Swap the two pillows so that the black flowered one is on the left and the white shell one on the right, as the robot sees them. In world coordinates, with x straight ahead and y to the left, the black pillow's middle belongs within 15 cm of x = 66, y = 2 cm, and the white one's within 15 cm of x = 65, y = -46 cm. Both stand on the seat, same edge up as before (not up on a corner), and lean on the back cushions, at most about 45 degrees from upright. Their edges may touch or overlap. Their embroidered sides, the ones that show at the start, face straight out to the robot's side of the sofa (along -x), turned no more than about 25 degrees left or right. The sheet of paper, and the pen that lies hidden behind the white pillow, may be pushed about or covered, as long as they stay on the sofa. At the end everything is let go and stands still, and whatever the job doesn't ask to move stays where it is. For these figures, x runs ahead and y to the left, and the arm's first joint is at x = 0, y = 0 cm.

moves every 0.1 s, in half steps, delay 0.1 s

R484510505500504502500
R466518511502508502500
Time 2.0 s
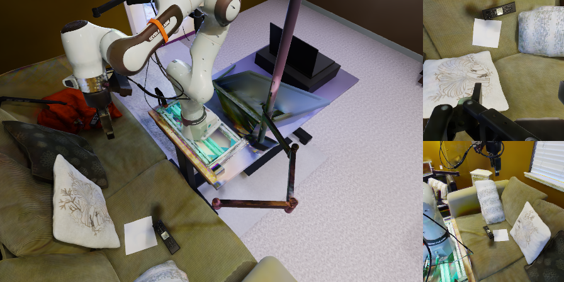C555 R413672377500596473543476413088e503605475

R433538524504518504500
R405552535506524506500
R376570546508532508500
R360580553510536508500
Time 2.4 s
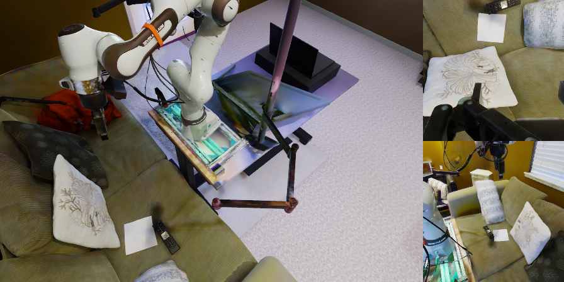C555 R403677380496597474536478409088e500603470

R350588555512540510500
R346590557512542510500
R344590555512542510500
R344588555512540508500
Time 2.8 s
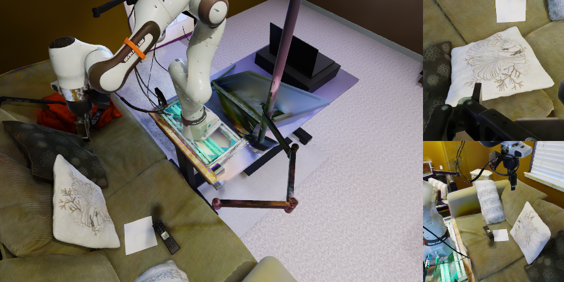C555 R381691389486597480518483403088e490600461

R342584553512540508500
R336580551512542508500
R334580549512542510500
R332580548510542510500
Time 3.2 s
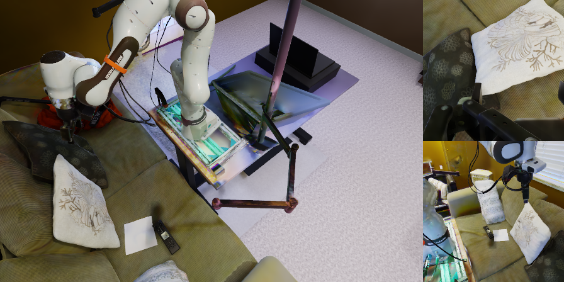C555 R363702396480597488501488401088e477599453

R332582548510540510500
R330584548510540510500
R330584548510540510500
R328584548510542510500
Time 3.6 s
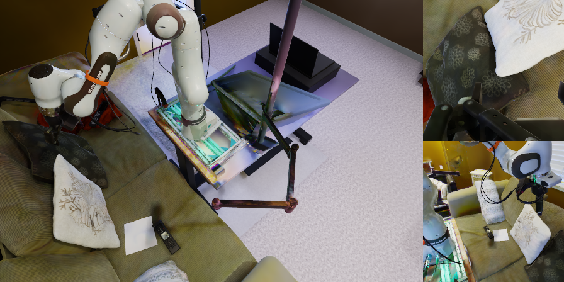C555 R341714404474596497482492402088e457602446

R328584548512542510500
R326584550512542510500
R324584548512540512500
R322584548512540512500
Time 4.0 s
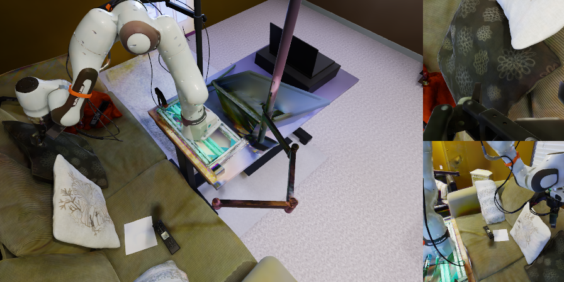C555 R319727412471595507462495408088e438611440

R322586546512540512500
R324586544514540512500
R328584544514540512500
R330582544516540511500
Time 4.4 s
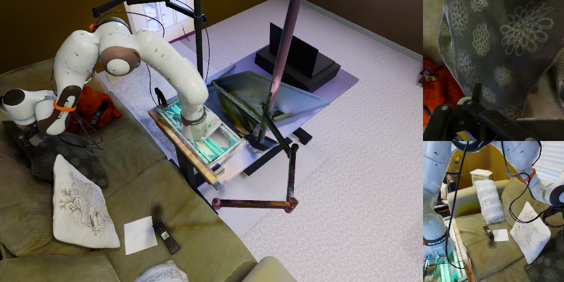C555 R294742421468593517443496418088e418630433

R347570539514534510500
R363562531512530510500
R389548520508524508500
R411536517506520506500
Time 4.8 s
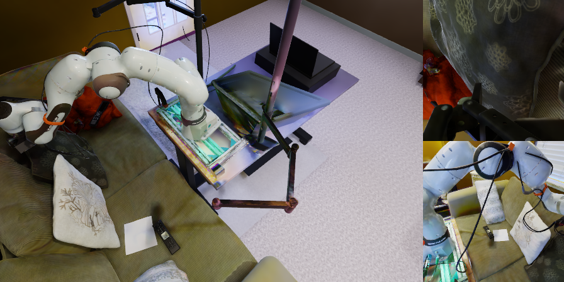C555 R278751427468591527432498426088e407648430

R440518510502514504500
R460506505502510502500
R476498503500508502500
R486494502500506500500
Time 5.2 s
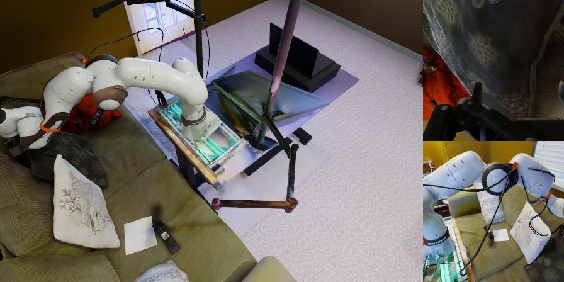C555 R270755428467590530429497430088e403661430

R492494504
R496494506
R496496506
R498498504
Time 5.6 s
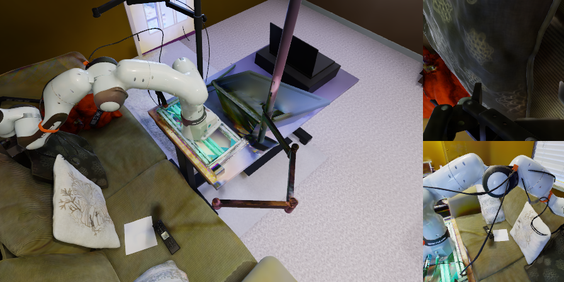C555 R269755428468590531428497431088e402663430

hold
hold
hold
hold
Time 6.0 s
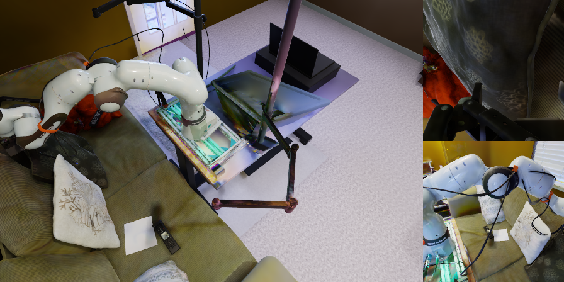C555 R268755428468590531427497432088e402663431

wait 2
R504522500502500498500
R506544498502500496500
R504568498
R500582498504500496500
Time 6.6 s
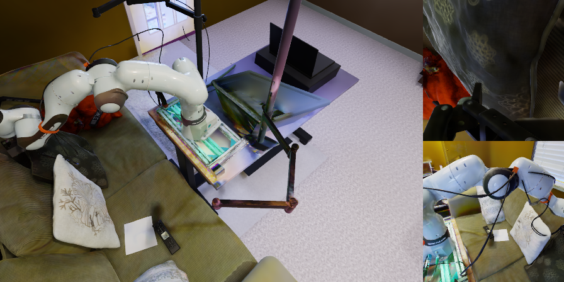C555 R269759428470590531427499432088e401666430

R496576498
R492564500
R488538502
R488516502
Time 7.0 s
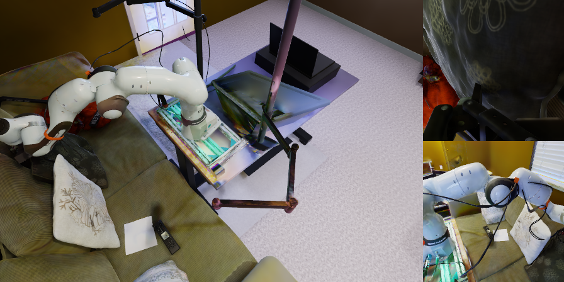C555 R270769428471590533427502432089e400673430

R504498512500498500500
R517488523502498498500
R535478535506498496500
R551468544508496494500
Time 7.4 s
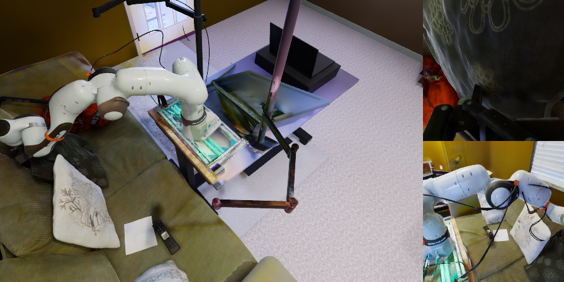C555 R270770430472590534426502432088e400674430

R564460548510496492500
R576454557512494490500
R578452557512494488460
R580452555512494488460
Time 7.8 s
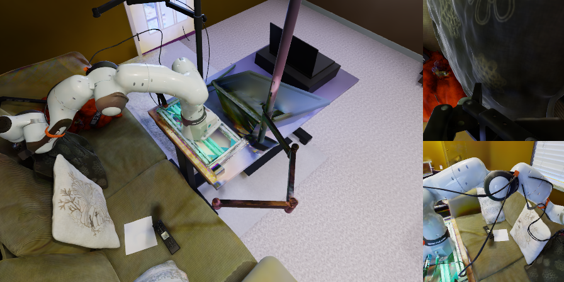C555 R275765435474589537426506433086e402665429

R573456544512492488460
R565464534512492488460
R557470524510492488460
R554474514510492490460
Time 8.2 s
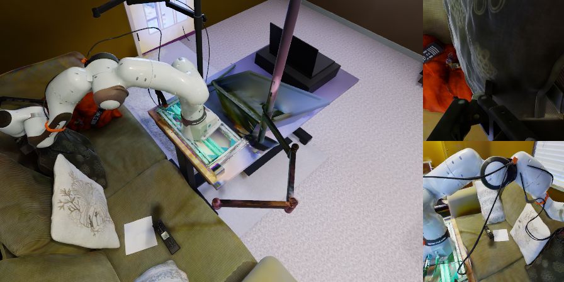C555 R279759439476588540427510433064e404657428

R550476508508494490460
R546476502508494492460
R540480499506494492460
R534486497504494494460
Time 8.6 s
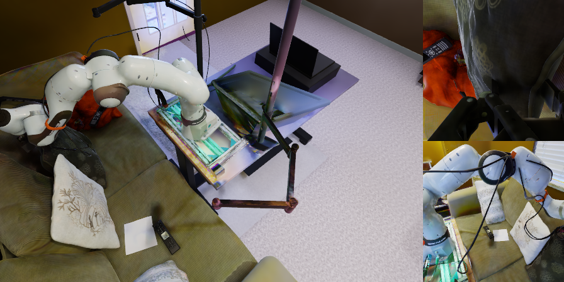C555 R283756441478587543427515433051e406653427

R530488497502494496460
R526490497502494496460
R526492495502494496460
R524492495502494496490
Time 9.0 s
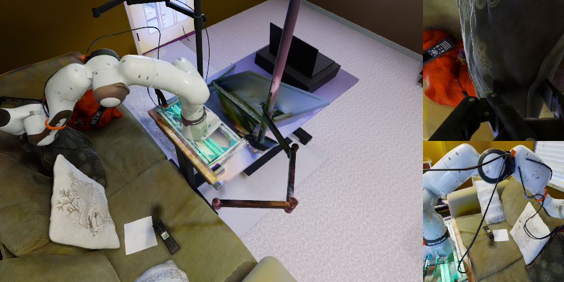C555 R283756441479587544427516433050e406652427

R522492495500494496490
R518496495500496498460
R514500496498496498460
R510504496498498500460
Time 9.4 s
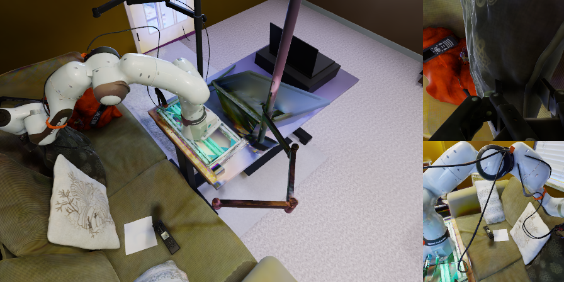C555 R285753440478587544429517432041e408649427

R510516504500500498463
R506518512500502498472
R504518512502502498473
R504518512502502498473
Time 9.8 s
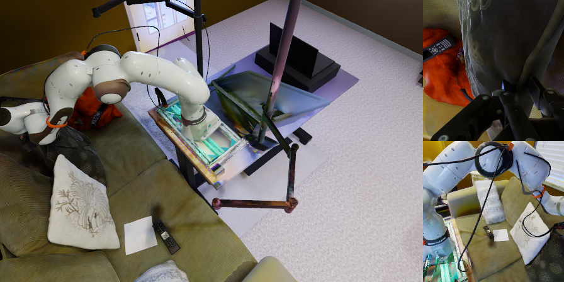C555 R286752439477587543430516431027e409647427

R504518512502502498473
R504518512
R504518510
R502506514
R497496518
R499476528
R501458538500500496490
R510428554
R518400569500496496490
R535378579498494498490
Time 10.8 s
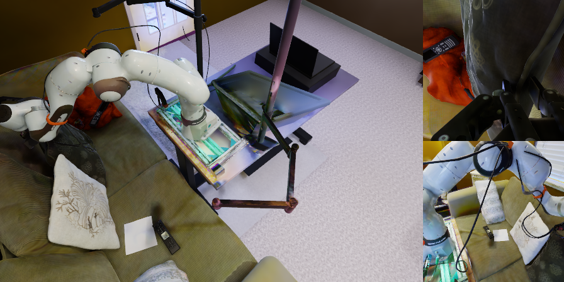C555 R288750444479588543430517431027e410643429

R551362584498494500490
R593376587496498504490
R631396588496502504490
R666418566496502504490
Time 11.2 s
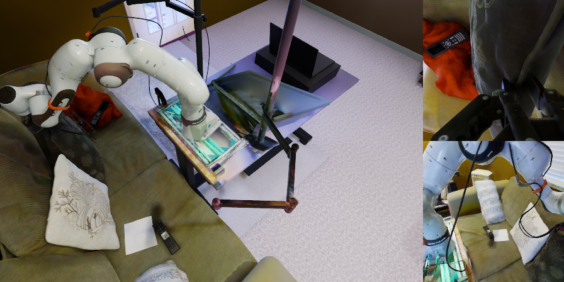C555 R296739455478589540430514430028e418630434

R689432540496504504490
R687442484496504504490
R678448442494506504490
R657450403494504506490
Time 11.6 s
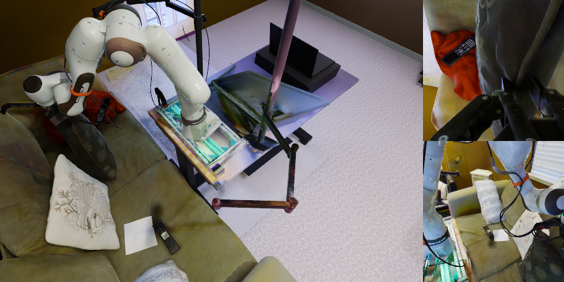C555 R323736457479590539431515429028e434614438

R636450386494504508490
R616446382496504510490
R602442383498504510490
R594440385498502510490
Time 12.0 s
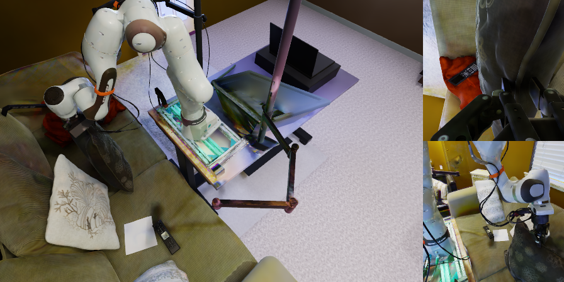C555 R345737439479591537433514427028e447606440

R588440385498500510490
R586440385498496512490
R582442383498494512490
R580442381498492512490
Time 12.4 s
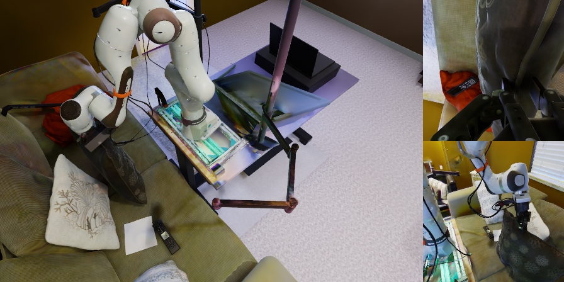C555 R365737420477591535437513424028e458602443

R578444379498490510490
R576444376500488510490
R574446372498488510490
R574448366498486510490
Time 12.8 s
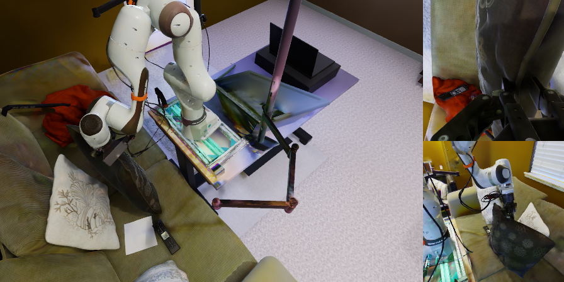C555 R383736401473591532445513417028e464600444

R577450360496486510490
R579452357496484508490
R581452353496482506490
R581454349496476504490
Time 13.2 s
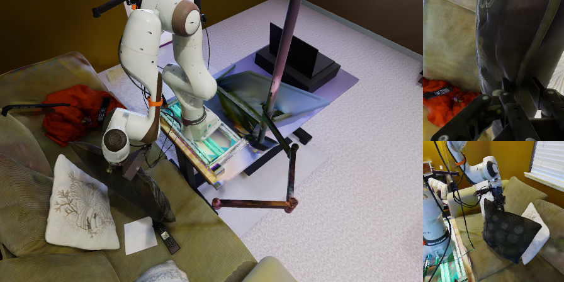C555 R401736383467590528458512410028e469600442

R577454340496470504490
R574456332496462504490
R572462326496456504490
R568468322496450502490
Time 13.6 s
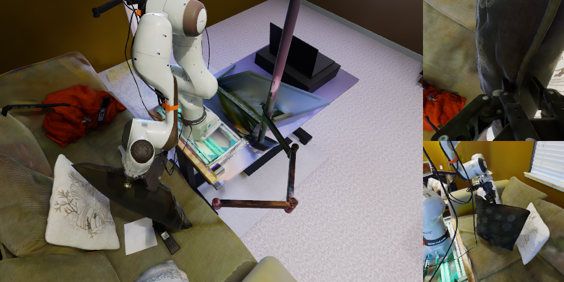C555 R419734365462590519478511403028e472600439

R560472318496444502490
R544478311496440502490
R530482307498438502490
R513486304498438502490
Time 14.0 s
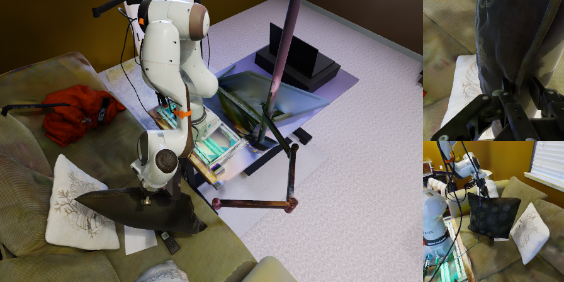C555 R434735346458591507508512401028e473602432

R503492300498440502490
R492492312498446502490
R486492323498452502490
R481488351496464502490
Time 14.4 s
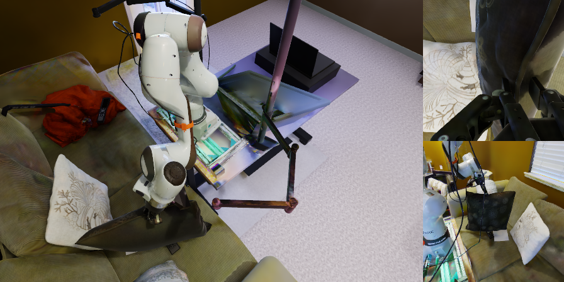C555 R440737326459591496539513409028e471605422

R476482373496474502490
R473474401494486504490
R471468421494494504490
R470466433492498504490
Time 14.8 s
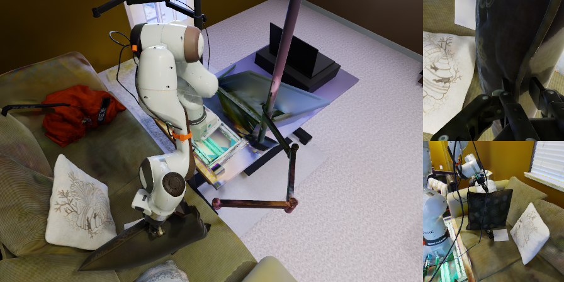C555 R441740316461592492551514415028e469609415

R470464439492500504490
R470464441492500504490
R470464443492500504490
R470466445492502504490
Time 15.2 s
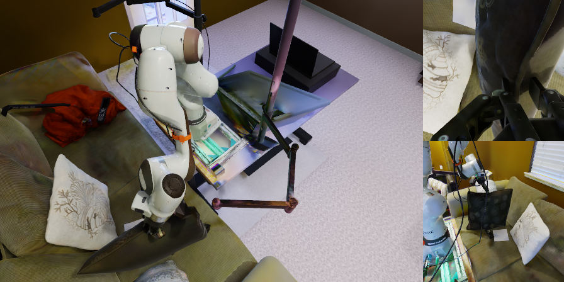C555 R441740314461592491552514416028e469609414

R473470455494502504490
R477476469
R487484484
R494492496
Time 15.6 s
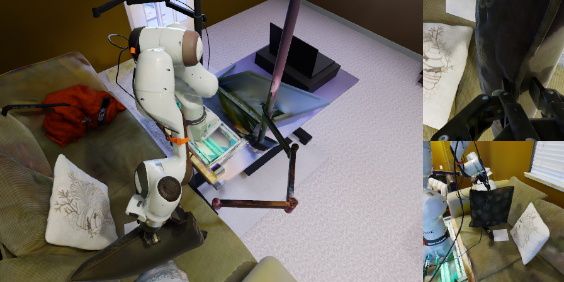C555 R437736308460591488552512415028e468610413

hold
R504500504
R504500504
R504500504
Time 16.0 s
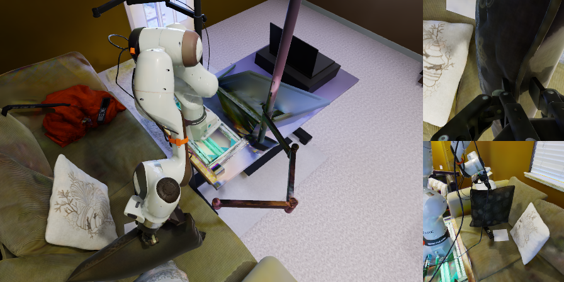C555 R436736308460591489551512415028e468610412

R504500502
R506500502
R506500502
R504500502
R504500504
R502500504
R502500504
R498510488504500502490
R497520474508500502490
R494534450514500506490
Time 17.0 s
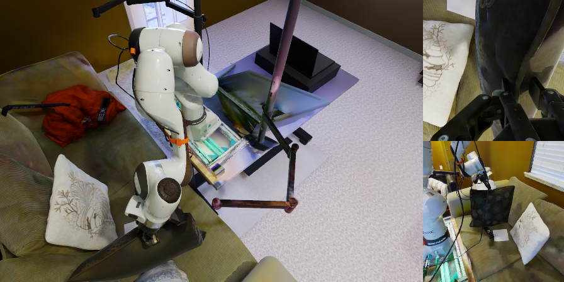C555 R437736308459591489551513415028e468611412

R490546426516500507490
R494554430514498506490
R500560442508498506490
R501556462504498506490
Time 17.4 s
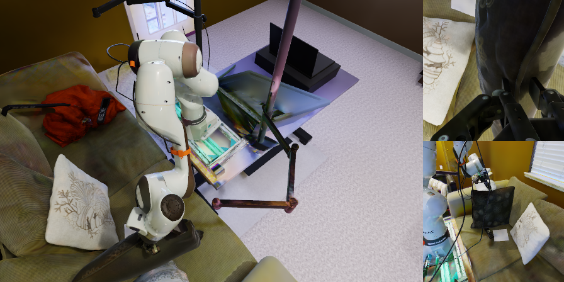C555 R437741302456590495551520416028e467616404

R501546478
R496526486
R492512490
R492512494
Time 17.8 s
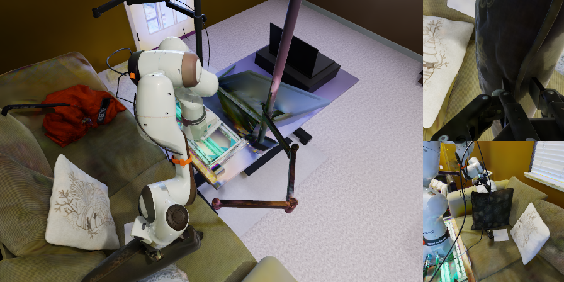C555 R438747299455589496553523418028e467620399

R492512496
R494512496498504502535
R498512496500502502535
R500510498500502500535
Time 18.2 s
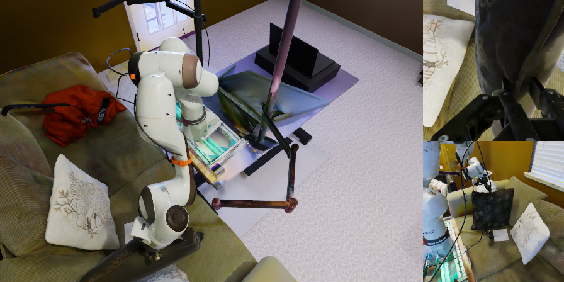C555 R437747299454589496551523417032e467621399

R502512502502500498526
R502510506502500498517
R502506506502500498508
R502504506
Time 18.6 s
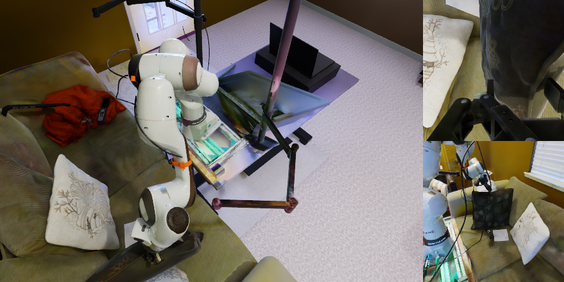C555 R437748298453588496551523417062e467622398

R502502506
R502502506
R502502506
R502502506
R502502506
R502502506
R502502506
R502502506
R502502506
R502502506
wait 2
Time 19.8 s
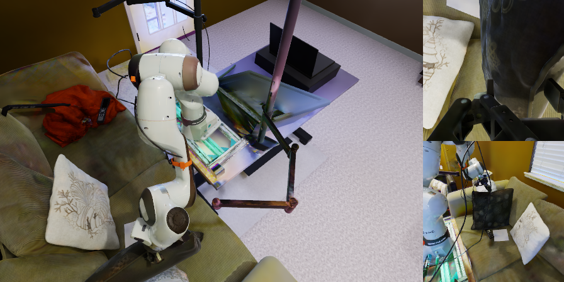C555 R437748299454589496551523417062e467622398

hold
hold
R500476500498504500500
R500454500498508502500
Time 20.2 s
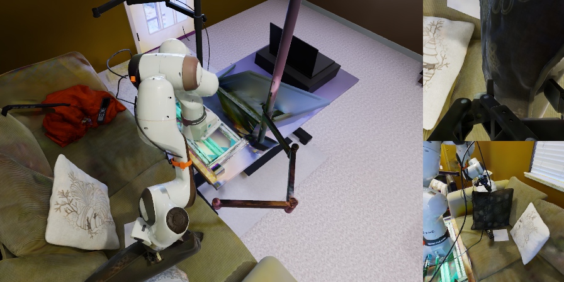C555 R437748299454589497551523417062e467621398

R490420506496520504507
R480390511494532508507
R447396528490546510505
R421418543486558514500
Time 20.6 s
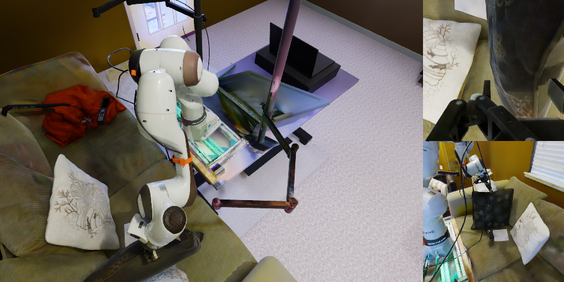C555 R434738302453588502540524411069e468619401

R400450557484564513500
R388474566484568513500
R386486570484570513500
R388486572484570513500
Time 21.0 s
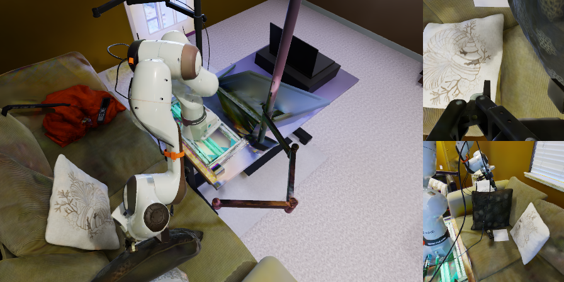C555 R420733310450586512513521403069e466616405

R390484570483570515500
R392482566481570515500
R390482564481570515500
R388482560481568515500
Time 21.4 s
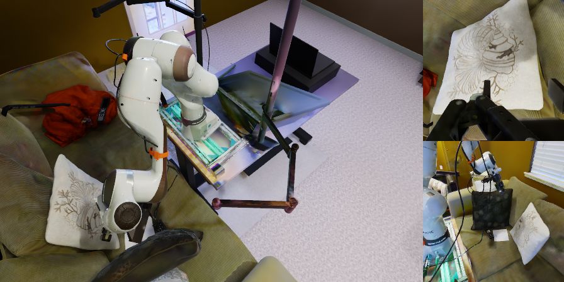C555 R402733323452584525478516404069e463616406

R384484558483568517500
R380488554483570517500
R376496552485570518500
R372504548485570518500
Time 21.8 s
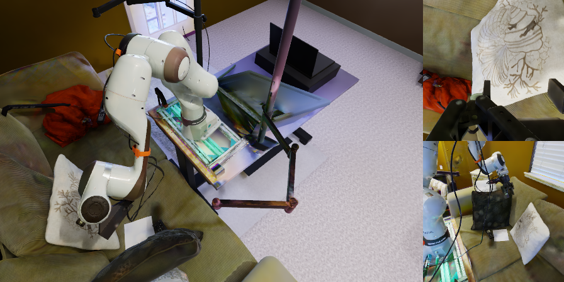C555 R382731338458583536443507418069e457617407

R366514546485570520500
R362522543487570520500
R356532543487570520500
R351538541489568520500
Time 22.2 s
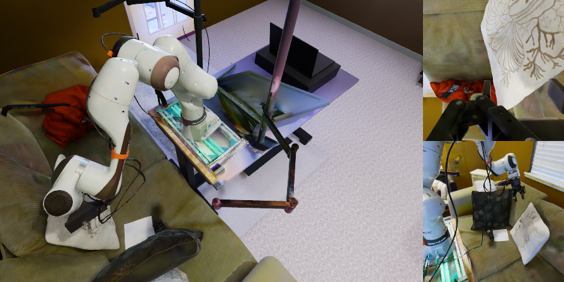C555 R363734350468584544418499443069e449622405

R361538533489562520500
R371536526491556518500
R400528509493544516500
R422518495496534514500
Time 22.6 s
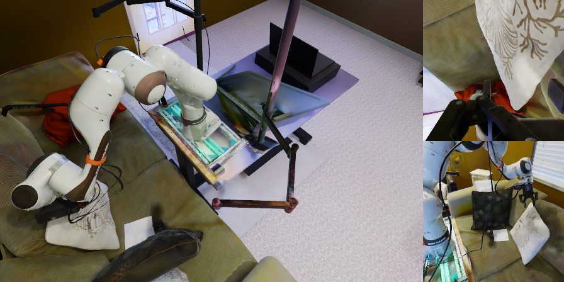C555 R347739359477585548406494465069e441629402

R451508482498520512500
R471500475500512512500
R483496473500508510500
R487494476500506510500
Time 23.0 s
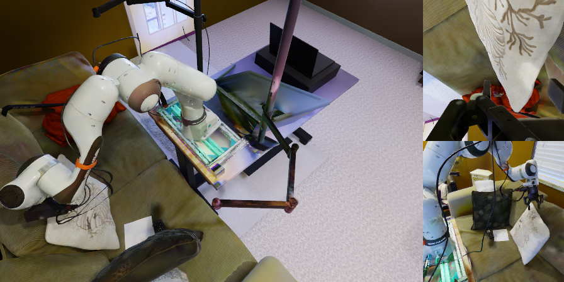C555 R341741361480585549404492474069e436635400

R489494478500506510500
R489494480500506510500
R493496482502504508500
R494498488502502506500
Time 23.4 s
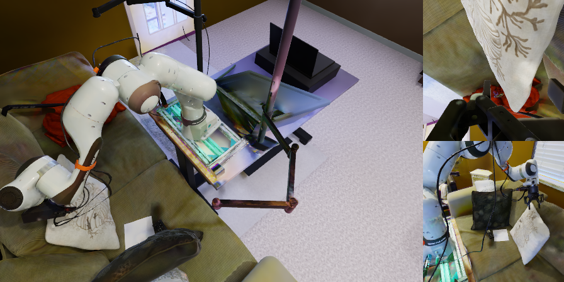C555 R340741359479585549403490476069e436636400

R494498496
R494498502
R496498506
R498498506
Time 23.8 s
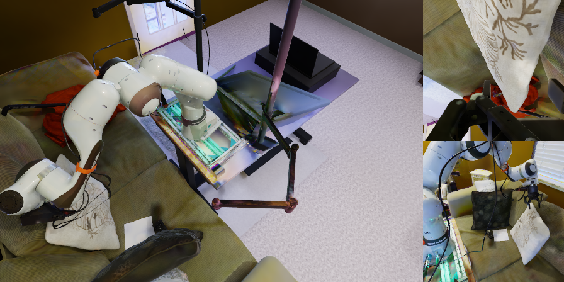C555 R339741357478584549403488477069e436637398

R500498504
hold
hold
hold
R501498522500498498460
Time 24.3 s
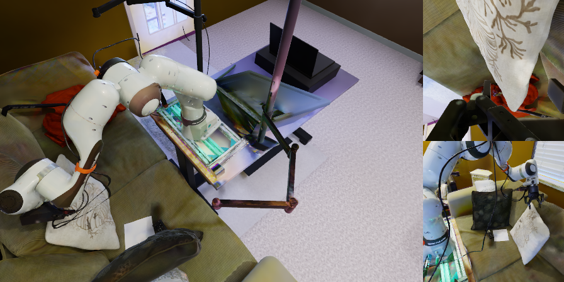C555 R339741358477584550403487477069e436637399

R503500542498496498460
R503502582496492496460
R504502612494488494460
R509500648490484492460
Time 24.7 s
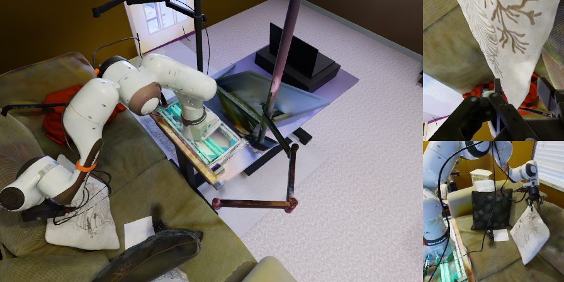C555 R338742363477583550403487477042e437635400

R516496671486482490463
R526496685484480487473
R534496687484480487482
R538498683482478487491
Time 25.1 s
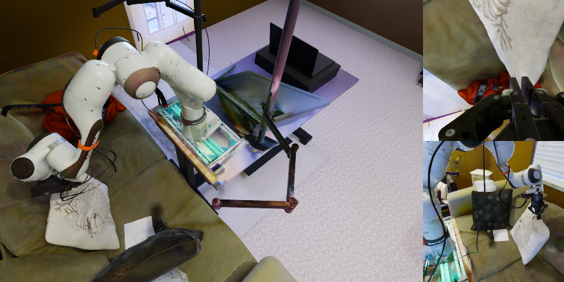C555 R335743392477585547404490472000e437624412

R540498677482478487500
R540502673482478489500
R536504671482478489500
R534510667484478491500
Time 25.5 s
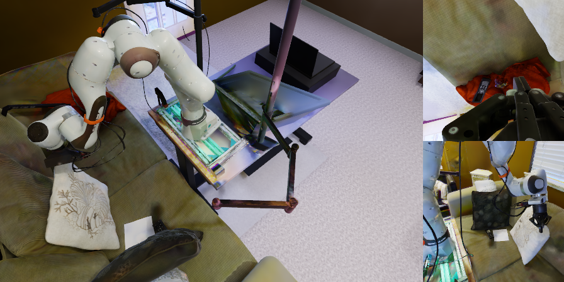C555 R336744417479588542406493467000e438616424

R531514665484478491500
R529518661484480493500
R525522659484480493500
R523526659486480496500
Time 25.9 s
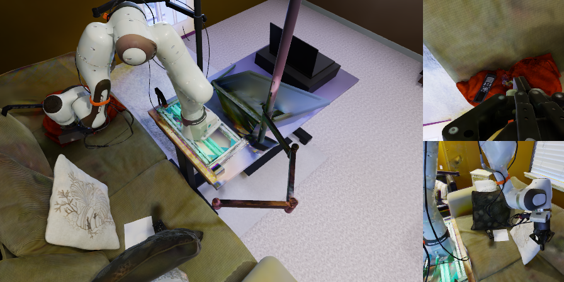C555 R338748444481591536408496461000e438612434

R521530659486480496500
R517534657486482496500
R513542655486484496500
R509552650486484496500
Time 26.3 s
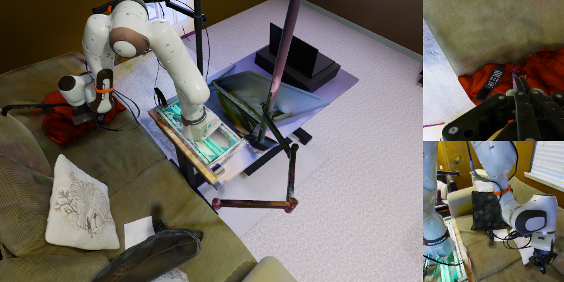C555 R340752471482593531411497455000e434612444

R505560648486484498500
R501566650488484498500
R493566652490484498500
R487566656490484500500
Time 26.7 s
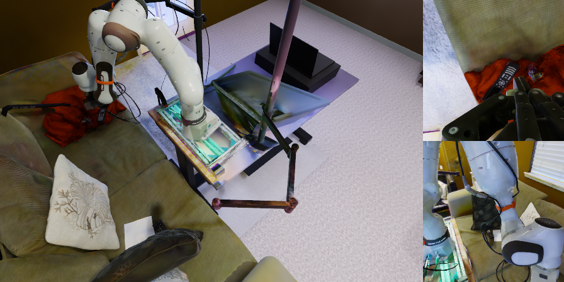C555 R344760496484595525413499450000e428616457

R483568656490486500500
R481568657490486502500
R479570659490486502500
R479570661492486502500
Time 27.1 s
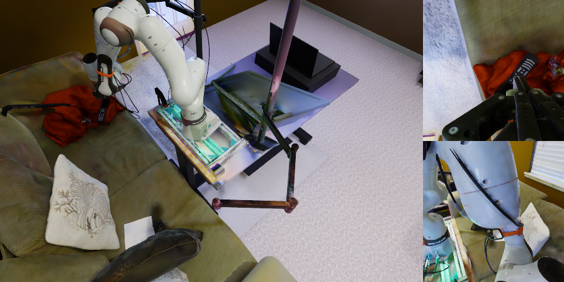C555 R346770521486597521416499445000e423624474

R479570661492486500500
R479572659490488500500
R477570657490488498500
R475564643490490500500
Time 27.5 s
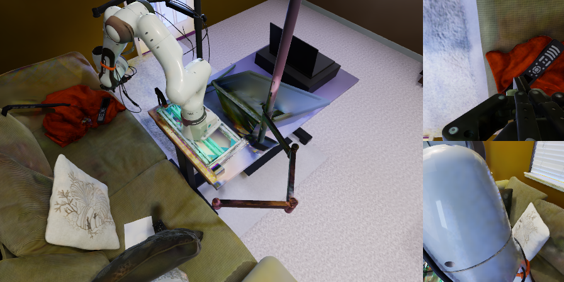C555 R347781548487598517420500440000e422637493

R476556627492490500500
R475544595492492502500
R474534569492494504500
R475520539494494504500
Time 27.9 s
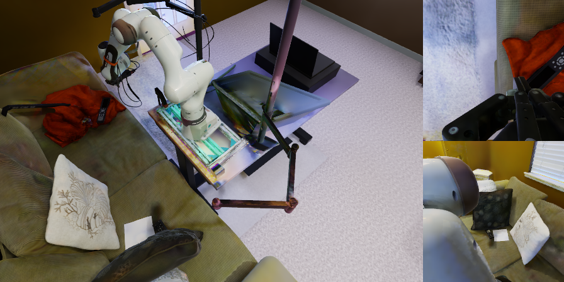C555 R347787564489598514422500438000e423647504

R477510519496496504500
R482502507496498504500
R486498502496498504500
R490496502
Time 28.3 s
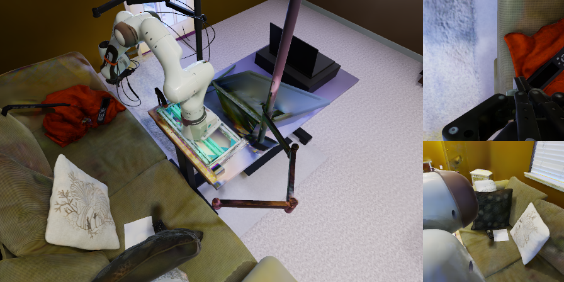C555 R345789568488598513422499437000e423651506

R492496502
R494498502
hold
hold
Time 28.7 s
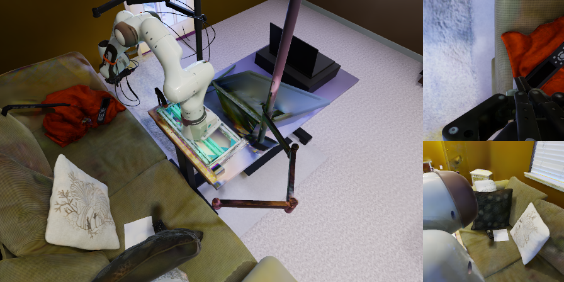C555 R344789568487598512423497437000e423651507

hold
hold
hold
hold
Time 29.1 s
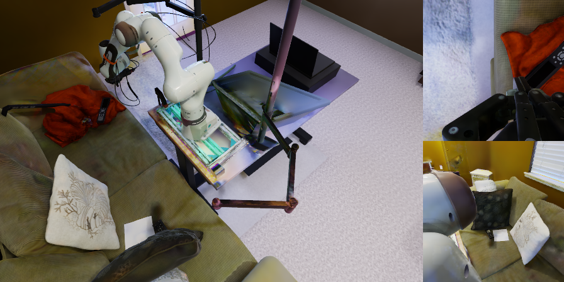C555 R344789568487598512423497436000e423652507

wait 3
R502506502502492498540
R502512502504486498540
R504524504506472496540
R504532508508460496532
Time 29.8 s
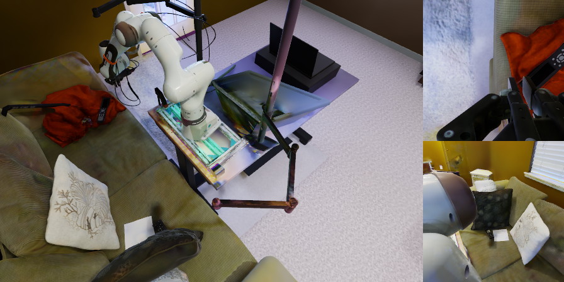C555 R344790567487599511427498432022e423653508

R504544512512448494523
R501550516514440496514
R499554518516436497505
R497556520516434497500
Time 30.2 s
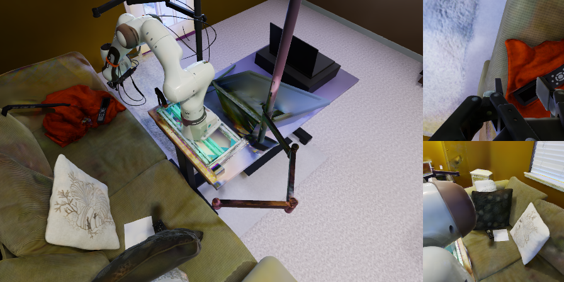C555 R345795568488599511444503417045e423656509

R497556520518432499500
R493554518518432499500
R493554516516432499500
R493554516516432499500
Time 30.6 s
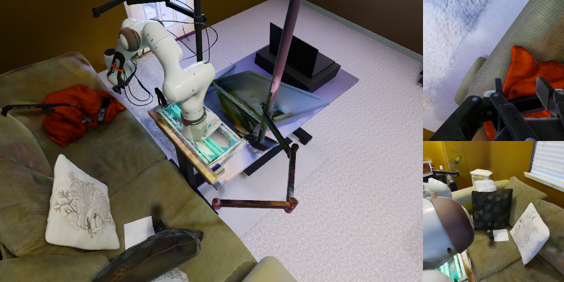C555 R347805569487598514479511403045e424664513

R491554516516432499500
R491554516516430499500
R491554516516430499500
R491554516516430499500
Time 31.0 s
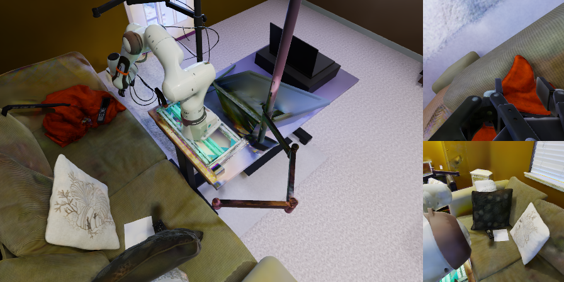C555 R347811571486598514509516402045e426670515

R489556516516432501500
R490556514516432501500
R490556514516430501500
R490556514518430501500
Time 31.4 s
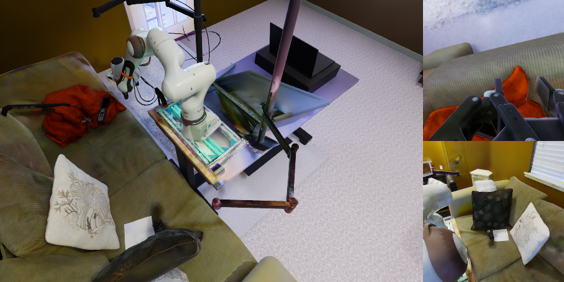C555 R348820572484598515546521414045e428679518

R488558514516432501500
R488562514516432501500
R484568513514438500500
R484574513514446500500
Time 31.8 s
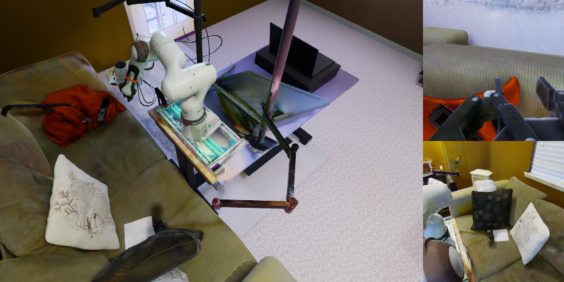C555 R349827574482597515570523432045e431688520

R482574513512460502500
R480574513510472502500
R478568513508484502500
R477562515506492502500
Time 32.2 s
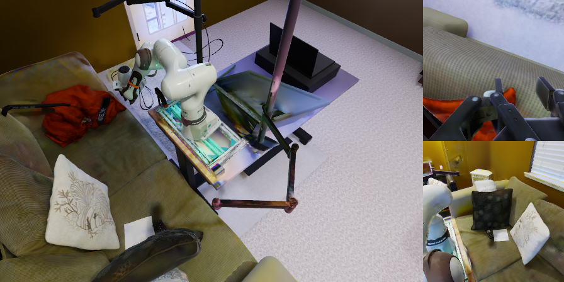C555 R348837575479597514581525448045e433700518

R477556515506496502500
R480552513504496502500
R480538507504496502500
R476520503508496500500e464534451
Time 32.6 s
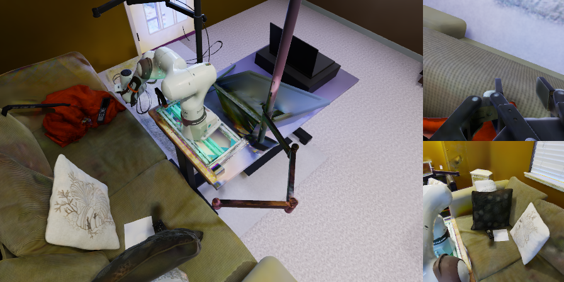C555 R348847577478597512582525448045e431711513

R472504503510494500500
R478498505510496500500
R490500510508496500500e500508494
R498502510508498500500e504508500
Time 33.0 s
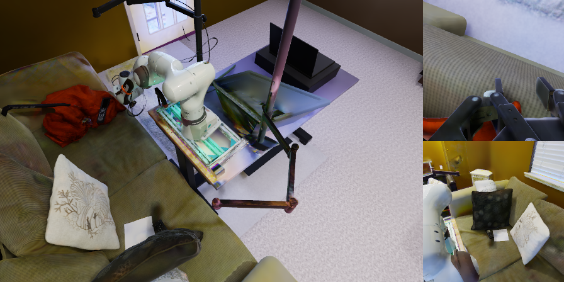C555 R345847576478597513582525449045e428714508

R498502508508498500500
R498502506506498500500
R496502502e504504502
R494500500e504502504
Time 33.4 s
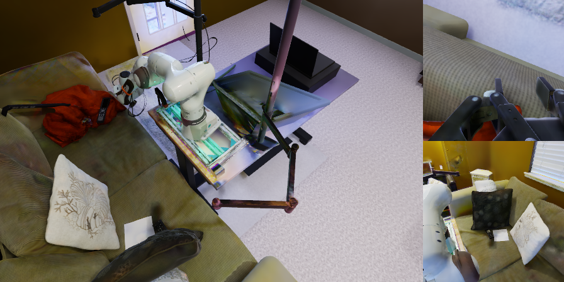C555 R345847577478596515583526451045e428715508

R496500498
hold
hold
hold
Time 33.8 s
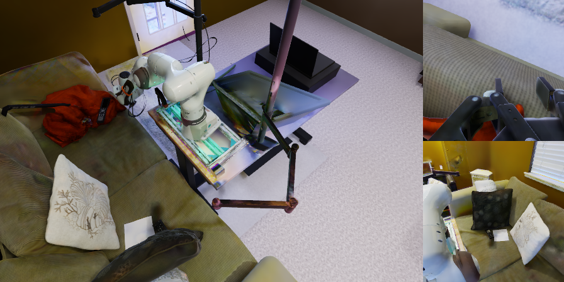C555 R345847577478596516583527452045e427715507

hold
hold
hold
hold
hold
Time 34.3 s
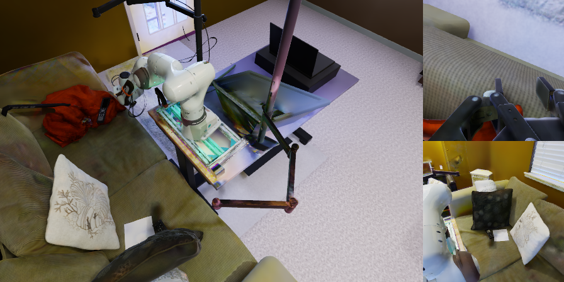C555 R345847577478596516583527451045e427715507

hold
R492500494
R486500488
R481502479
R477500473
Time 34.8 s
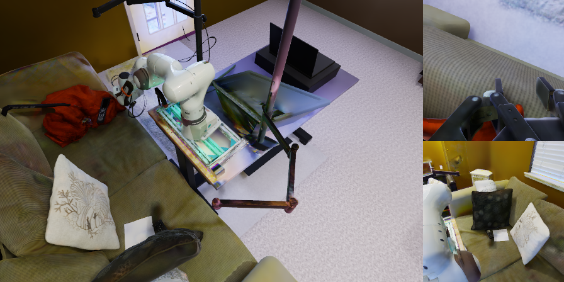C555 R344847576478596516583527451045e427715506

R483500471498502502500
R491500472498504502500
R497502470498508502500
R499502462496508500500
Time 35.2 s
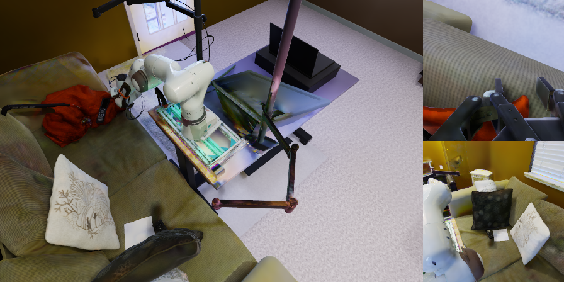C555 R341848574478596518582529450045e424715504

R500500454496508500500
R500498450494508498500
R502496448492510498500
R500496440490510498500
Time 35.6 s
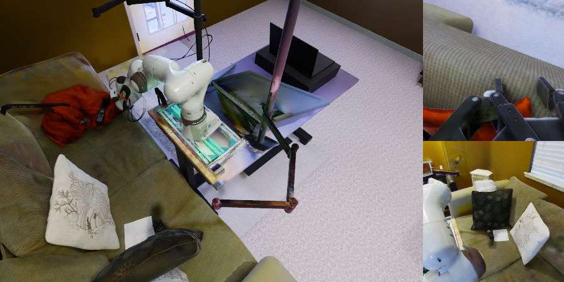C555 R341848572478595521580530448045e423714503

R498498432490510498500
R496500426490510498500
R495502420490510498500
R495504414488510500500
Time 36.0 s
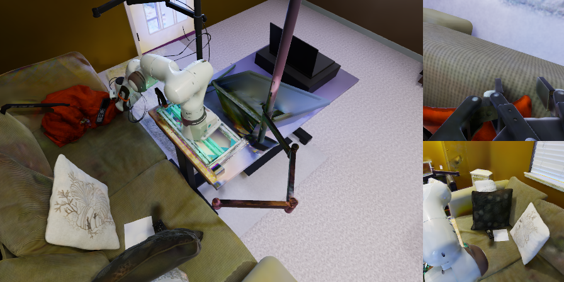C555 R341847570479595523578530445045e420711502

R493508408488510500500
R491510404486508500500
R493512408486506500500
R500500500500500500500
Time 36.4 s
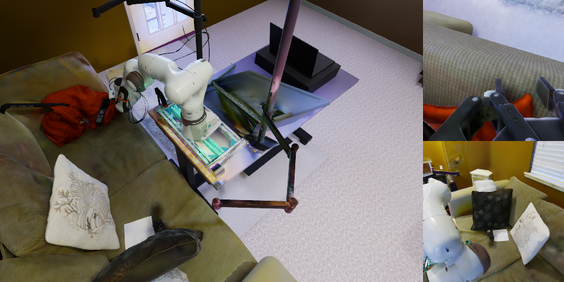C555 R341846569479595524576531444045e419709501

R500500500
R502502512
R504502510
R506506506
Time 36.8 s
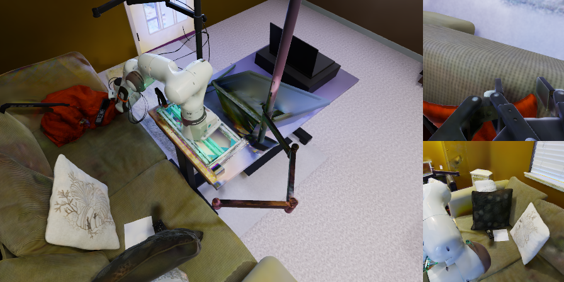C555 R340845570478594525576533443045e418709501

R508508502
R508508500
R508508500
R508506500
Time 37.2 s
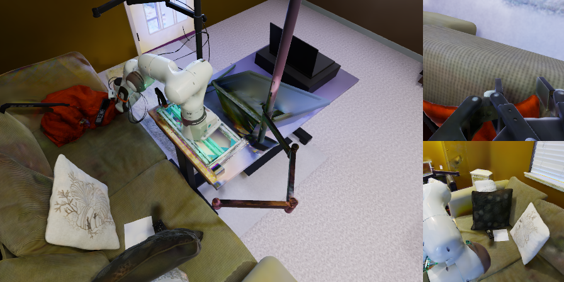C555 R340846570478594525576533444045e419709501

R508506502
R508504502
R504502500
hold
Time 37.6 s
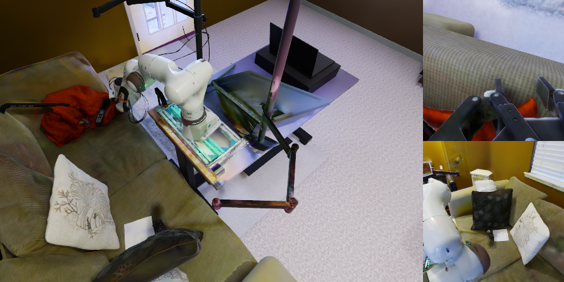C555 R341846570479595525576532443045e419710501

R498500496
R496500496
R498500496
hold
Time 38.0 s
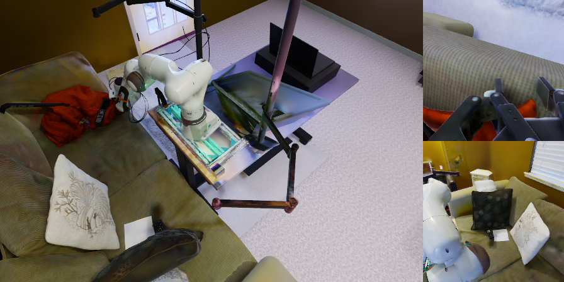C555 R341846570479595524577531444045e419710502

hold
hold
R498496504496496500500
R496492510494488500500
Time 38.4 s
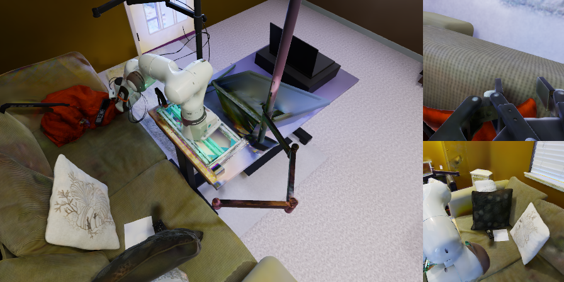C555 R341846570479595524577531444045e420710502

R491486518490482498500
R489482526488480498500
R481484523492484498500
R473490519496490500500
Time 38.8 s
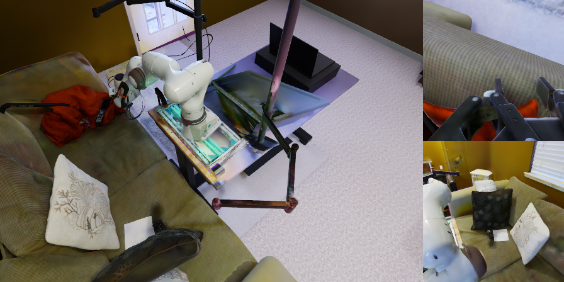C555 R340843573479596516582527450045e422710505

R474500501
R477508483
R483512473
R487510470
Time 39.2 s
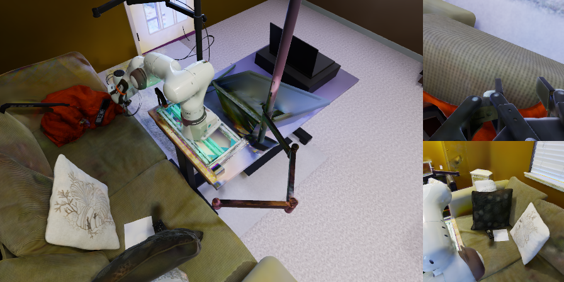C555 R338843574478597515583526451045e423713505

R487504470
R487502470
R491500476
R493500478
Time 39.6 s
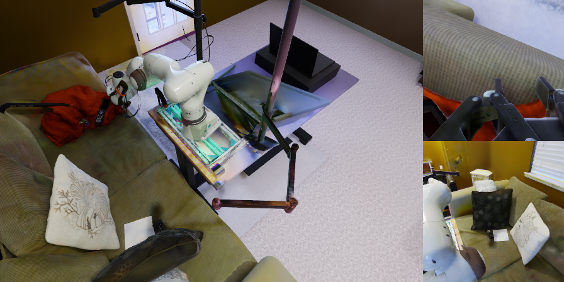C555 R337844572478597514584526452045e423713504

R495498480
R495498482
R495498482
R495498482
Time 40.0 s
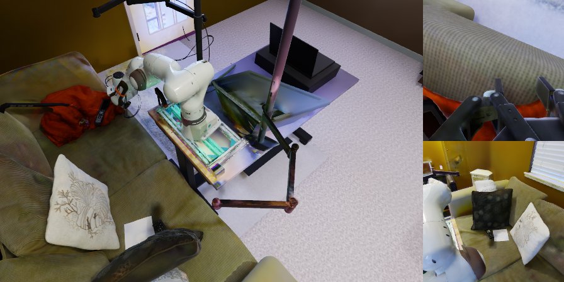C555 R337844571478596514584526452045e423713504

R497498482
R499498484
R502498490
R504498494
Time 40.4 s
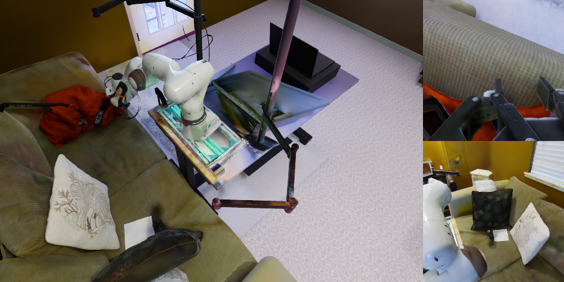C555 R335844569477596516583527452045e422712503

R506500500
R504502502
R504502502
R504504502
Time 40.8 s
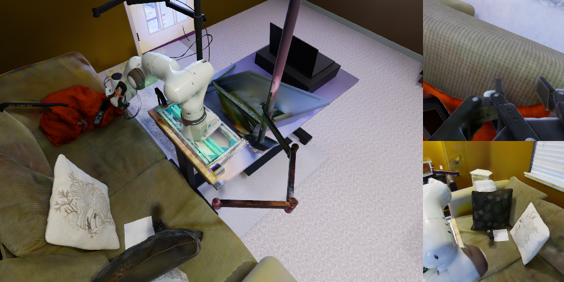C555 R335843569478596515583527452045e421710504

R504504502
R502502504
R502502504
R502502504
R502502504
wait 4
R502502494
R502500486
R505500478
R505500472
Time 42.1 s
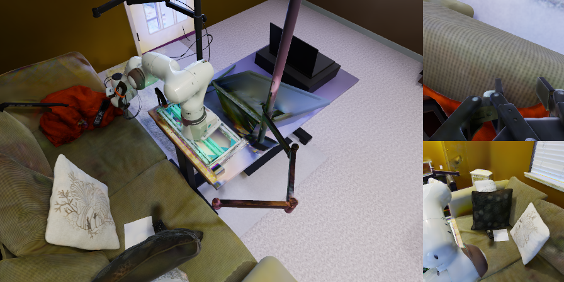C555 R336844568478596515583527452045e421710504

R505496468
R505492466
R505490462
R505490460
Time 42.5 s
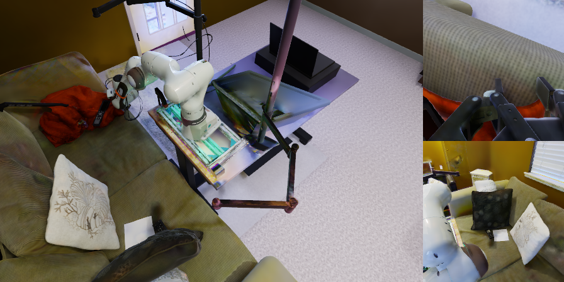C555 R337845566477596516583528451045e420708504

R505490458
R505490458
R503490464
R501488472
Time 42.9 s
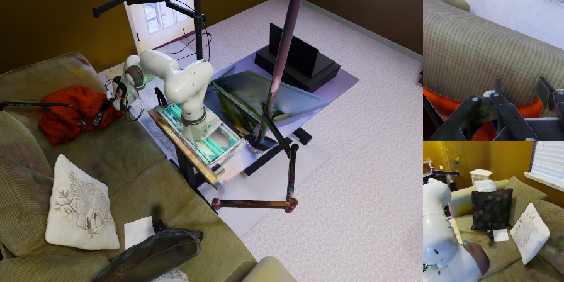C555 R338845563477596516583528451045e419705504

R501488480
R499490484
R498490486
R496492486
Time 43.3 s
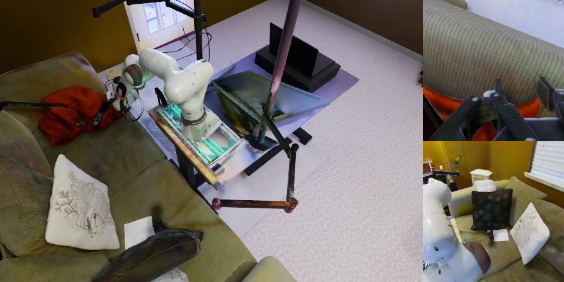C555 R339844561478596515583527451045e418704504

R496492488
R496494490
R496494494
R496496498
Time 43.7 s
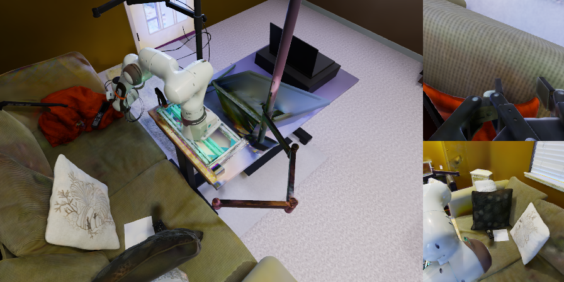C555 R339844560478596515583526451045e418702504

hold
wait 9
R510490506
R520480509
R528452497498500502500
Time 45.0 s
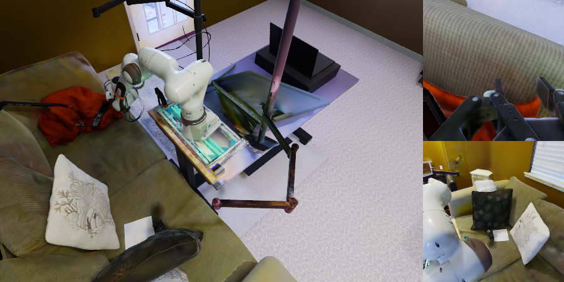C555 R338843560478596516583527452045e417700504

R537428483
R532414453494502502460
R522408427492502502460
R500430394492504502460
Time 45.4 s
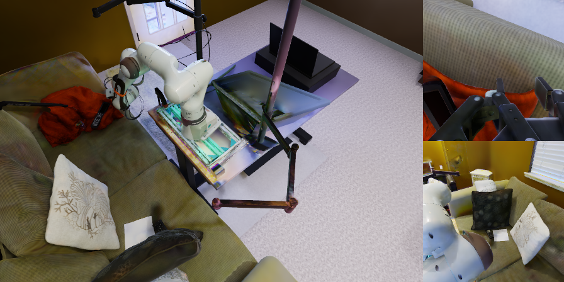C555 R339835558475595516582530451037e416692505

R480454373492504502469
R465476363492504502478
R456488366494504502488
R454494378496506504500
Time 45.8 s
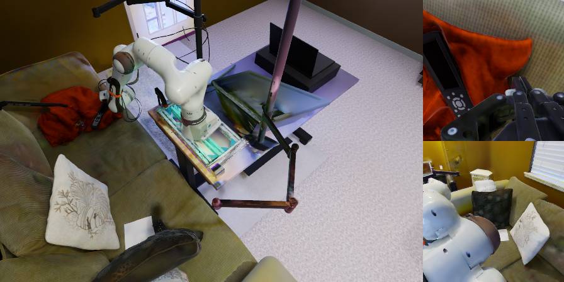C555 R332828537471595512581531450000e410681498

R452496388496506504500
R453508406498506504500
R455520420498506502500
R466540451
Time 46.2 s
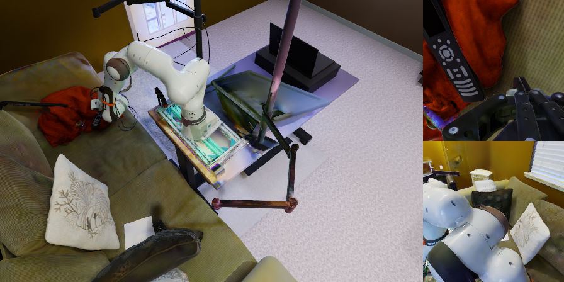C555 R324828520469595510579531448000e405681489

R471560477
R476576499
R478584513
R479582517
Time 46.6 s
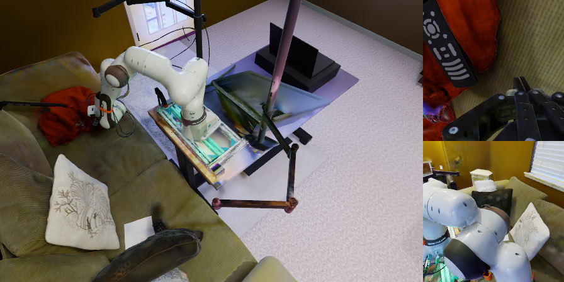C555 R320835513469594510579532447000e403688484

R479574515
R482554513
R484536511
R488524512
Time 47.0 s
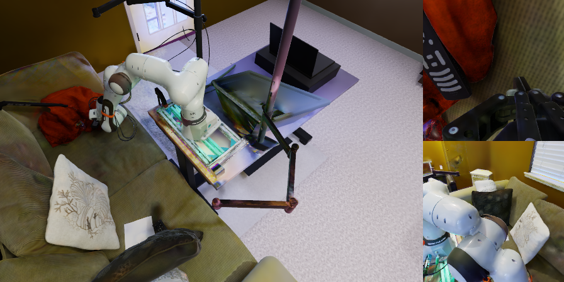C555 R319841513468594511579532447000e404696483

R492518512
R492510512
R490504510
R492500506
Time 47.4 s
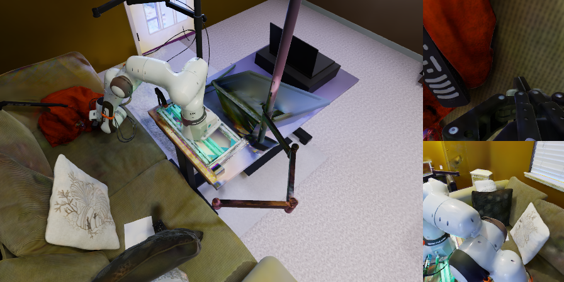C555 R318844514470595511578531446000e404700482

R496498504
hold
hold
R504498500
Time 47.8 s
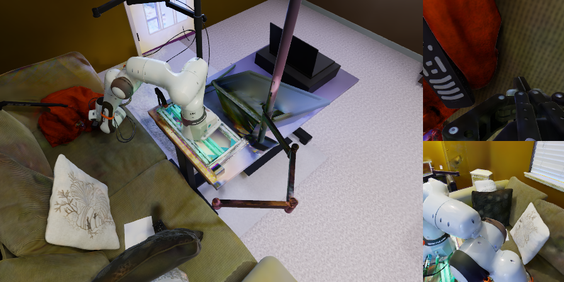C555 R317844515469594511578532446000e404701482

R504498500
R504498500
R504498500
R504498498
R504498498
R504498498
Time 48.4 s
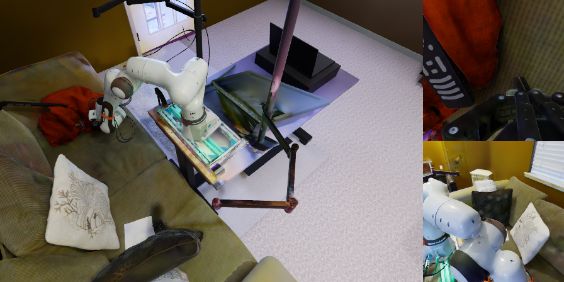C555 R317844515469594511578532446000e404701482

R494500504
R486504510
R477506515
R467508521
R465510525
R465512525
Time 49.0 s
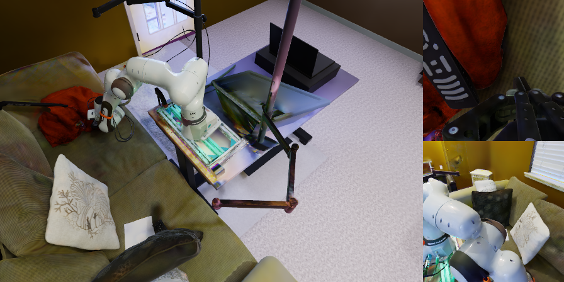C555 R315844516471595511579531446000e405702482

R469512525
R471510523
R475508521
R475506519
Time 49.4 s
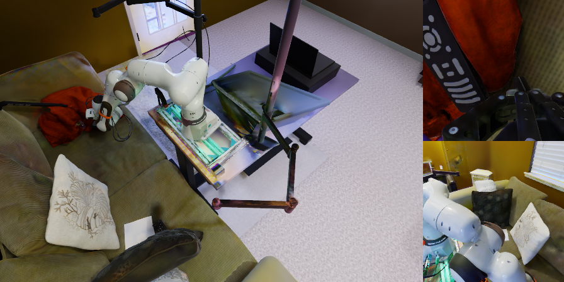C555 R312845518471595511579531446000e406706482

R477506519
R477506519
R477506519
R475504523
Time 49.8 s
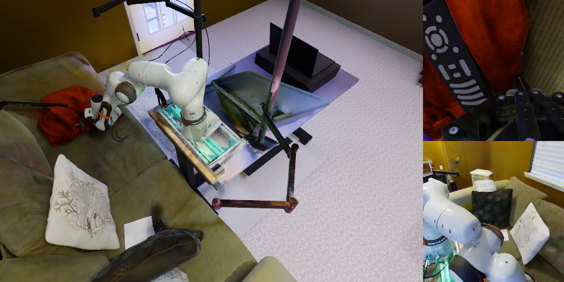C555 R310845519471595511579530446000e407708482

R479506521500502506500
R483506517502502506500
R487506516500502506500
R492506514500500506500
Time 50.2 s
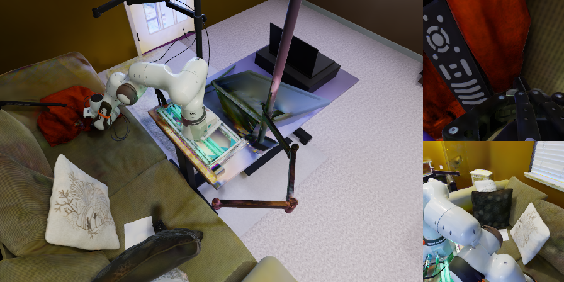C555 R308845520471595511579530447000e408711481

R492506514
R494506512
R494504512
R496504510
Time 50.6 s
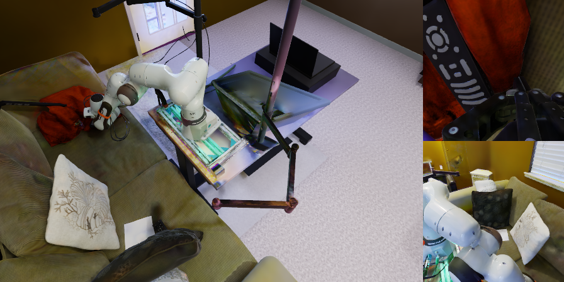C555 R308845521470595511579531447000e408712482

R496504510
R496504510
R496504510
R496504510
R498504510
R498504510
R498504510
R498504510
R498504510
R496502512
R494502514
R493500518
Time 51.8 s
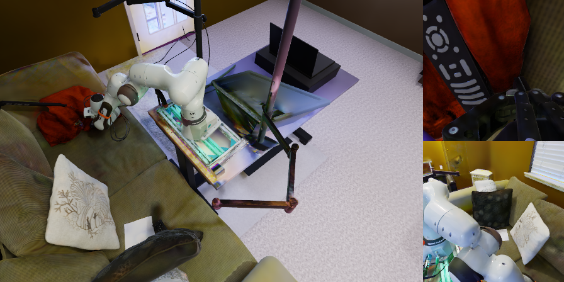C555 R307845521470595511579531447000e409712482

R491500520
R493500518
R493500516
R496500514
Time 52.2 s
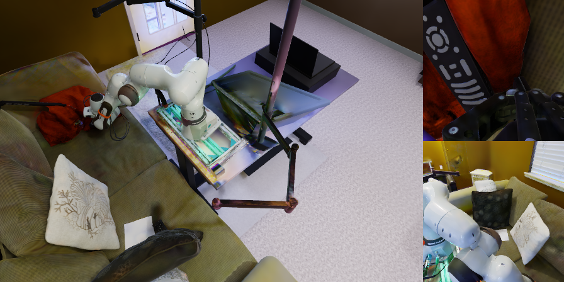C555 R307845522470595511579531447000e409713482

R496500514
R496500512
R496500512
R498500512
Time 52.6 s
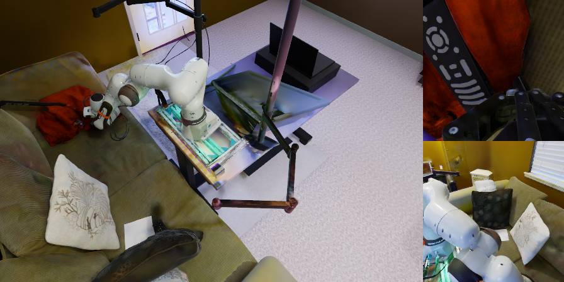C555 R306845522469595511578531446000e409714482

R498500508
R500500508
R500500508
R500500508
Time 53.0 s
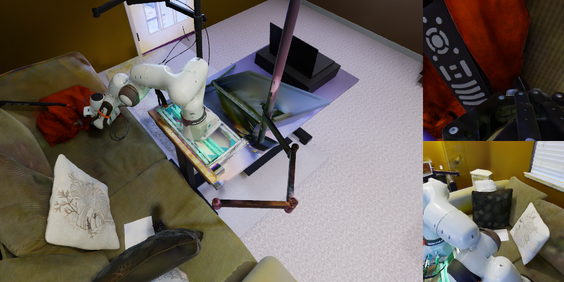C555 R306845522469595510578531446000e409713482

R500500508
R500500508
R500500508
R500500508
R500500508
R500500508
R508484500
R516468495
R527440481502506502500
R537416465500510500500
R548388440494528496500
R557368418488546494500
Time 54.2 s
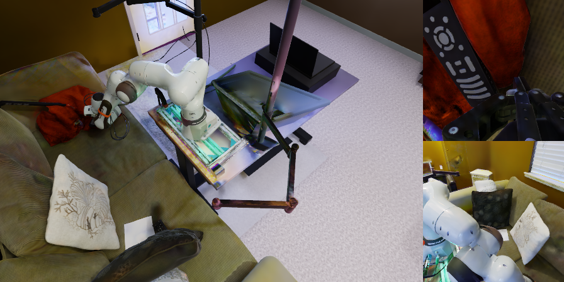C555 R307839521465593511575535444000e406704481

R567352402486558492500
R579346397484566491500
R593346399484570489500
R599344407486572492500
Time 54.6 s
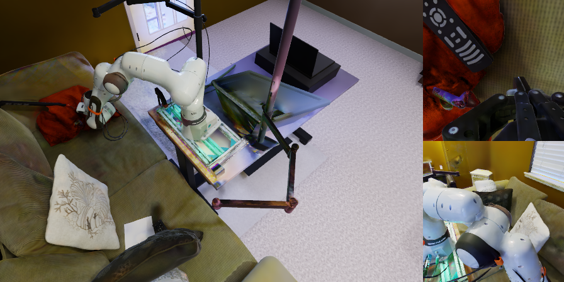C555 R307825509468594512560530426000e400685474

R599342411486574494500
R597342413486574494500
R597342411486574494500
R597344409486574494500
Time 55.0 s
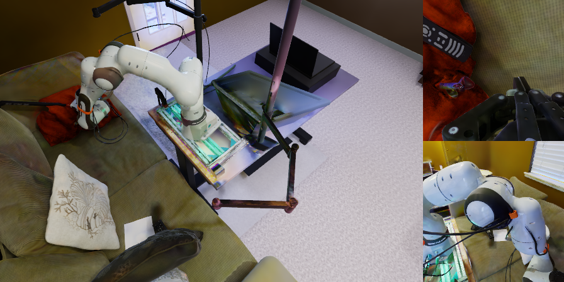C555 R313804494474595514529522407000e400661457

R595344403486574496500
R595346397484576497500
R596350387486576502540
R598352379486576504540
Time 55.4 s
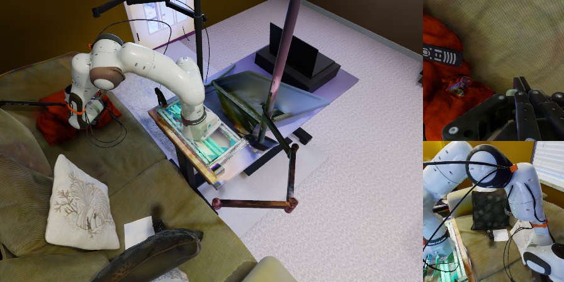C555 R318785479478596516497516401004e408644440

R598358371488574506540
R599364363488574508540
R599374359490570510540
R597384357492568512538
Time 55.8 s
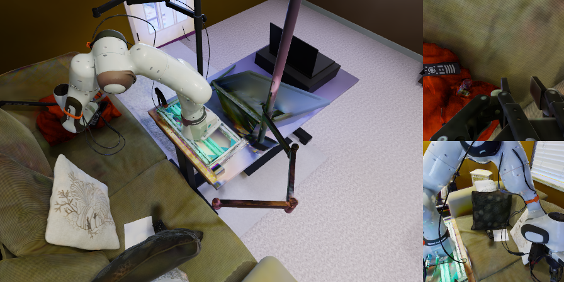C555 R323768461479596519469512406035e420632423

R595396357494564512529
R593406359498560514520e647444427
R589414361500556514512
R585418365502556514500
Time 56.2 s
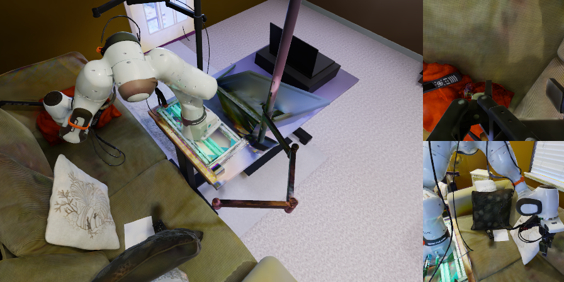C555 R330752435477594523445507417067e440626407

R578424367501554516500
R570426372505554516500
R556438372507556518500
R540446369511556520500
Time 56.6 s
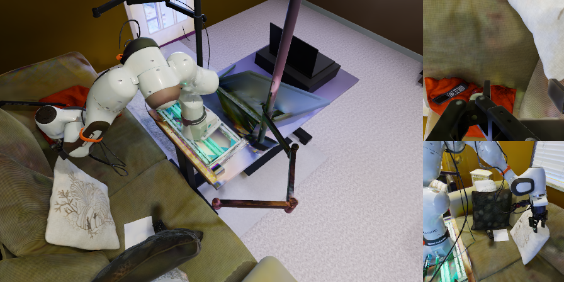C555 R340740409476593527427501431069e458625397

R521466365513556520500
R507480364515556521500
R490502368515554523500
R476520367515552523500
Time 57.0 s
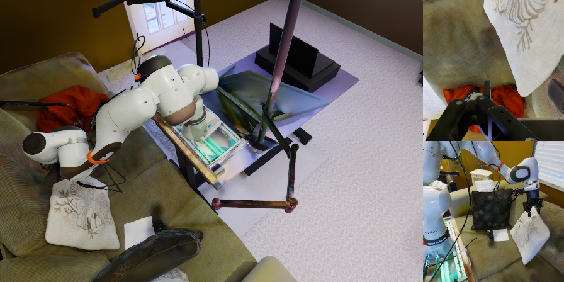C555 R344735380476590537413496451069e468636386

R472532381511546520500e450608452
R467536395509542516500e433600466
R466526427506536512500
R470510449504530510500
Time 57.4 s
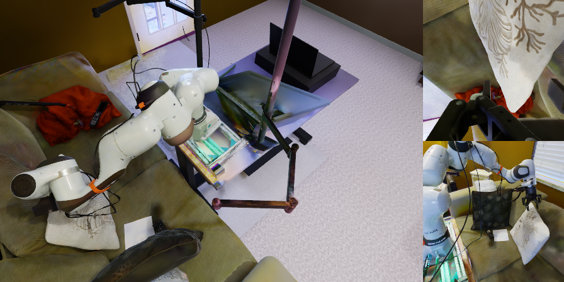C555 R343742360476586546406492466069e464650379

R477496475502522508500
R486488492500518506500
R494484504498516506500
R498482508498514504500
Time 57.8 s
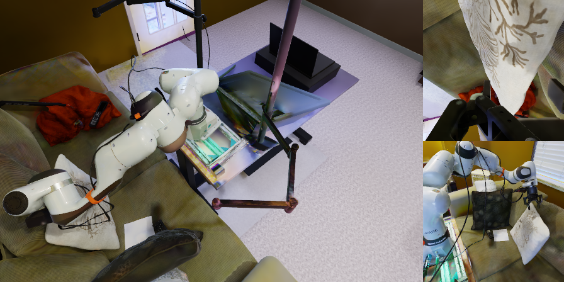C555 R340744356476584548405490469069e459657378

R502484510498514504500
R502484512498512504500
R502484512498510502500
R502486510498506502500
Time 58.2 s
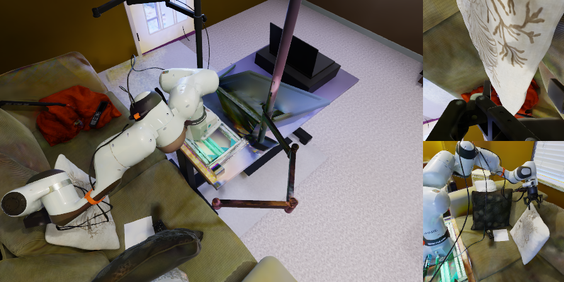C555 R339743356476584549404489473069e458657378

R504486506
R506488502
R508494502
R508500502
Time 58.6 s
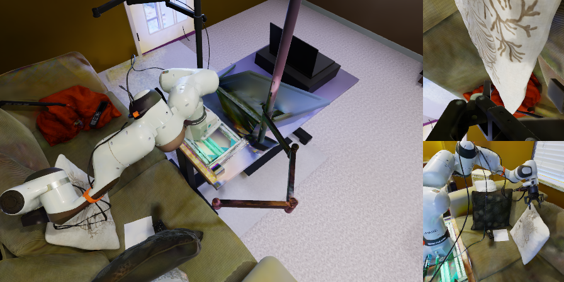C555 R339741357476584549404488475069e458656378

R506504504
R506506504
R506506502
R504504498
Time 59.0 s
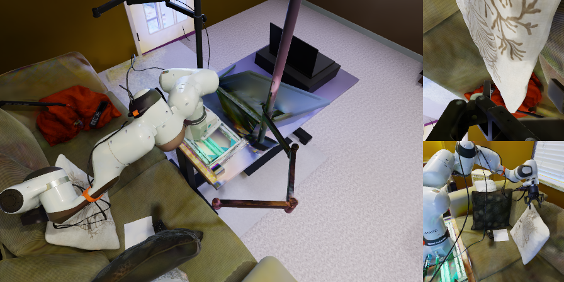C555 R339741358477584549404488475069e458656379

R502502496
hold
hold
hold
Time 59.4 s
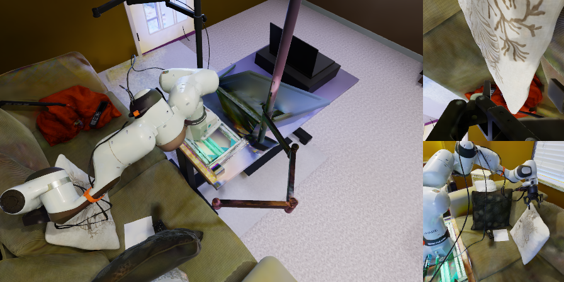C555 R340742357477584549404489475069e459655379

R496500500
R496500500
hold
hold
hold
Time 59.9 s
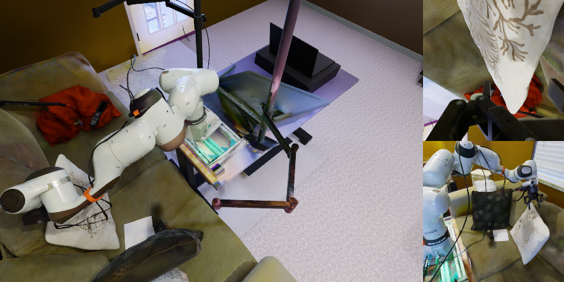C555 R340742358477584548404488475069e458655379

hold
R486508496502500494500
R474516491502502490500
R450530484505504482500
R427540480507504474500
R424554485509504476500
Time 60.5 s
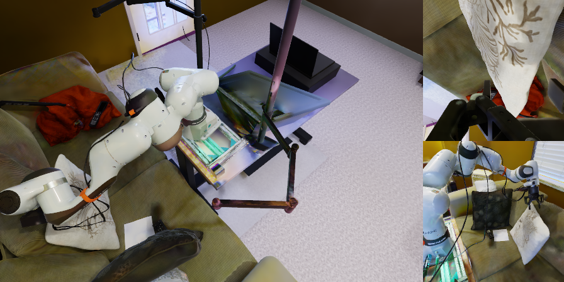C555 R338743356481586548403492476069e453657380

R430570496509500480500
R456584505510498486500
R482590507510496492500
R502582504510496494500
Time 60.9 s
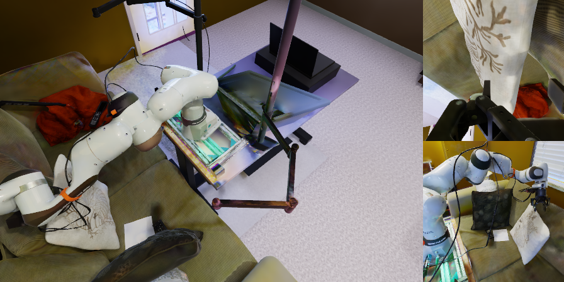C555 R327750357489587548402500478069e436667385

R512572500508496494500
R510554498506498496500
R506540498
R502532498502500498460
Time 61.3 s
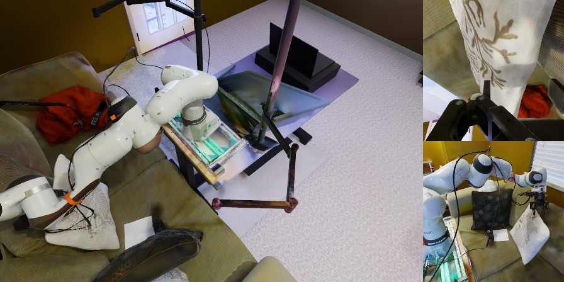C555 R328755358490586551403502477069e434671386

R502530496502500498460
R502530498502500498460
R502530498502500498460
R502528498502500498460
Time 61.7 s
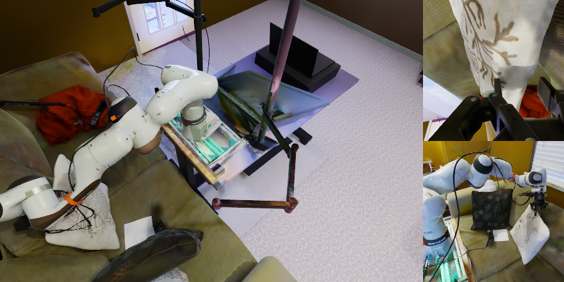C555 R329756357490586551403502477037e434672386

R500520500502500498463
R500510502502502500472
R502508504502502498474
R502508504500502498474
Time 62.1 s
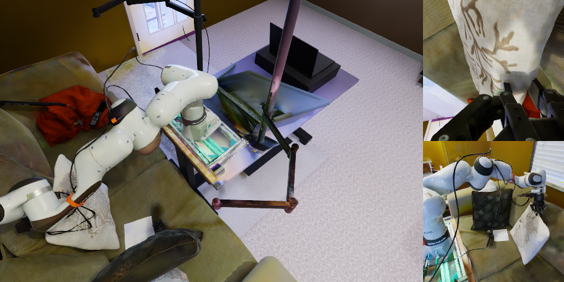C555 R328758357490585551403503477027e433674386

R502508504500502498474
R504508504
R504508504
R504508504
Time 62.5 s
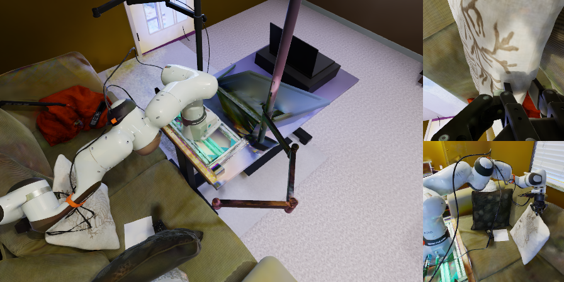C555 R328758357490585551403503477026e433674386

R504508504
R504508504
R504508504
R506508504
R506508504
R506508504
R506508504
R506508504
R504508504
R504508504
R504508504
R504508504
R504508504
R504508504
R512498510
R518490515
R527474521500500500490
R539458527500498498490
R559426538502492494490
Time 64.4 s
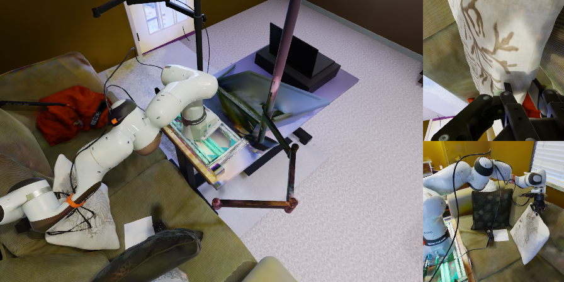C555 R329757357490585552403502477026e436672385

R574396547504486490490
R570370570504480488490
R563358592502476488490
R520388629500472488490
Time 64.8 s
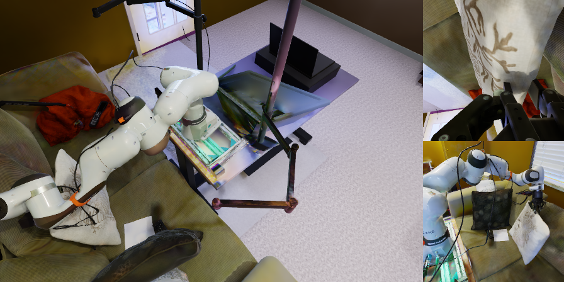C555 R334746362488583554404504471026e444664382

R481426657500470490490
R450460676500470490490
R432478682502470494490e485414544
R424482676502468494490e468424549
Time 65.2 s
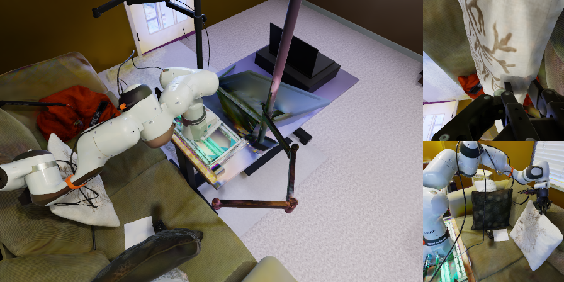C555 R327739381484584552408506462025e448654383

R423482662500468494490
R421486643496468492490
R416488631494468494490
R404496615494470494490
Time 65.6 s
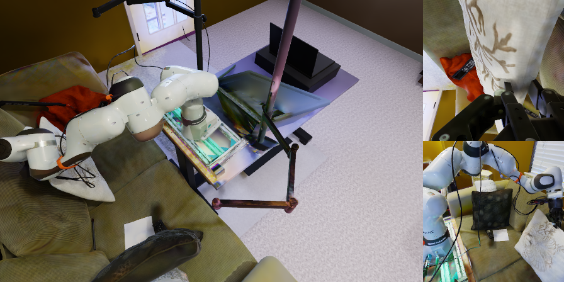C555 R308740410477583552413506452025e437652390

R393504602494472494490
R393506577496474494490
R390506554496478494490
R407500531500480498490
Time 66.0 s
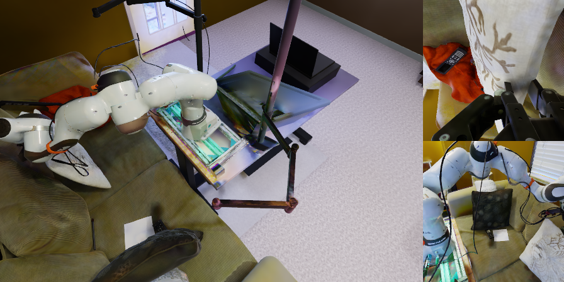C555 R293744427476585547417507445025e425654398

R425496516502482498490
R454490498502484498490
R474484487502486498490
R489476482502488498490
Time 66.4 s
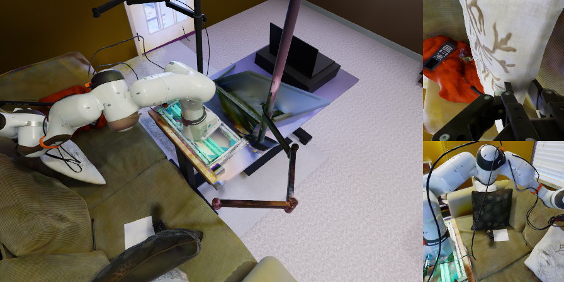C555 R284747431474585546418506443025e417659404

R497472482502490498490
R500472486502492498490
R502472490502492496490
R504474494502494496490
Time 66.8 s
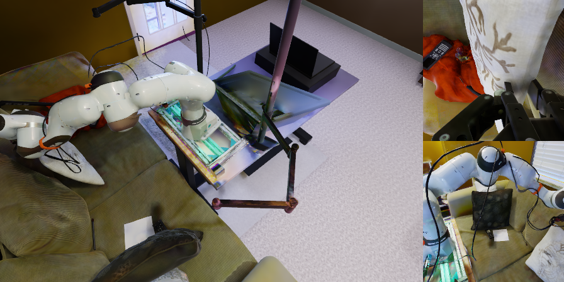C555 R283746429473585545420506441024e416660405

R506478498
R508482502
R508488502
R508496500
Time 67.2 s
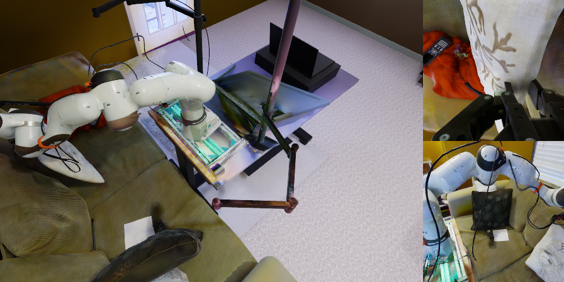C555 R283744429473585546421507439024e417659405

R508504500
R506508500
R506508502
R504504502
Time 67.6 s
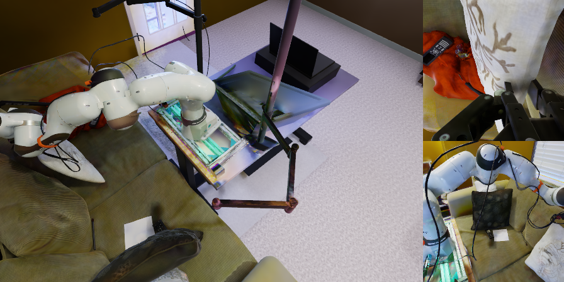C555 R284744429474585546421508439024e417658405

hold
hold
R498496498
R496498498
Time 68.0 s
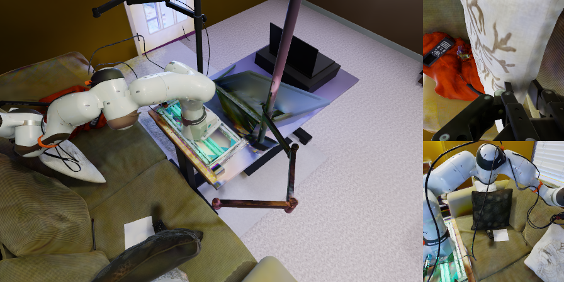C555 R284744430474585546421508440024e417657405

hold
hold
hold
hold
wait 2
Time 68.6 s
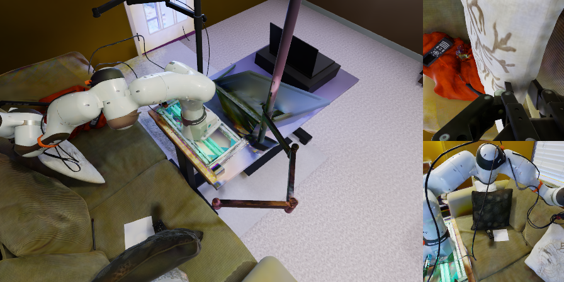C555 R284743429474585545421508439024e417657405

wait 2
R486512498500502502490
R472524495
R452540492498504504490
R432554492496506506490
R438560492498508506490
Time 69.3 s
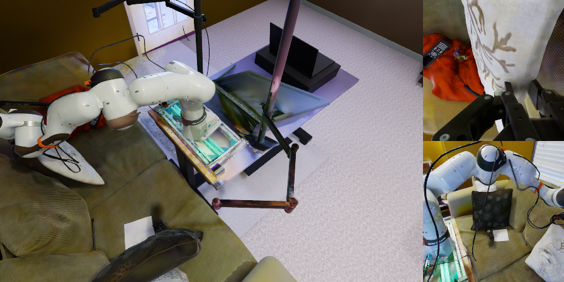C555 R282745428473585544421507439024e416659406

R454564492500506504490
R481558483504506504490
R501550474506504506490
R505542462506502506490
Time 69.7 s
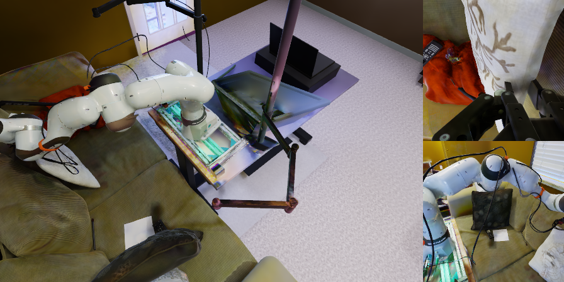C555 R278752428472585545420505440024e412666409

R501538458506500506490
R485536461502500504490
R467534463
R455530466498500502490
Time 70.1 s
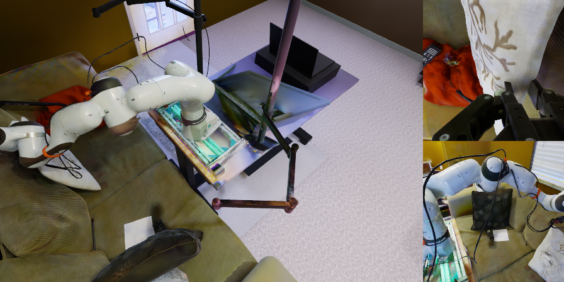C555 R279756421471584546421506439024e412670407

R449530466
R459530475
R471528483
R480528487
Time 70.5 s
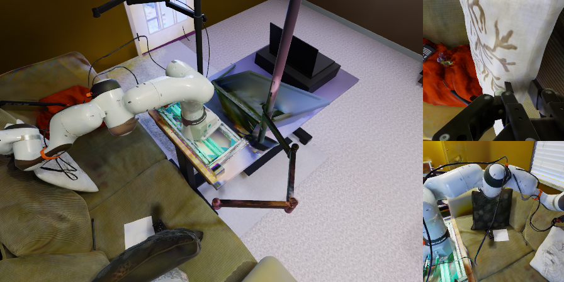C555 R275756418471584546422506438024e409675411

R484528487
R486528490496502504538
R486528490496502504538
R488528490496502504538
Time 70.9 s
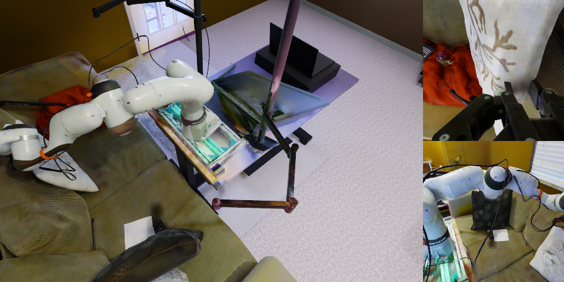C555 R274756419471584546421506439029e408676412

R491522484496498502529
R495512476496496500520
R503510482498498498511
R507508482
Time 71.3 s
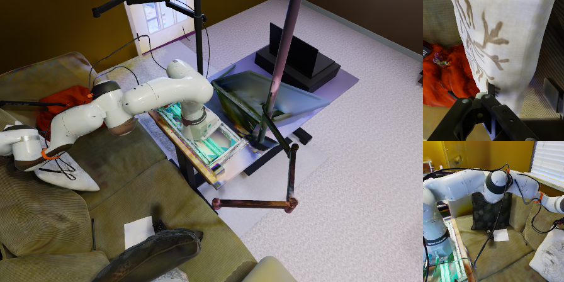C555 R271759419469583546421504439063e407680415

R510506486
R512506490
R514506492
R514506492
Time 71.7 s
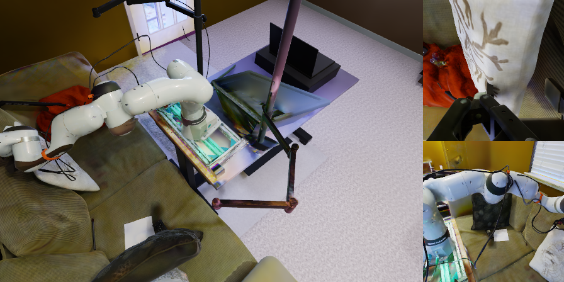C555 R271759418468583545422504438063e406681415

R514504492
R514504494
R514504494
R514504494
R514504494
R514504494
R514504494
R514504494
R514504494
R514504494
R514504494
R514504494
R514504494
R514504494
R514504494
R514504494
R514484494498500496500
R514462494498498494500
R514424494498494492500
R514388496498490488500
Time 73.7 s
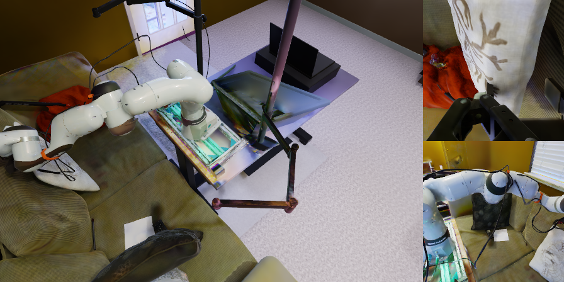C555 R271758417468584544421503438063e407680415

R526358493498484486506
R540340489497480482506
R587370463497472478505
R630406438495468472500
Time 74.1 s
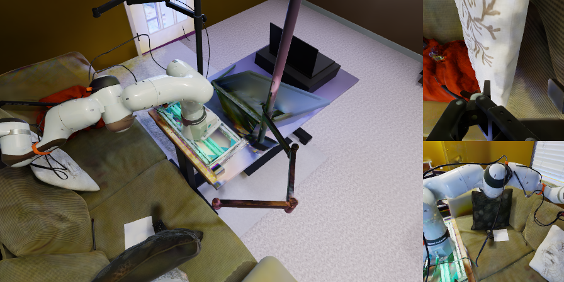C555 R271743413469586541426505433069e409671413

R669446418495464470500
R687470408493460468500
R693478410493458470500e629334460
R691480418491458470500e623340486
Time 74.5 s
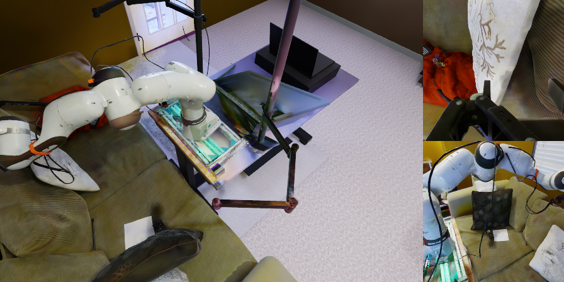C555 R289735397474590534438512423069e421653403

R689474426491458472500
R684470428491456472500
R682468428491454474500
R679468426493454476500
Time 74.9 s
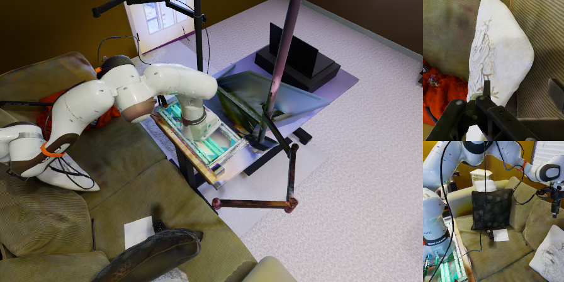C555 R317733378483595525456516411069e437637399

R676470428493454476500
R674470430493456476500
R674472432493456474500
R672470434493456474500
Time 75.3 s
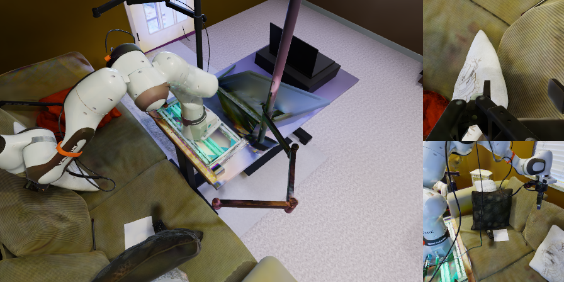C555 R338732363489598519473516405069e446628400

R668472436495456476500e548428558
R664472435495456476500e542436553
R660476435495456476500
R656478435495456478500
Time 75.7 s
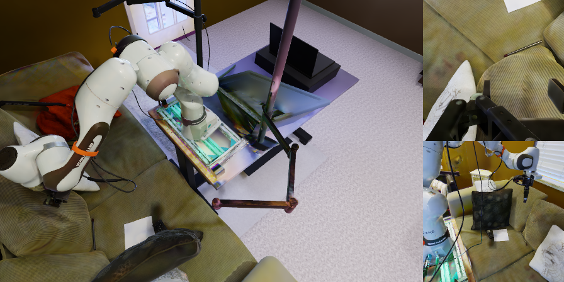C555 R363731346500599514493514401069e453621403

R652486433495458480500
R650492429495460480500
R649498425493460478500
R645500423493462478500
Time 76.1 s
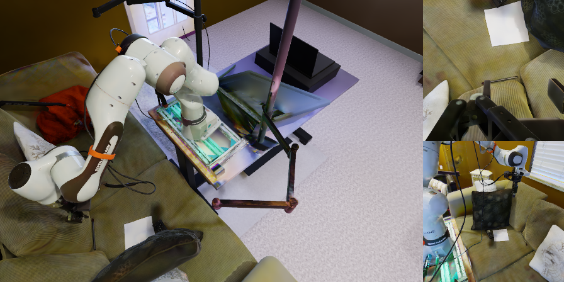C555 R386731331508599512513510401069e458619403

R637502418493462478500
R631504412493462480500
R623510408493462482500
R619518406493464482500
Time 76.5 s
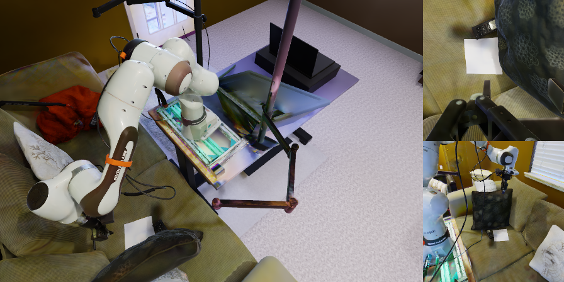C555 R414732314520597509532502405069e462621400

R603520413495466484500
R587518423496470488500
R556514442496476492500e493536468
R533508459498480494500e491528478
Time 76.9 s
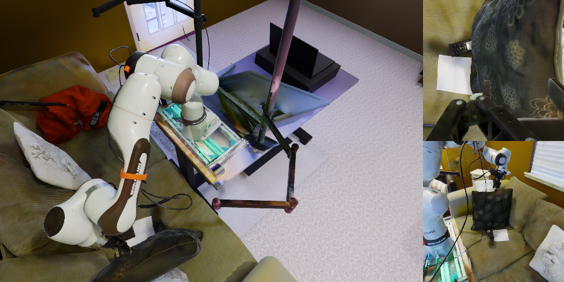C555 R431735302527596510543497410069e463626395

R509502480498486498500
R486496496498490500500
R478494505500492502500
R478494509500492502500
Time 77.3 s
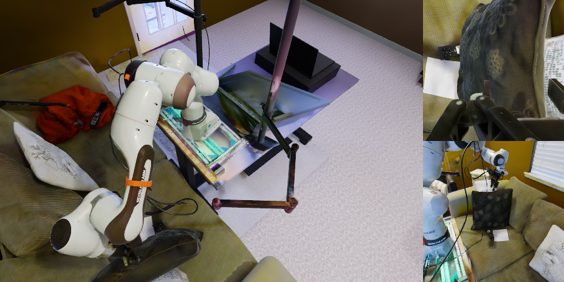C555 R436737297529595510547495412069e463629392

R480494509500492502500
R482496509500494502500
R484496509500494502500
R488498510
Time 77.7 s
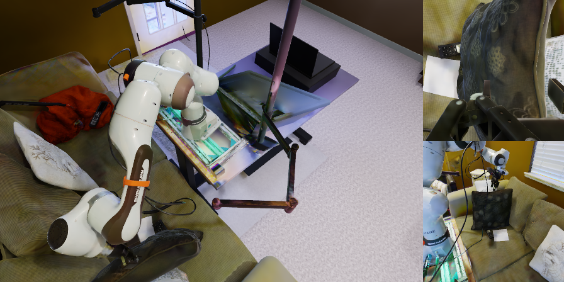C555 R434736297530595510548494413069e462629392

R492498508
R496498506
R498498504
hold
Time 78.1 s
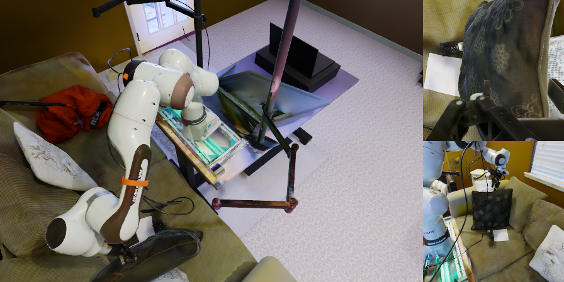C555 R433736298529595511550495413069e462629392

hold
hold
hold
R502498502
R502498502
R502498502
R502498502
R502498502
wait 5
R511510484508500504500
R519518469514500508500
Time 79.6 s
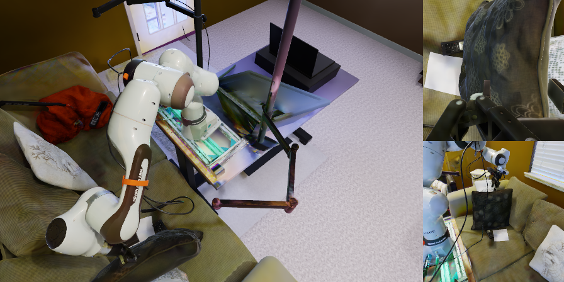C555 R433736298529595511550495414069e462630392

R530536441522502513500
R537558417527502517500
R526580429522502515500
R512594450514502510500
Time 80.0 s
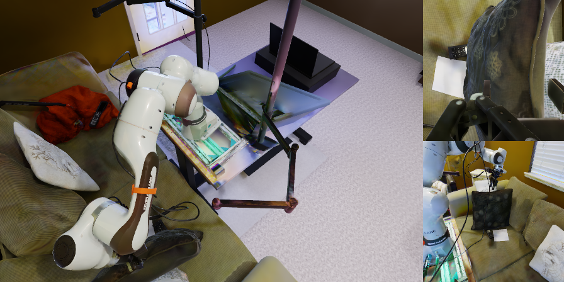C555 R440738293523595522551507414069e464637386

R499592474508502506500
R490574488504504504500
R488546488
R489526482498504504500
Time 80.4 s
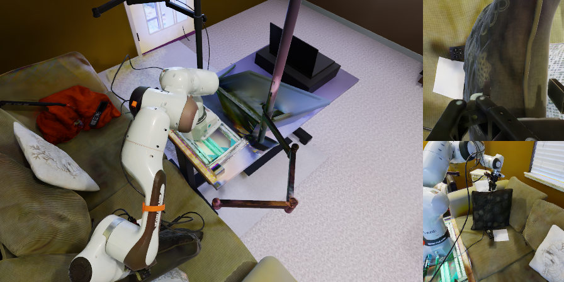C555 R442749292522594526552512415069e465645381

R489514480496504504460
R489512480496504504460
R489514480496504504460
R489514482496504504460
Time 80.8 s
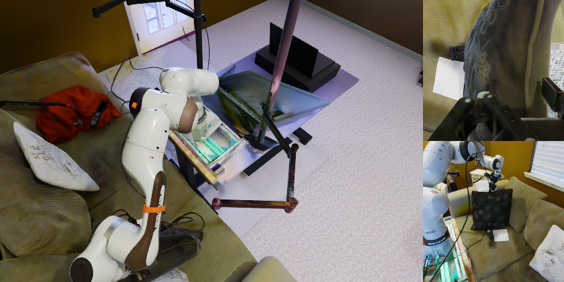C555 R441750292521594526552512415047e465646381

R491514484498504502460
R492514490498504502463
R492512494500502500472
R492512496500502500473
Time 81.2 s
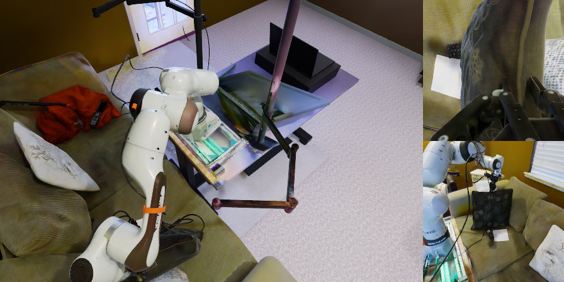C555 R441750290521595525551511415028e464646381

R492512496500502500473
R492512498
R492512498
R492512498
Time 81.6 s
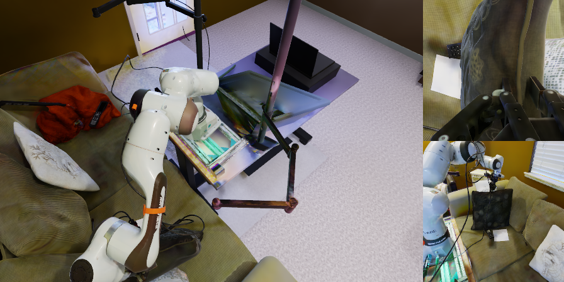C555 R441750290521595525551511415027e464647381

R492512498
R492512498
R492510500
R492510500
R492510500
R492510500
R492510500
R492510500
R492510500
R492510500
R492510500
R492510500
R492510500
R492510500
R490500502
R490488504
R488468514500504502490
R485450522
R483422541502508506490
R482394561502510508490
R477378587502516508490
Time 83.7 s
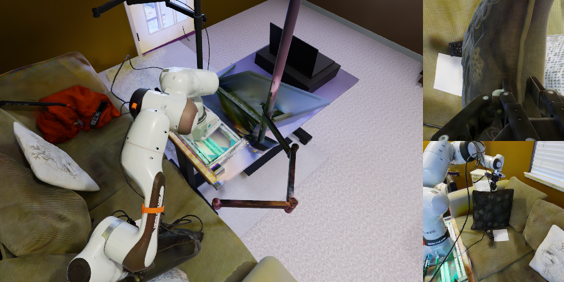C555 R438748291519595525549513414027e464645382

R474368611502522508490
R453392637500534504490
R435420656498542502490
R418448665496548500490
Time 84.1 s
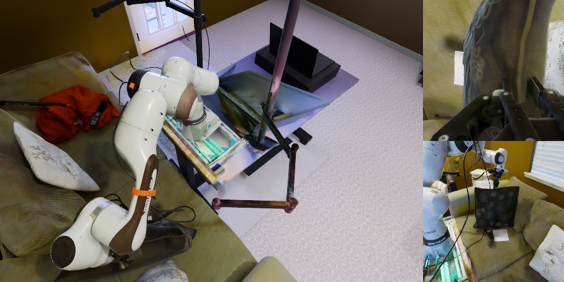C555 R425735303516596522533515407027e464632390

R414466667494552496490
R413472653492558494490
R413474635492562494490
R417474603492564494490
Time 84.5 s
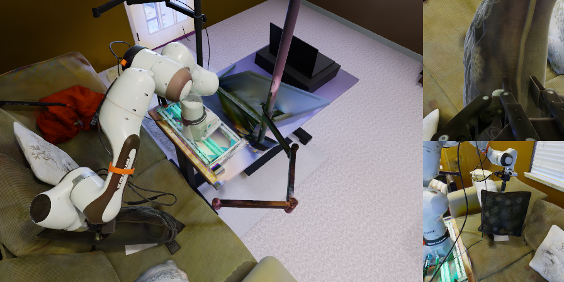C555 R407736322518597518510516402027e460623398

R417476575492564494490
R418480545492566494490
R415486525494566494490e453508514
R408496507496566494490
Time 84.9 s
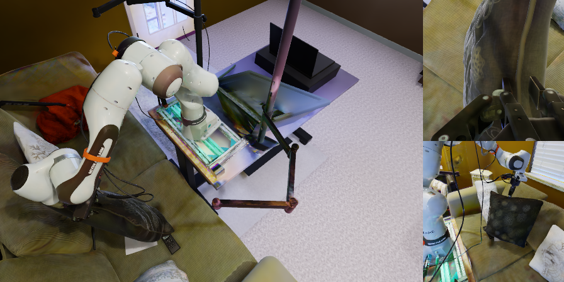C555 R386736336523597509473515405027e453622402

R400506493498566494490
R399516477500564492490
R401522469500562490490
R415522465500554488490
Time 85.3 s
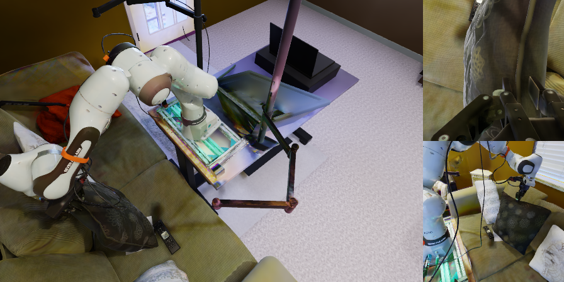C555 R370740338523597502445515417027e445628401

R429516464500548488490
R451504464498536488490
R469492465498528488490
R491476470496516490490
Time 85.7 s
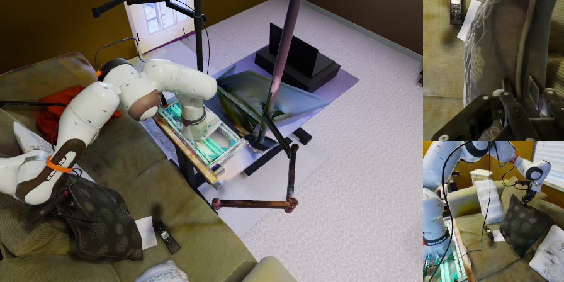C555 R357748336524597498428517433027e436639397

R507466472494510490490
R517460477494504490490
R523458481494502490490
R523460483492502490490
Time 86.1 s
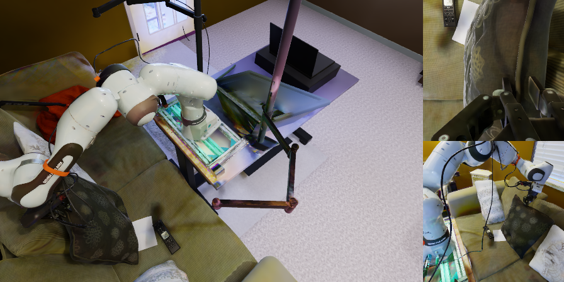C555 R354750335524597498424517437027e434644396

R522462487492502490490
R520466491494502492490
R516472497496502494490
R512478500
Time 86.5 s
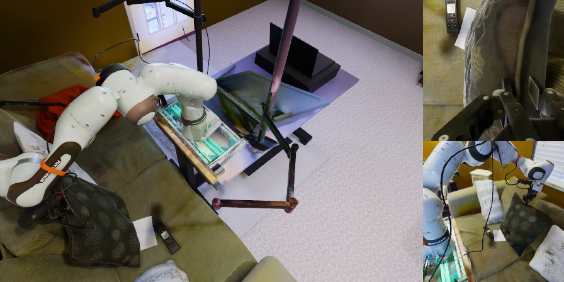C555 R356747333527596496425518437027e434643396

R508488500
R506496502
R506504504
R506506504
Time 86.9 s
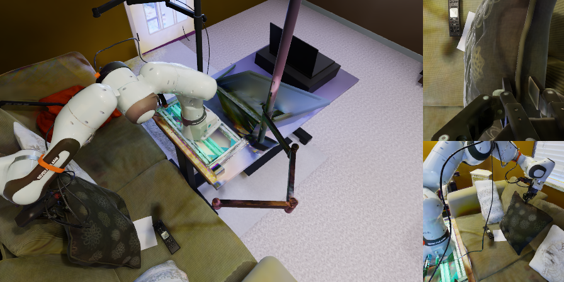C555 R356744332528596495425519437027e434642397

R506506502
R504504500
hold
hold
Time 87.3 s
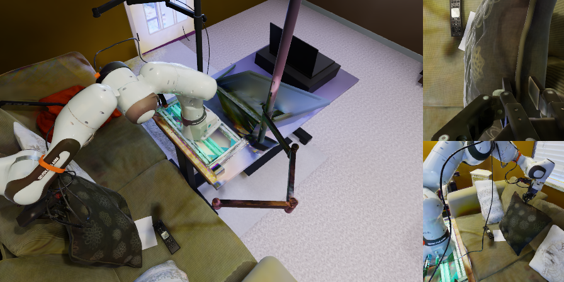C555 R357745333529596495425520437027e434642397

hold
hold
hold
hold
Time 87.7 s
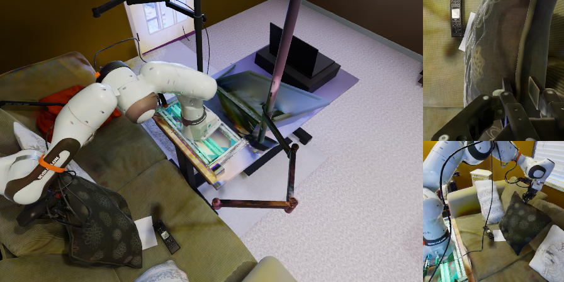C555 R357745333529596495424519437027e434642397

hold
hold
hold
hold
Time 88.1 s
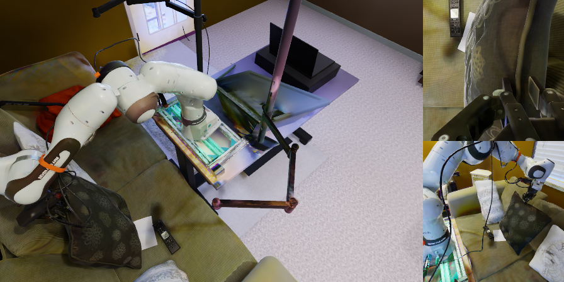C555 R357745333528596495424519437027e433643397

hold
R486510496500496500490
R470520489
R455534482500492502490
R437550474500490502490
R447558474502490502490
R461560475504490502490
R481554479506492500490
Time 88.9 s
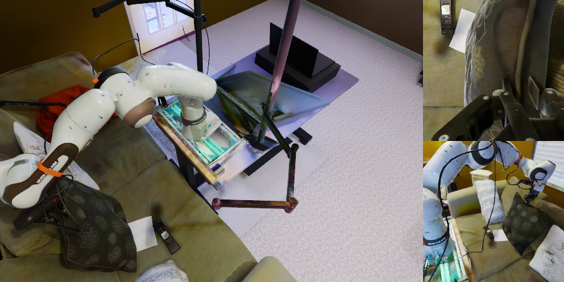C555 R352749330526596494425517436027e431648396

R491546480506492500490
R493530484504494498490
R490522494504494498490
R490518498
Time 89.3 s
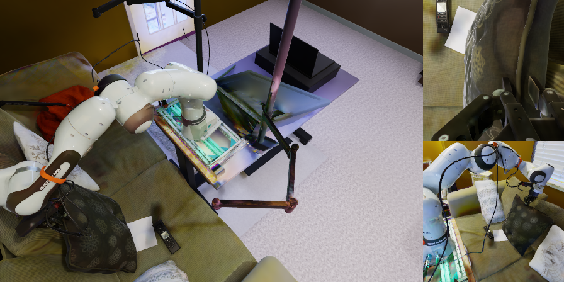C555 R351754327526597496426517435026e429653395

R490518500
R490518500504496500536
R490518500504496500536
R492518500504496500536
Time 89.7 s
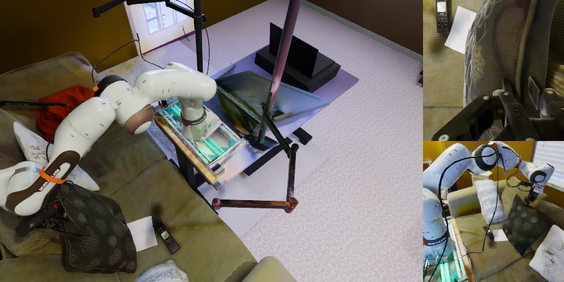C555 R351754327526596496426517435031e429654395

R490516500502496500527
R490510498502498502518
R492502498500498502509
R496496496
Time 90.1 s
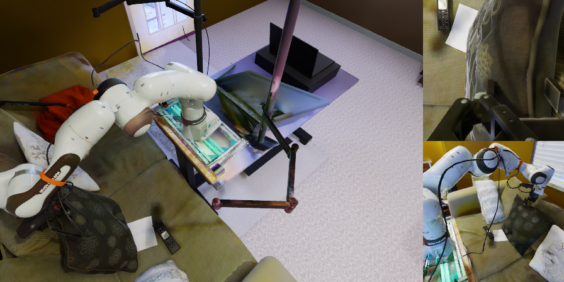C555 R350757328527596498427519434062e427657394

R498492496
R500492498
R502496502
R502498504
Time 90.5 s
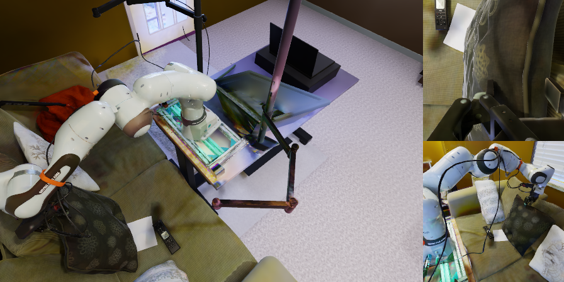C555 R350756327526596497427518434063e427658394

R502500504
R502500504
R502500504
R504498504
R504498504
R504498504
R504498502
R504498502
R502498502
R502496500
R502496500
hold
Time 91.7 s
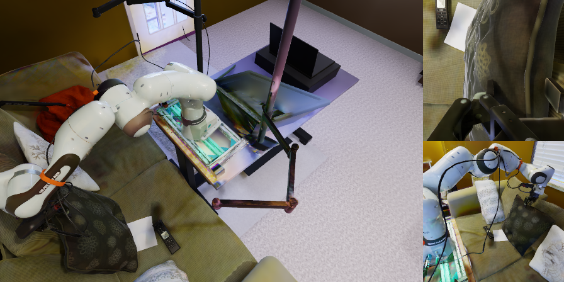C555 R350756328526596498427518434063e427657395

hold
hold
hold
hold
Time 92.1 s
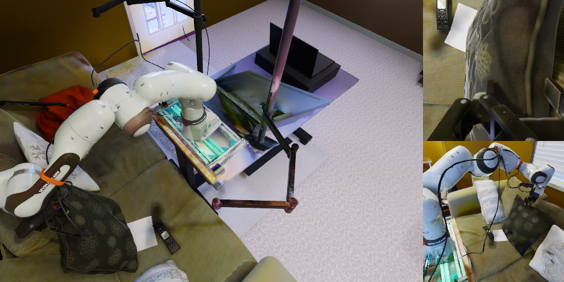C555 R350756328527596498427519434063e427657395

hold
hold
R496484500
R496466500
R500434504
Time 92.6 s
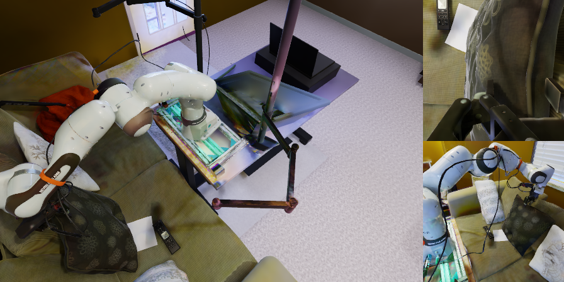C555 R350755327526596498427518434063e428655395

R508408508
R535396539
R560394566
R587406593
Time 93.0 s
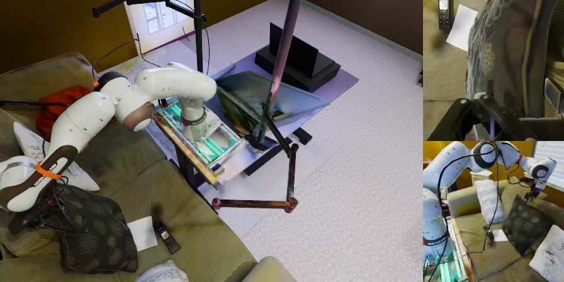C555 R351742330524597497427517434063e432646397

R604416608
R601434603
R593446595
R572460574
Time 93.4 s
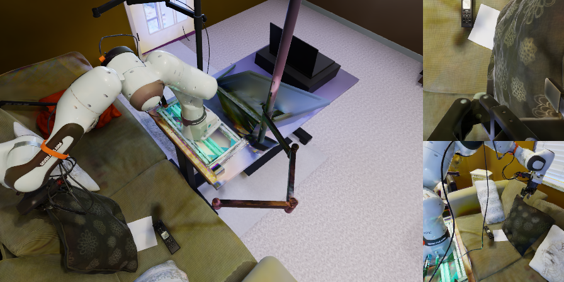C555 R364730343526596499427519434063e442628403

R552470556
R527480533
R507488516
R494492506
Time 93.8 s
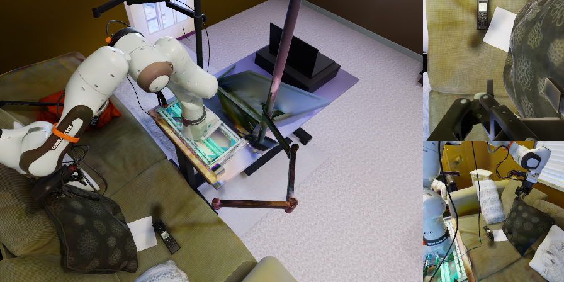C555 R371727350528596499428520434063e448619409

R486494500
R484494497
R488494496
R492496496
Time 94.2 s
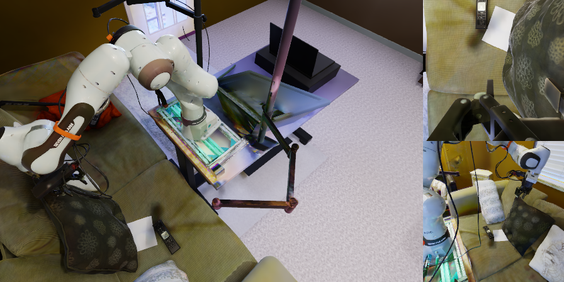C555 R371727351527596498427518434063e449618410

R494496496
R496498496
R496498496
R496498496
R496498496
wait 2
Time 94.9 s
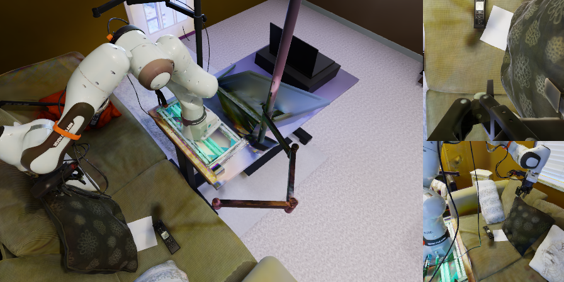C555 R370726350526597497427518434063e449618410

hold
hold
hold
hold
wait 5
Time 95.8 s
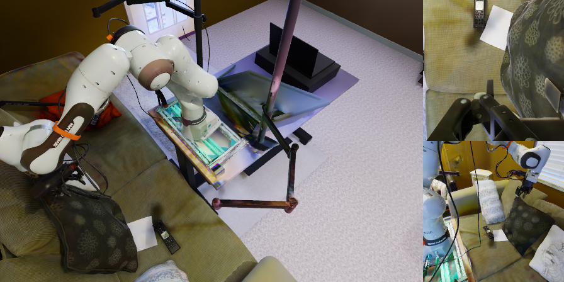C555 R370726350526597497427518434063e449618410

hold
hold
hold
hold
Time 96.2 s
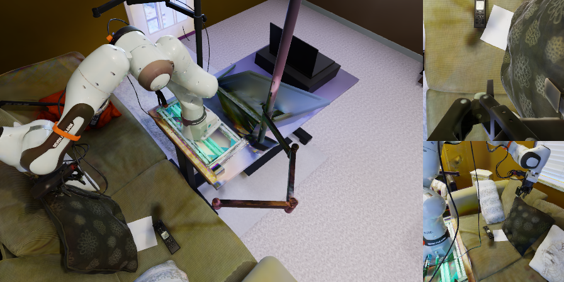C555 R370726350526597498427518434063e449618409

hold
hold
hold
hold
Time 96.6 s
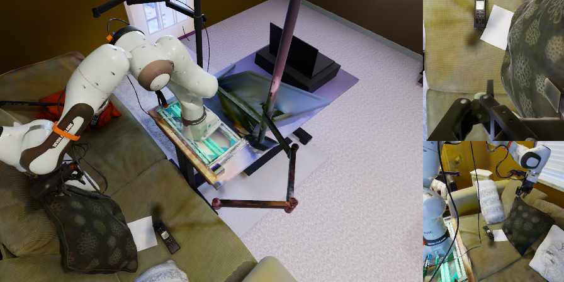C555 R370726350526597498427518434063e449618410

done
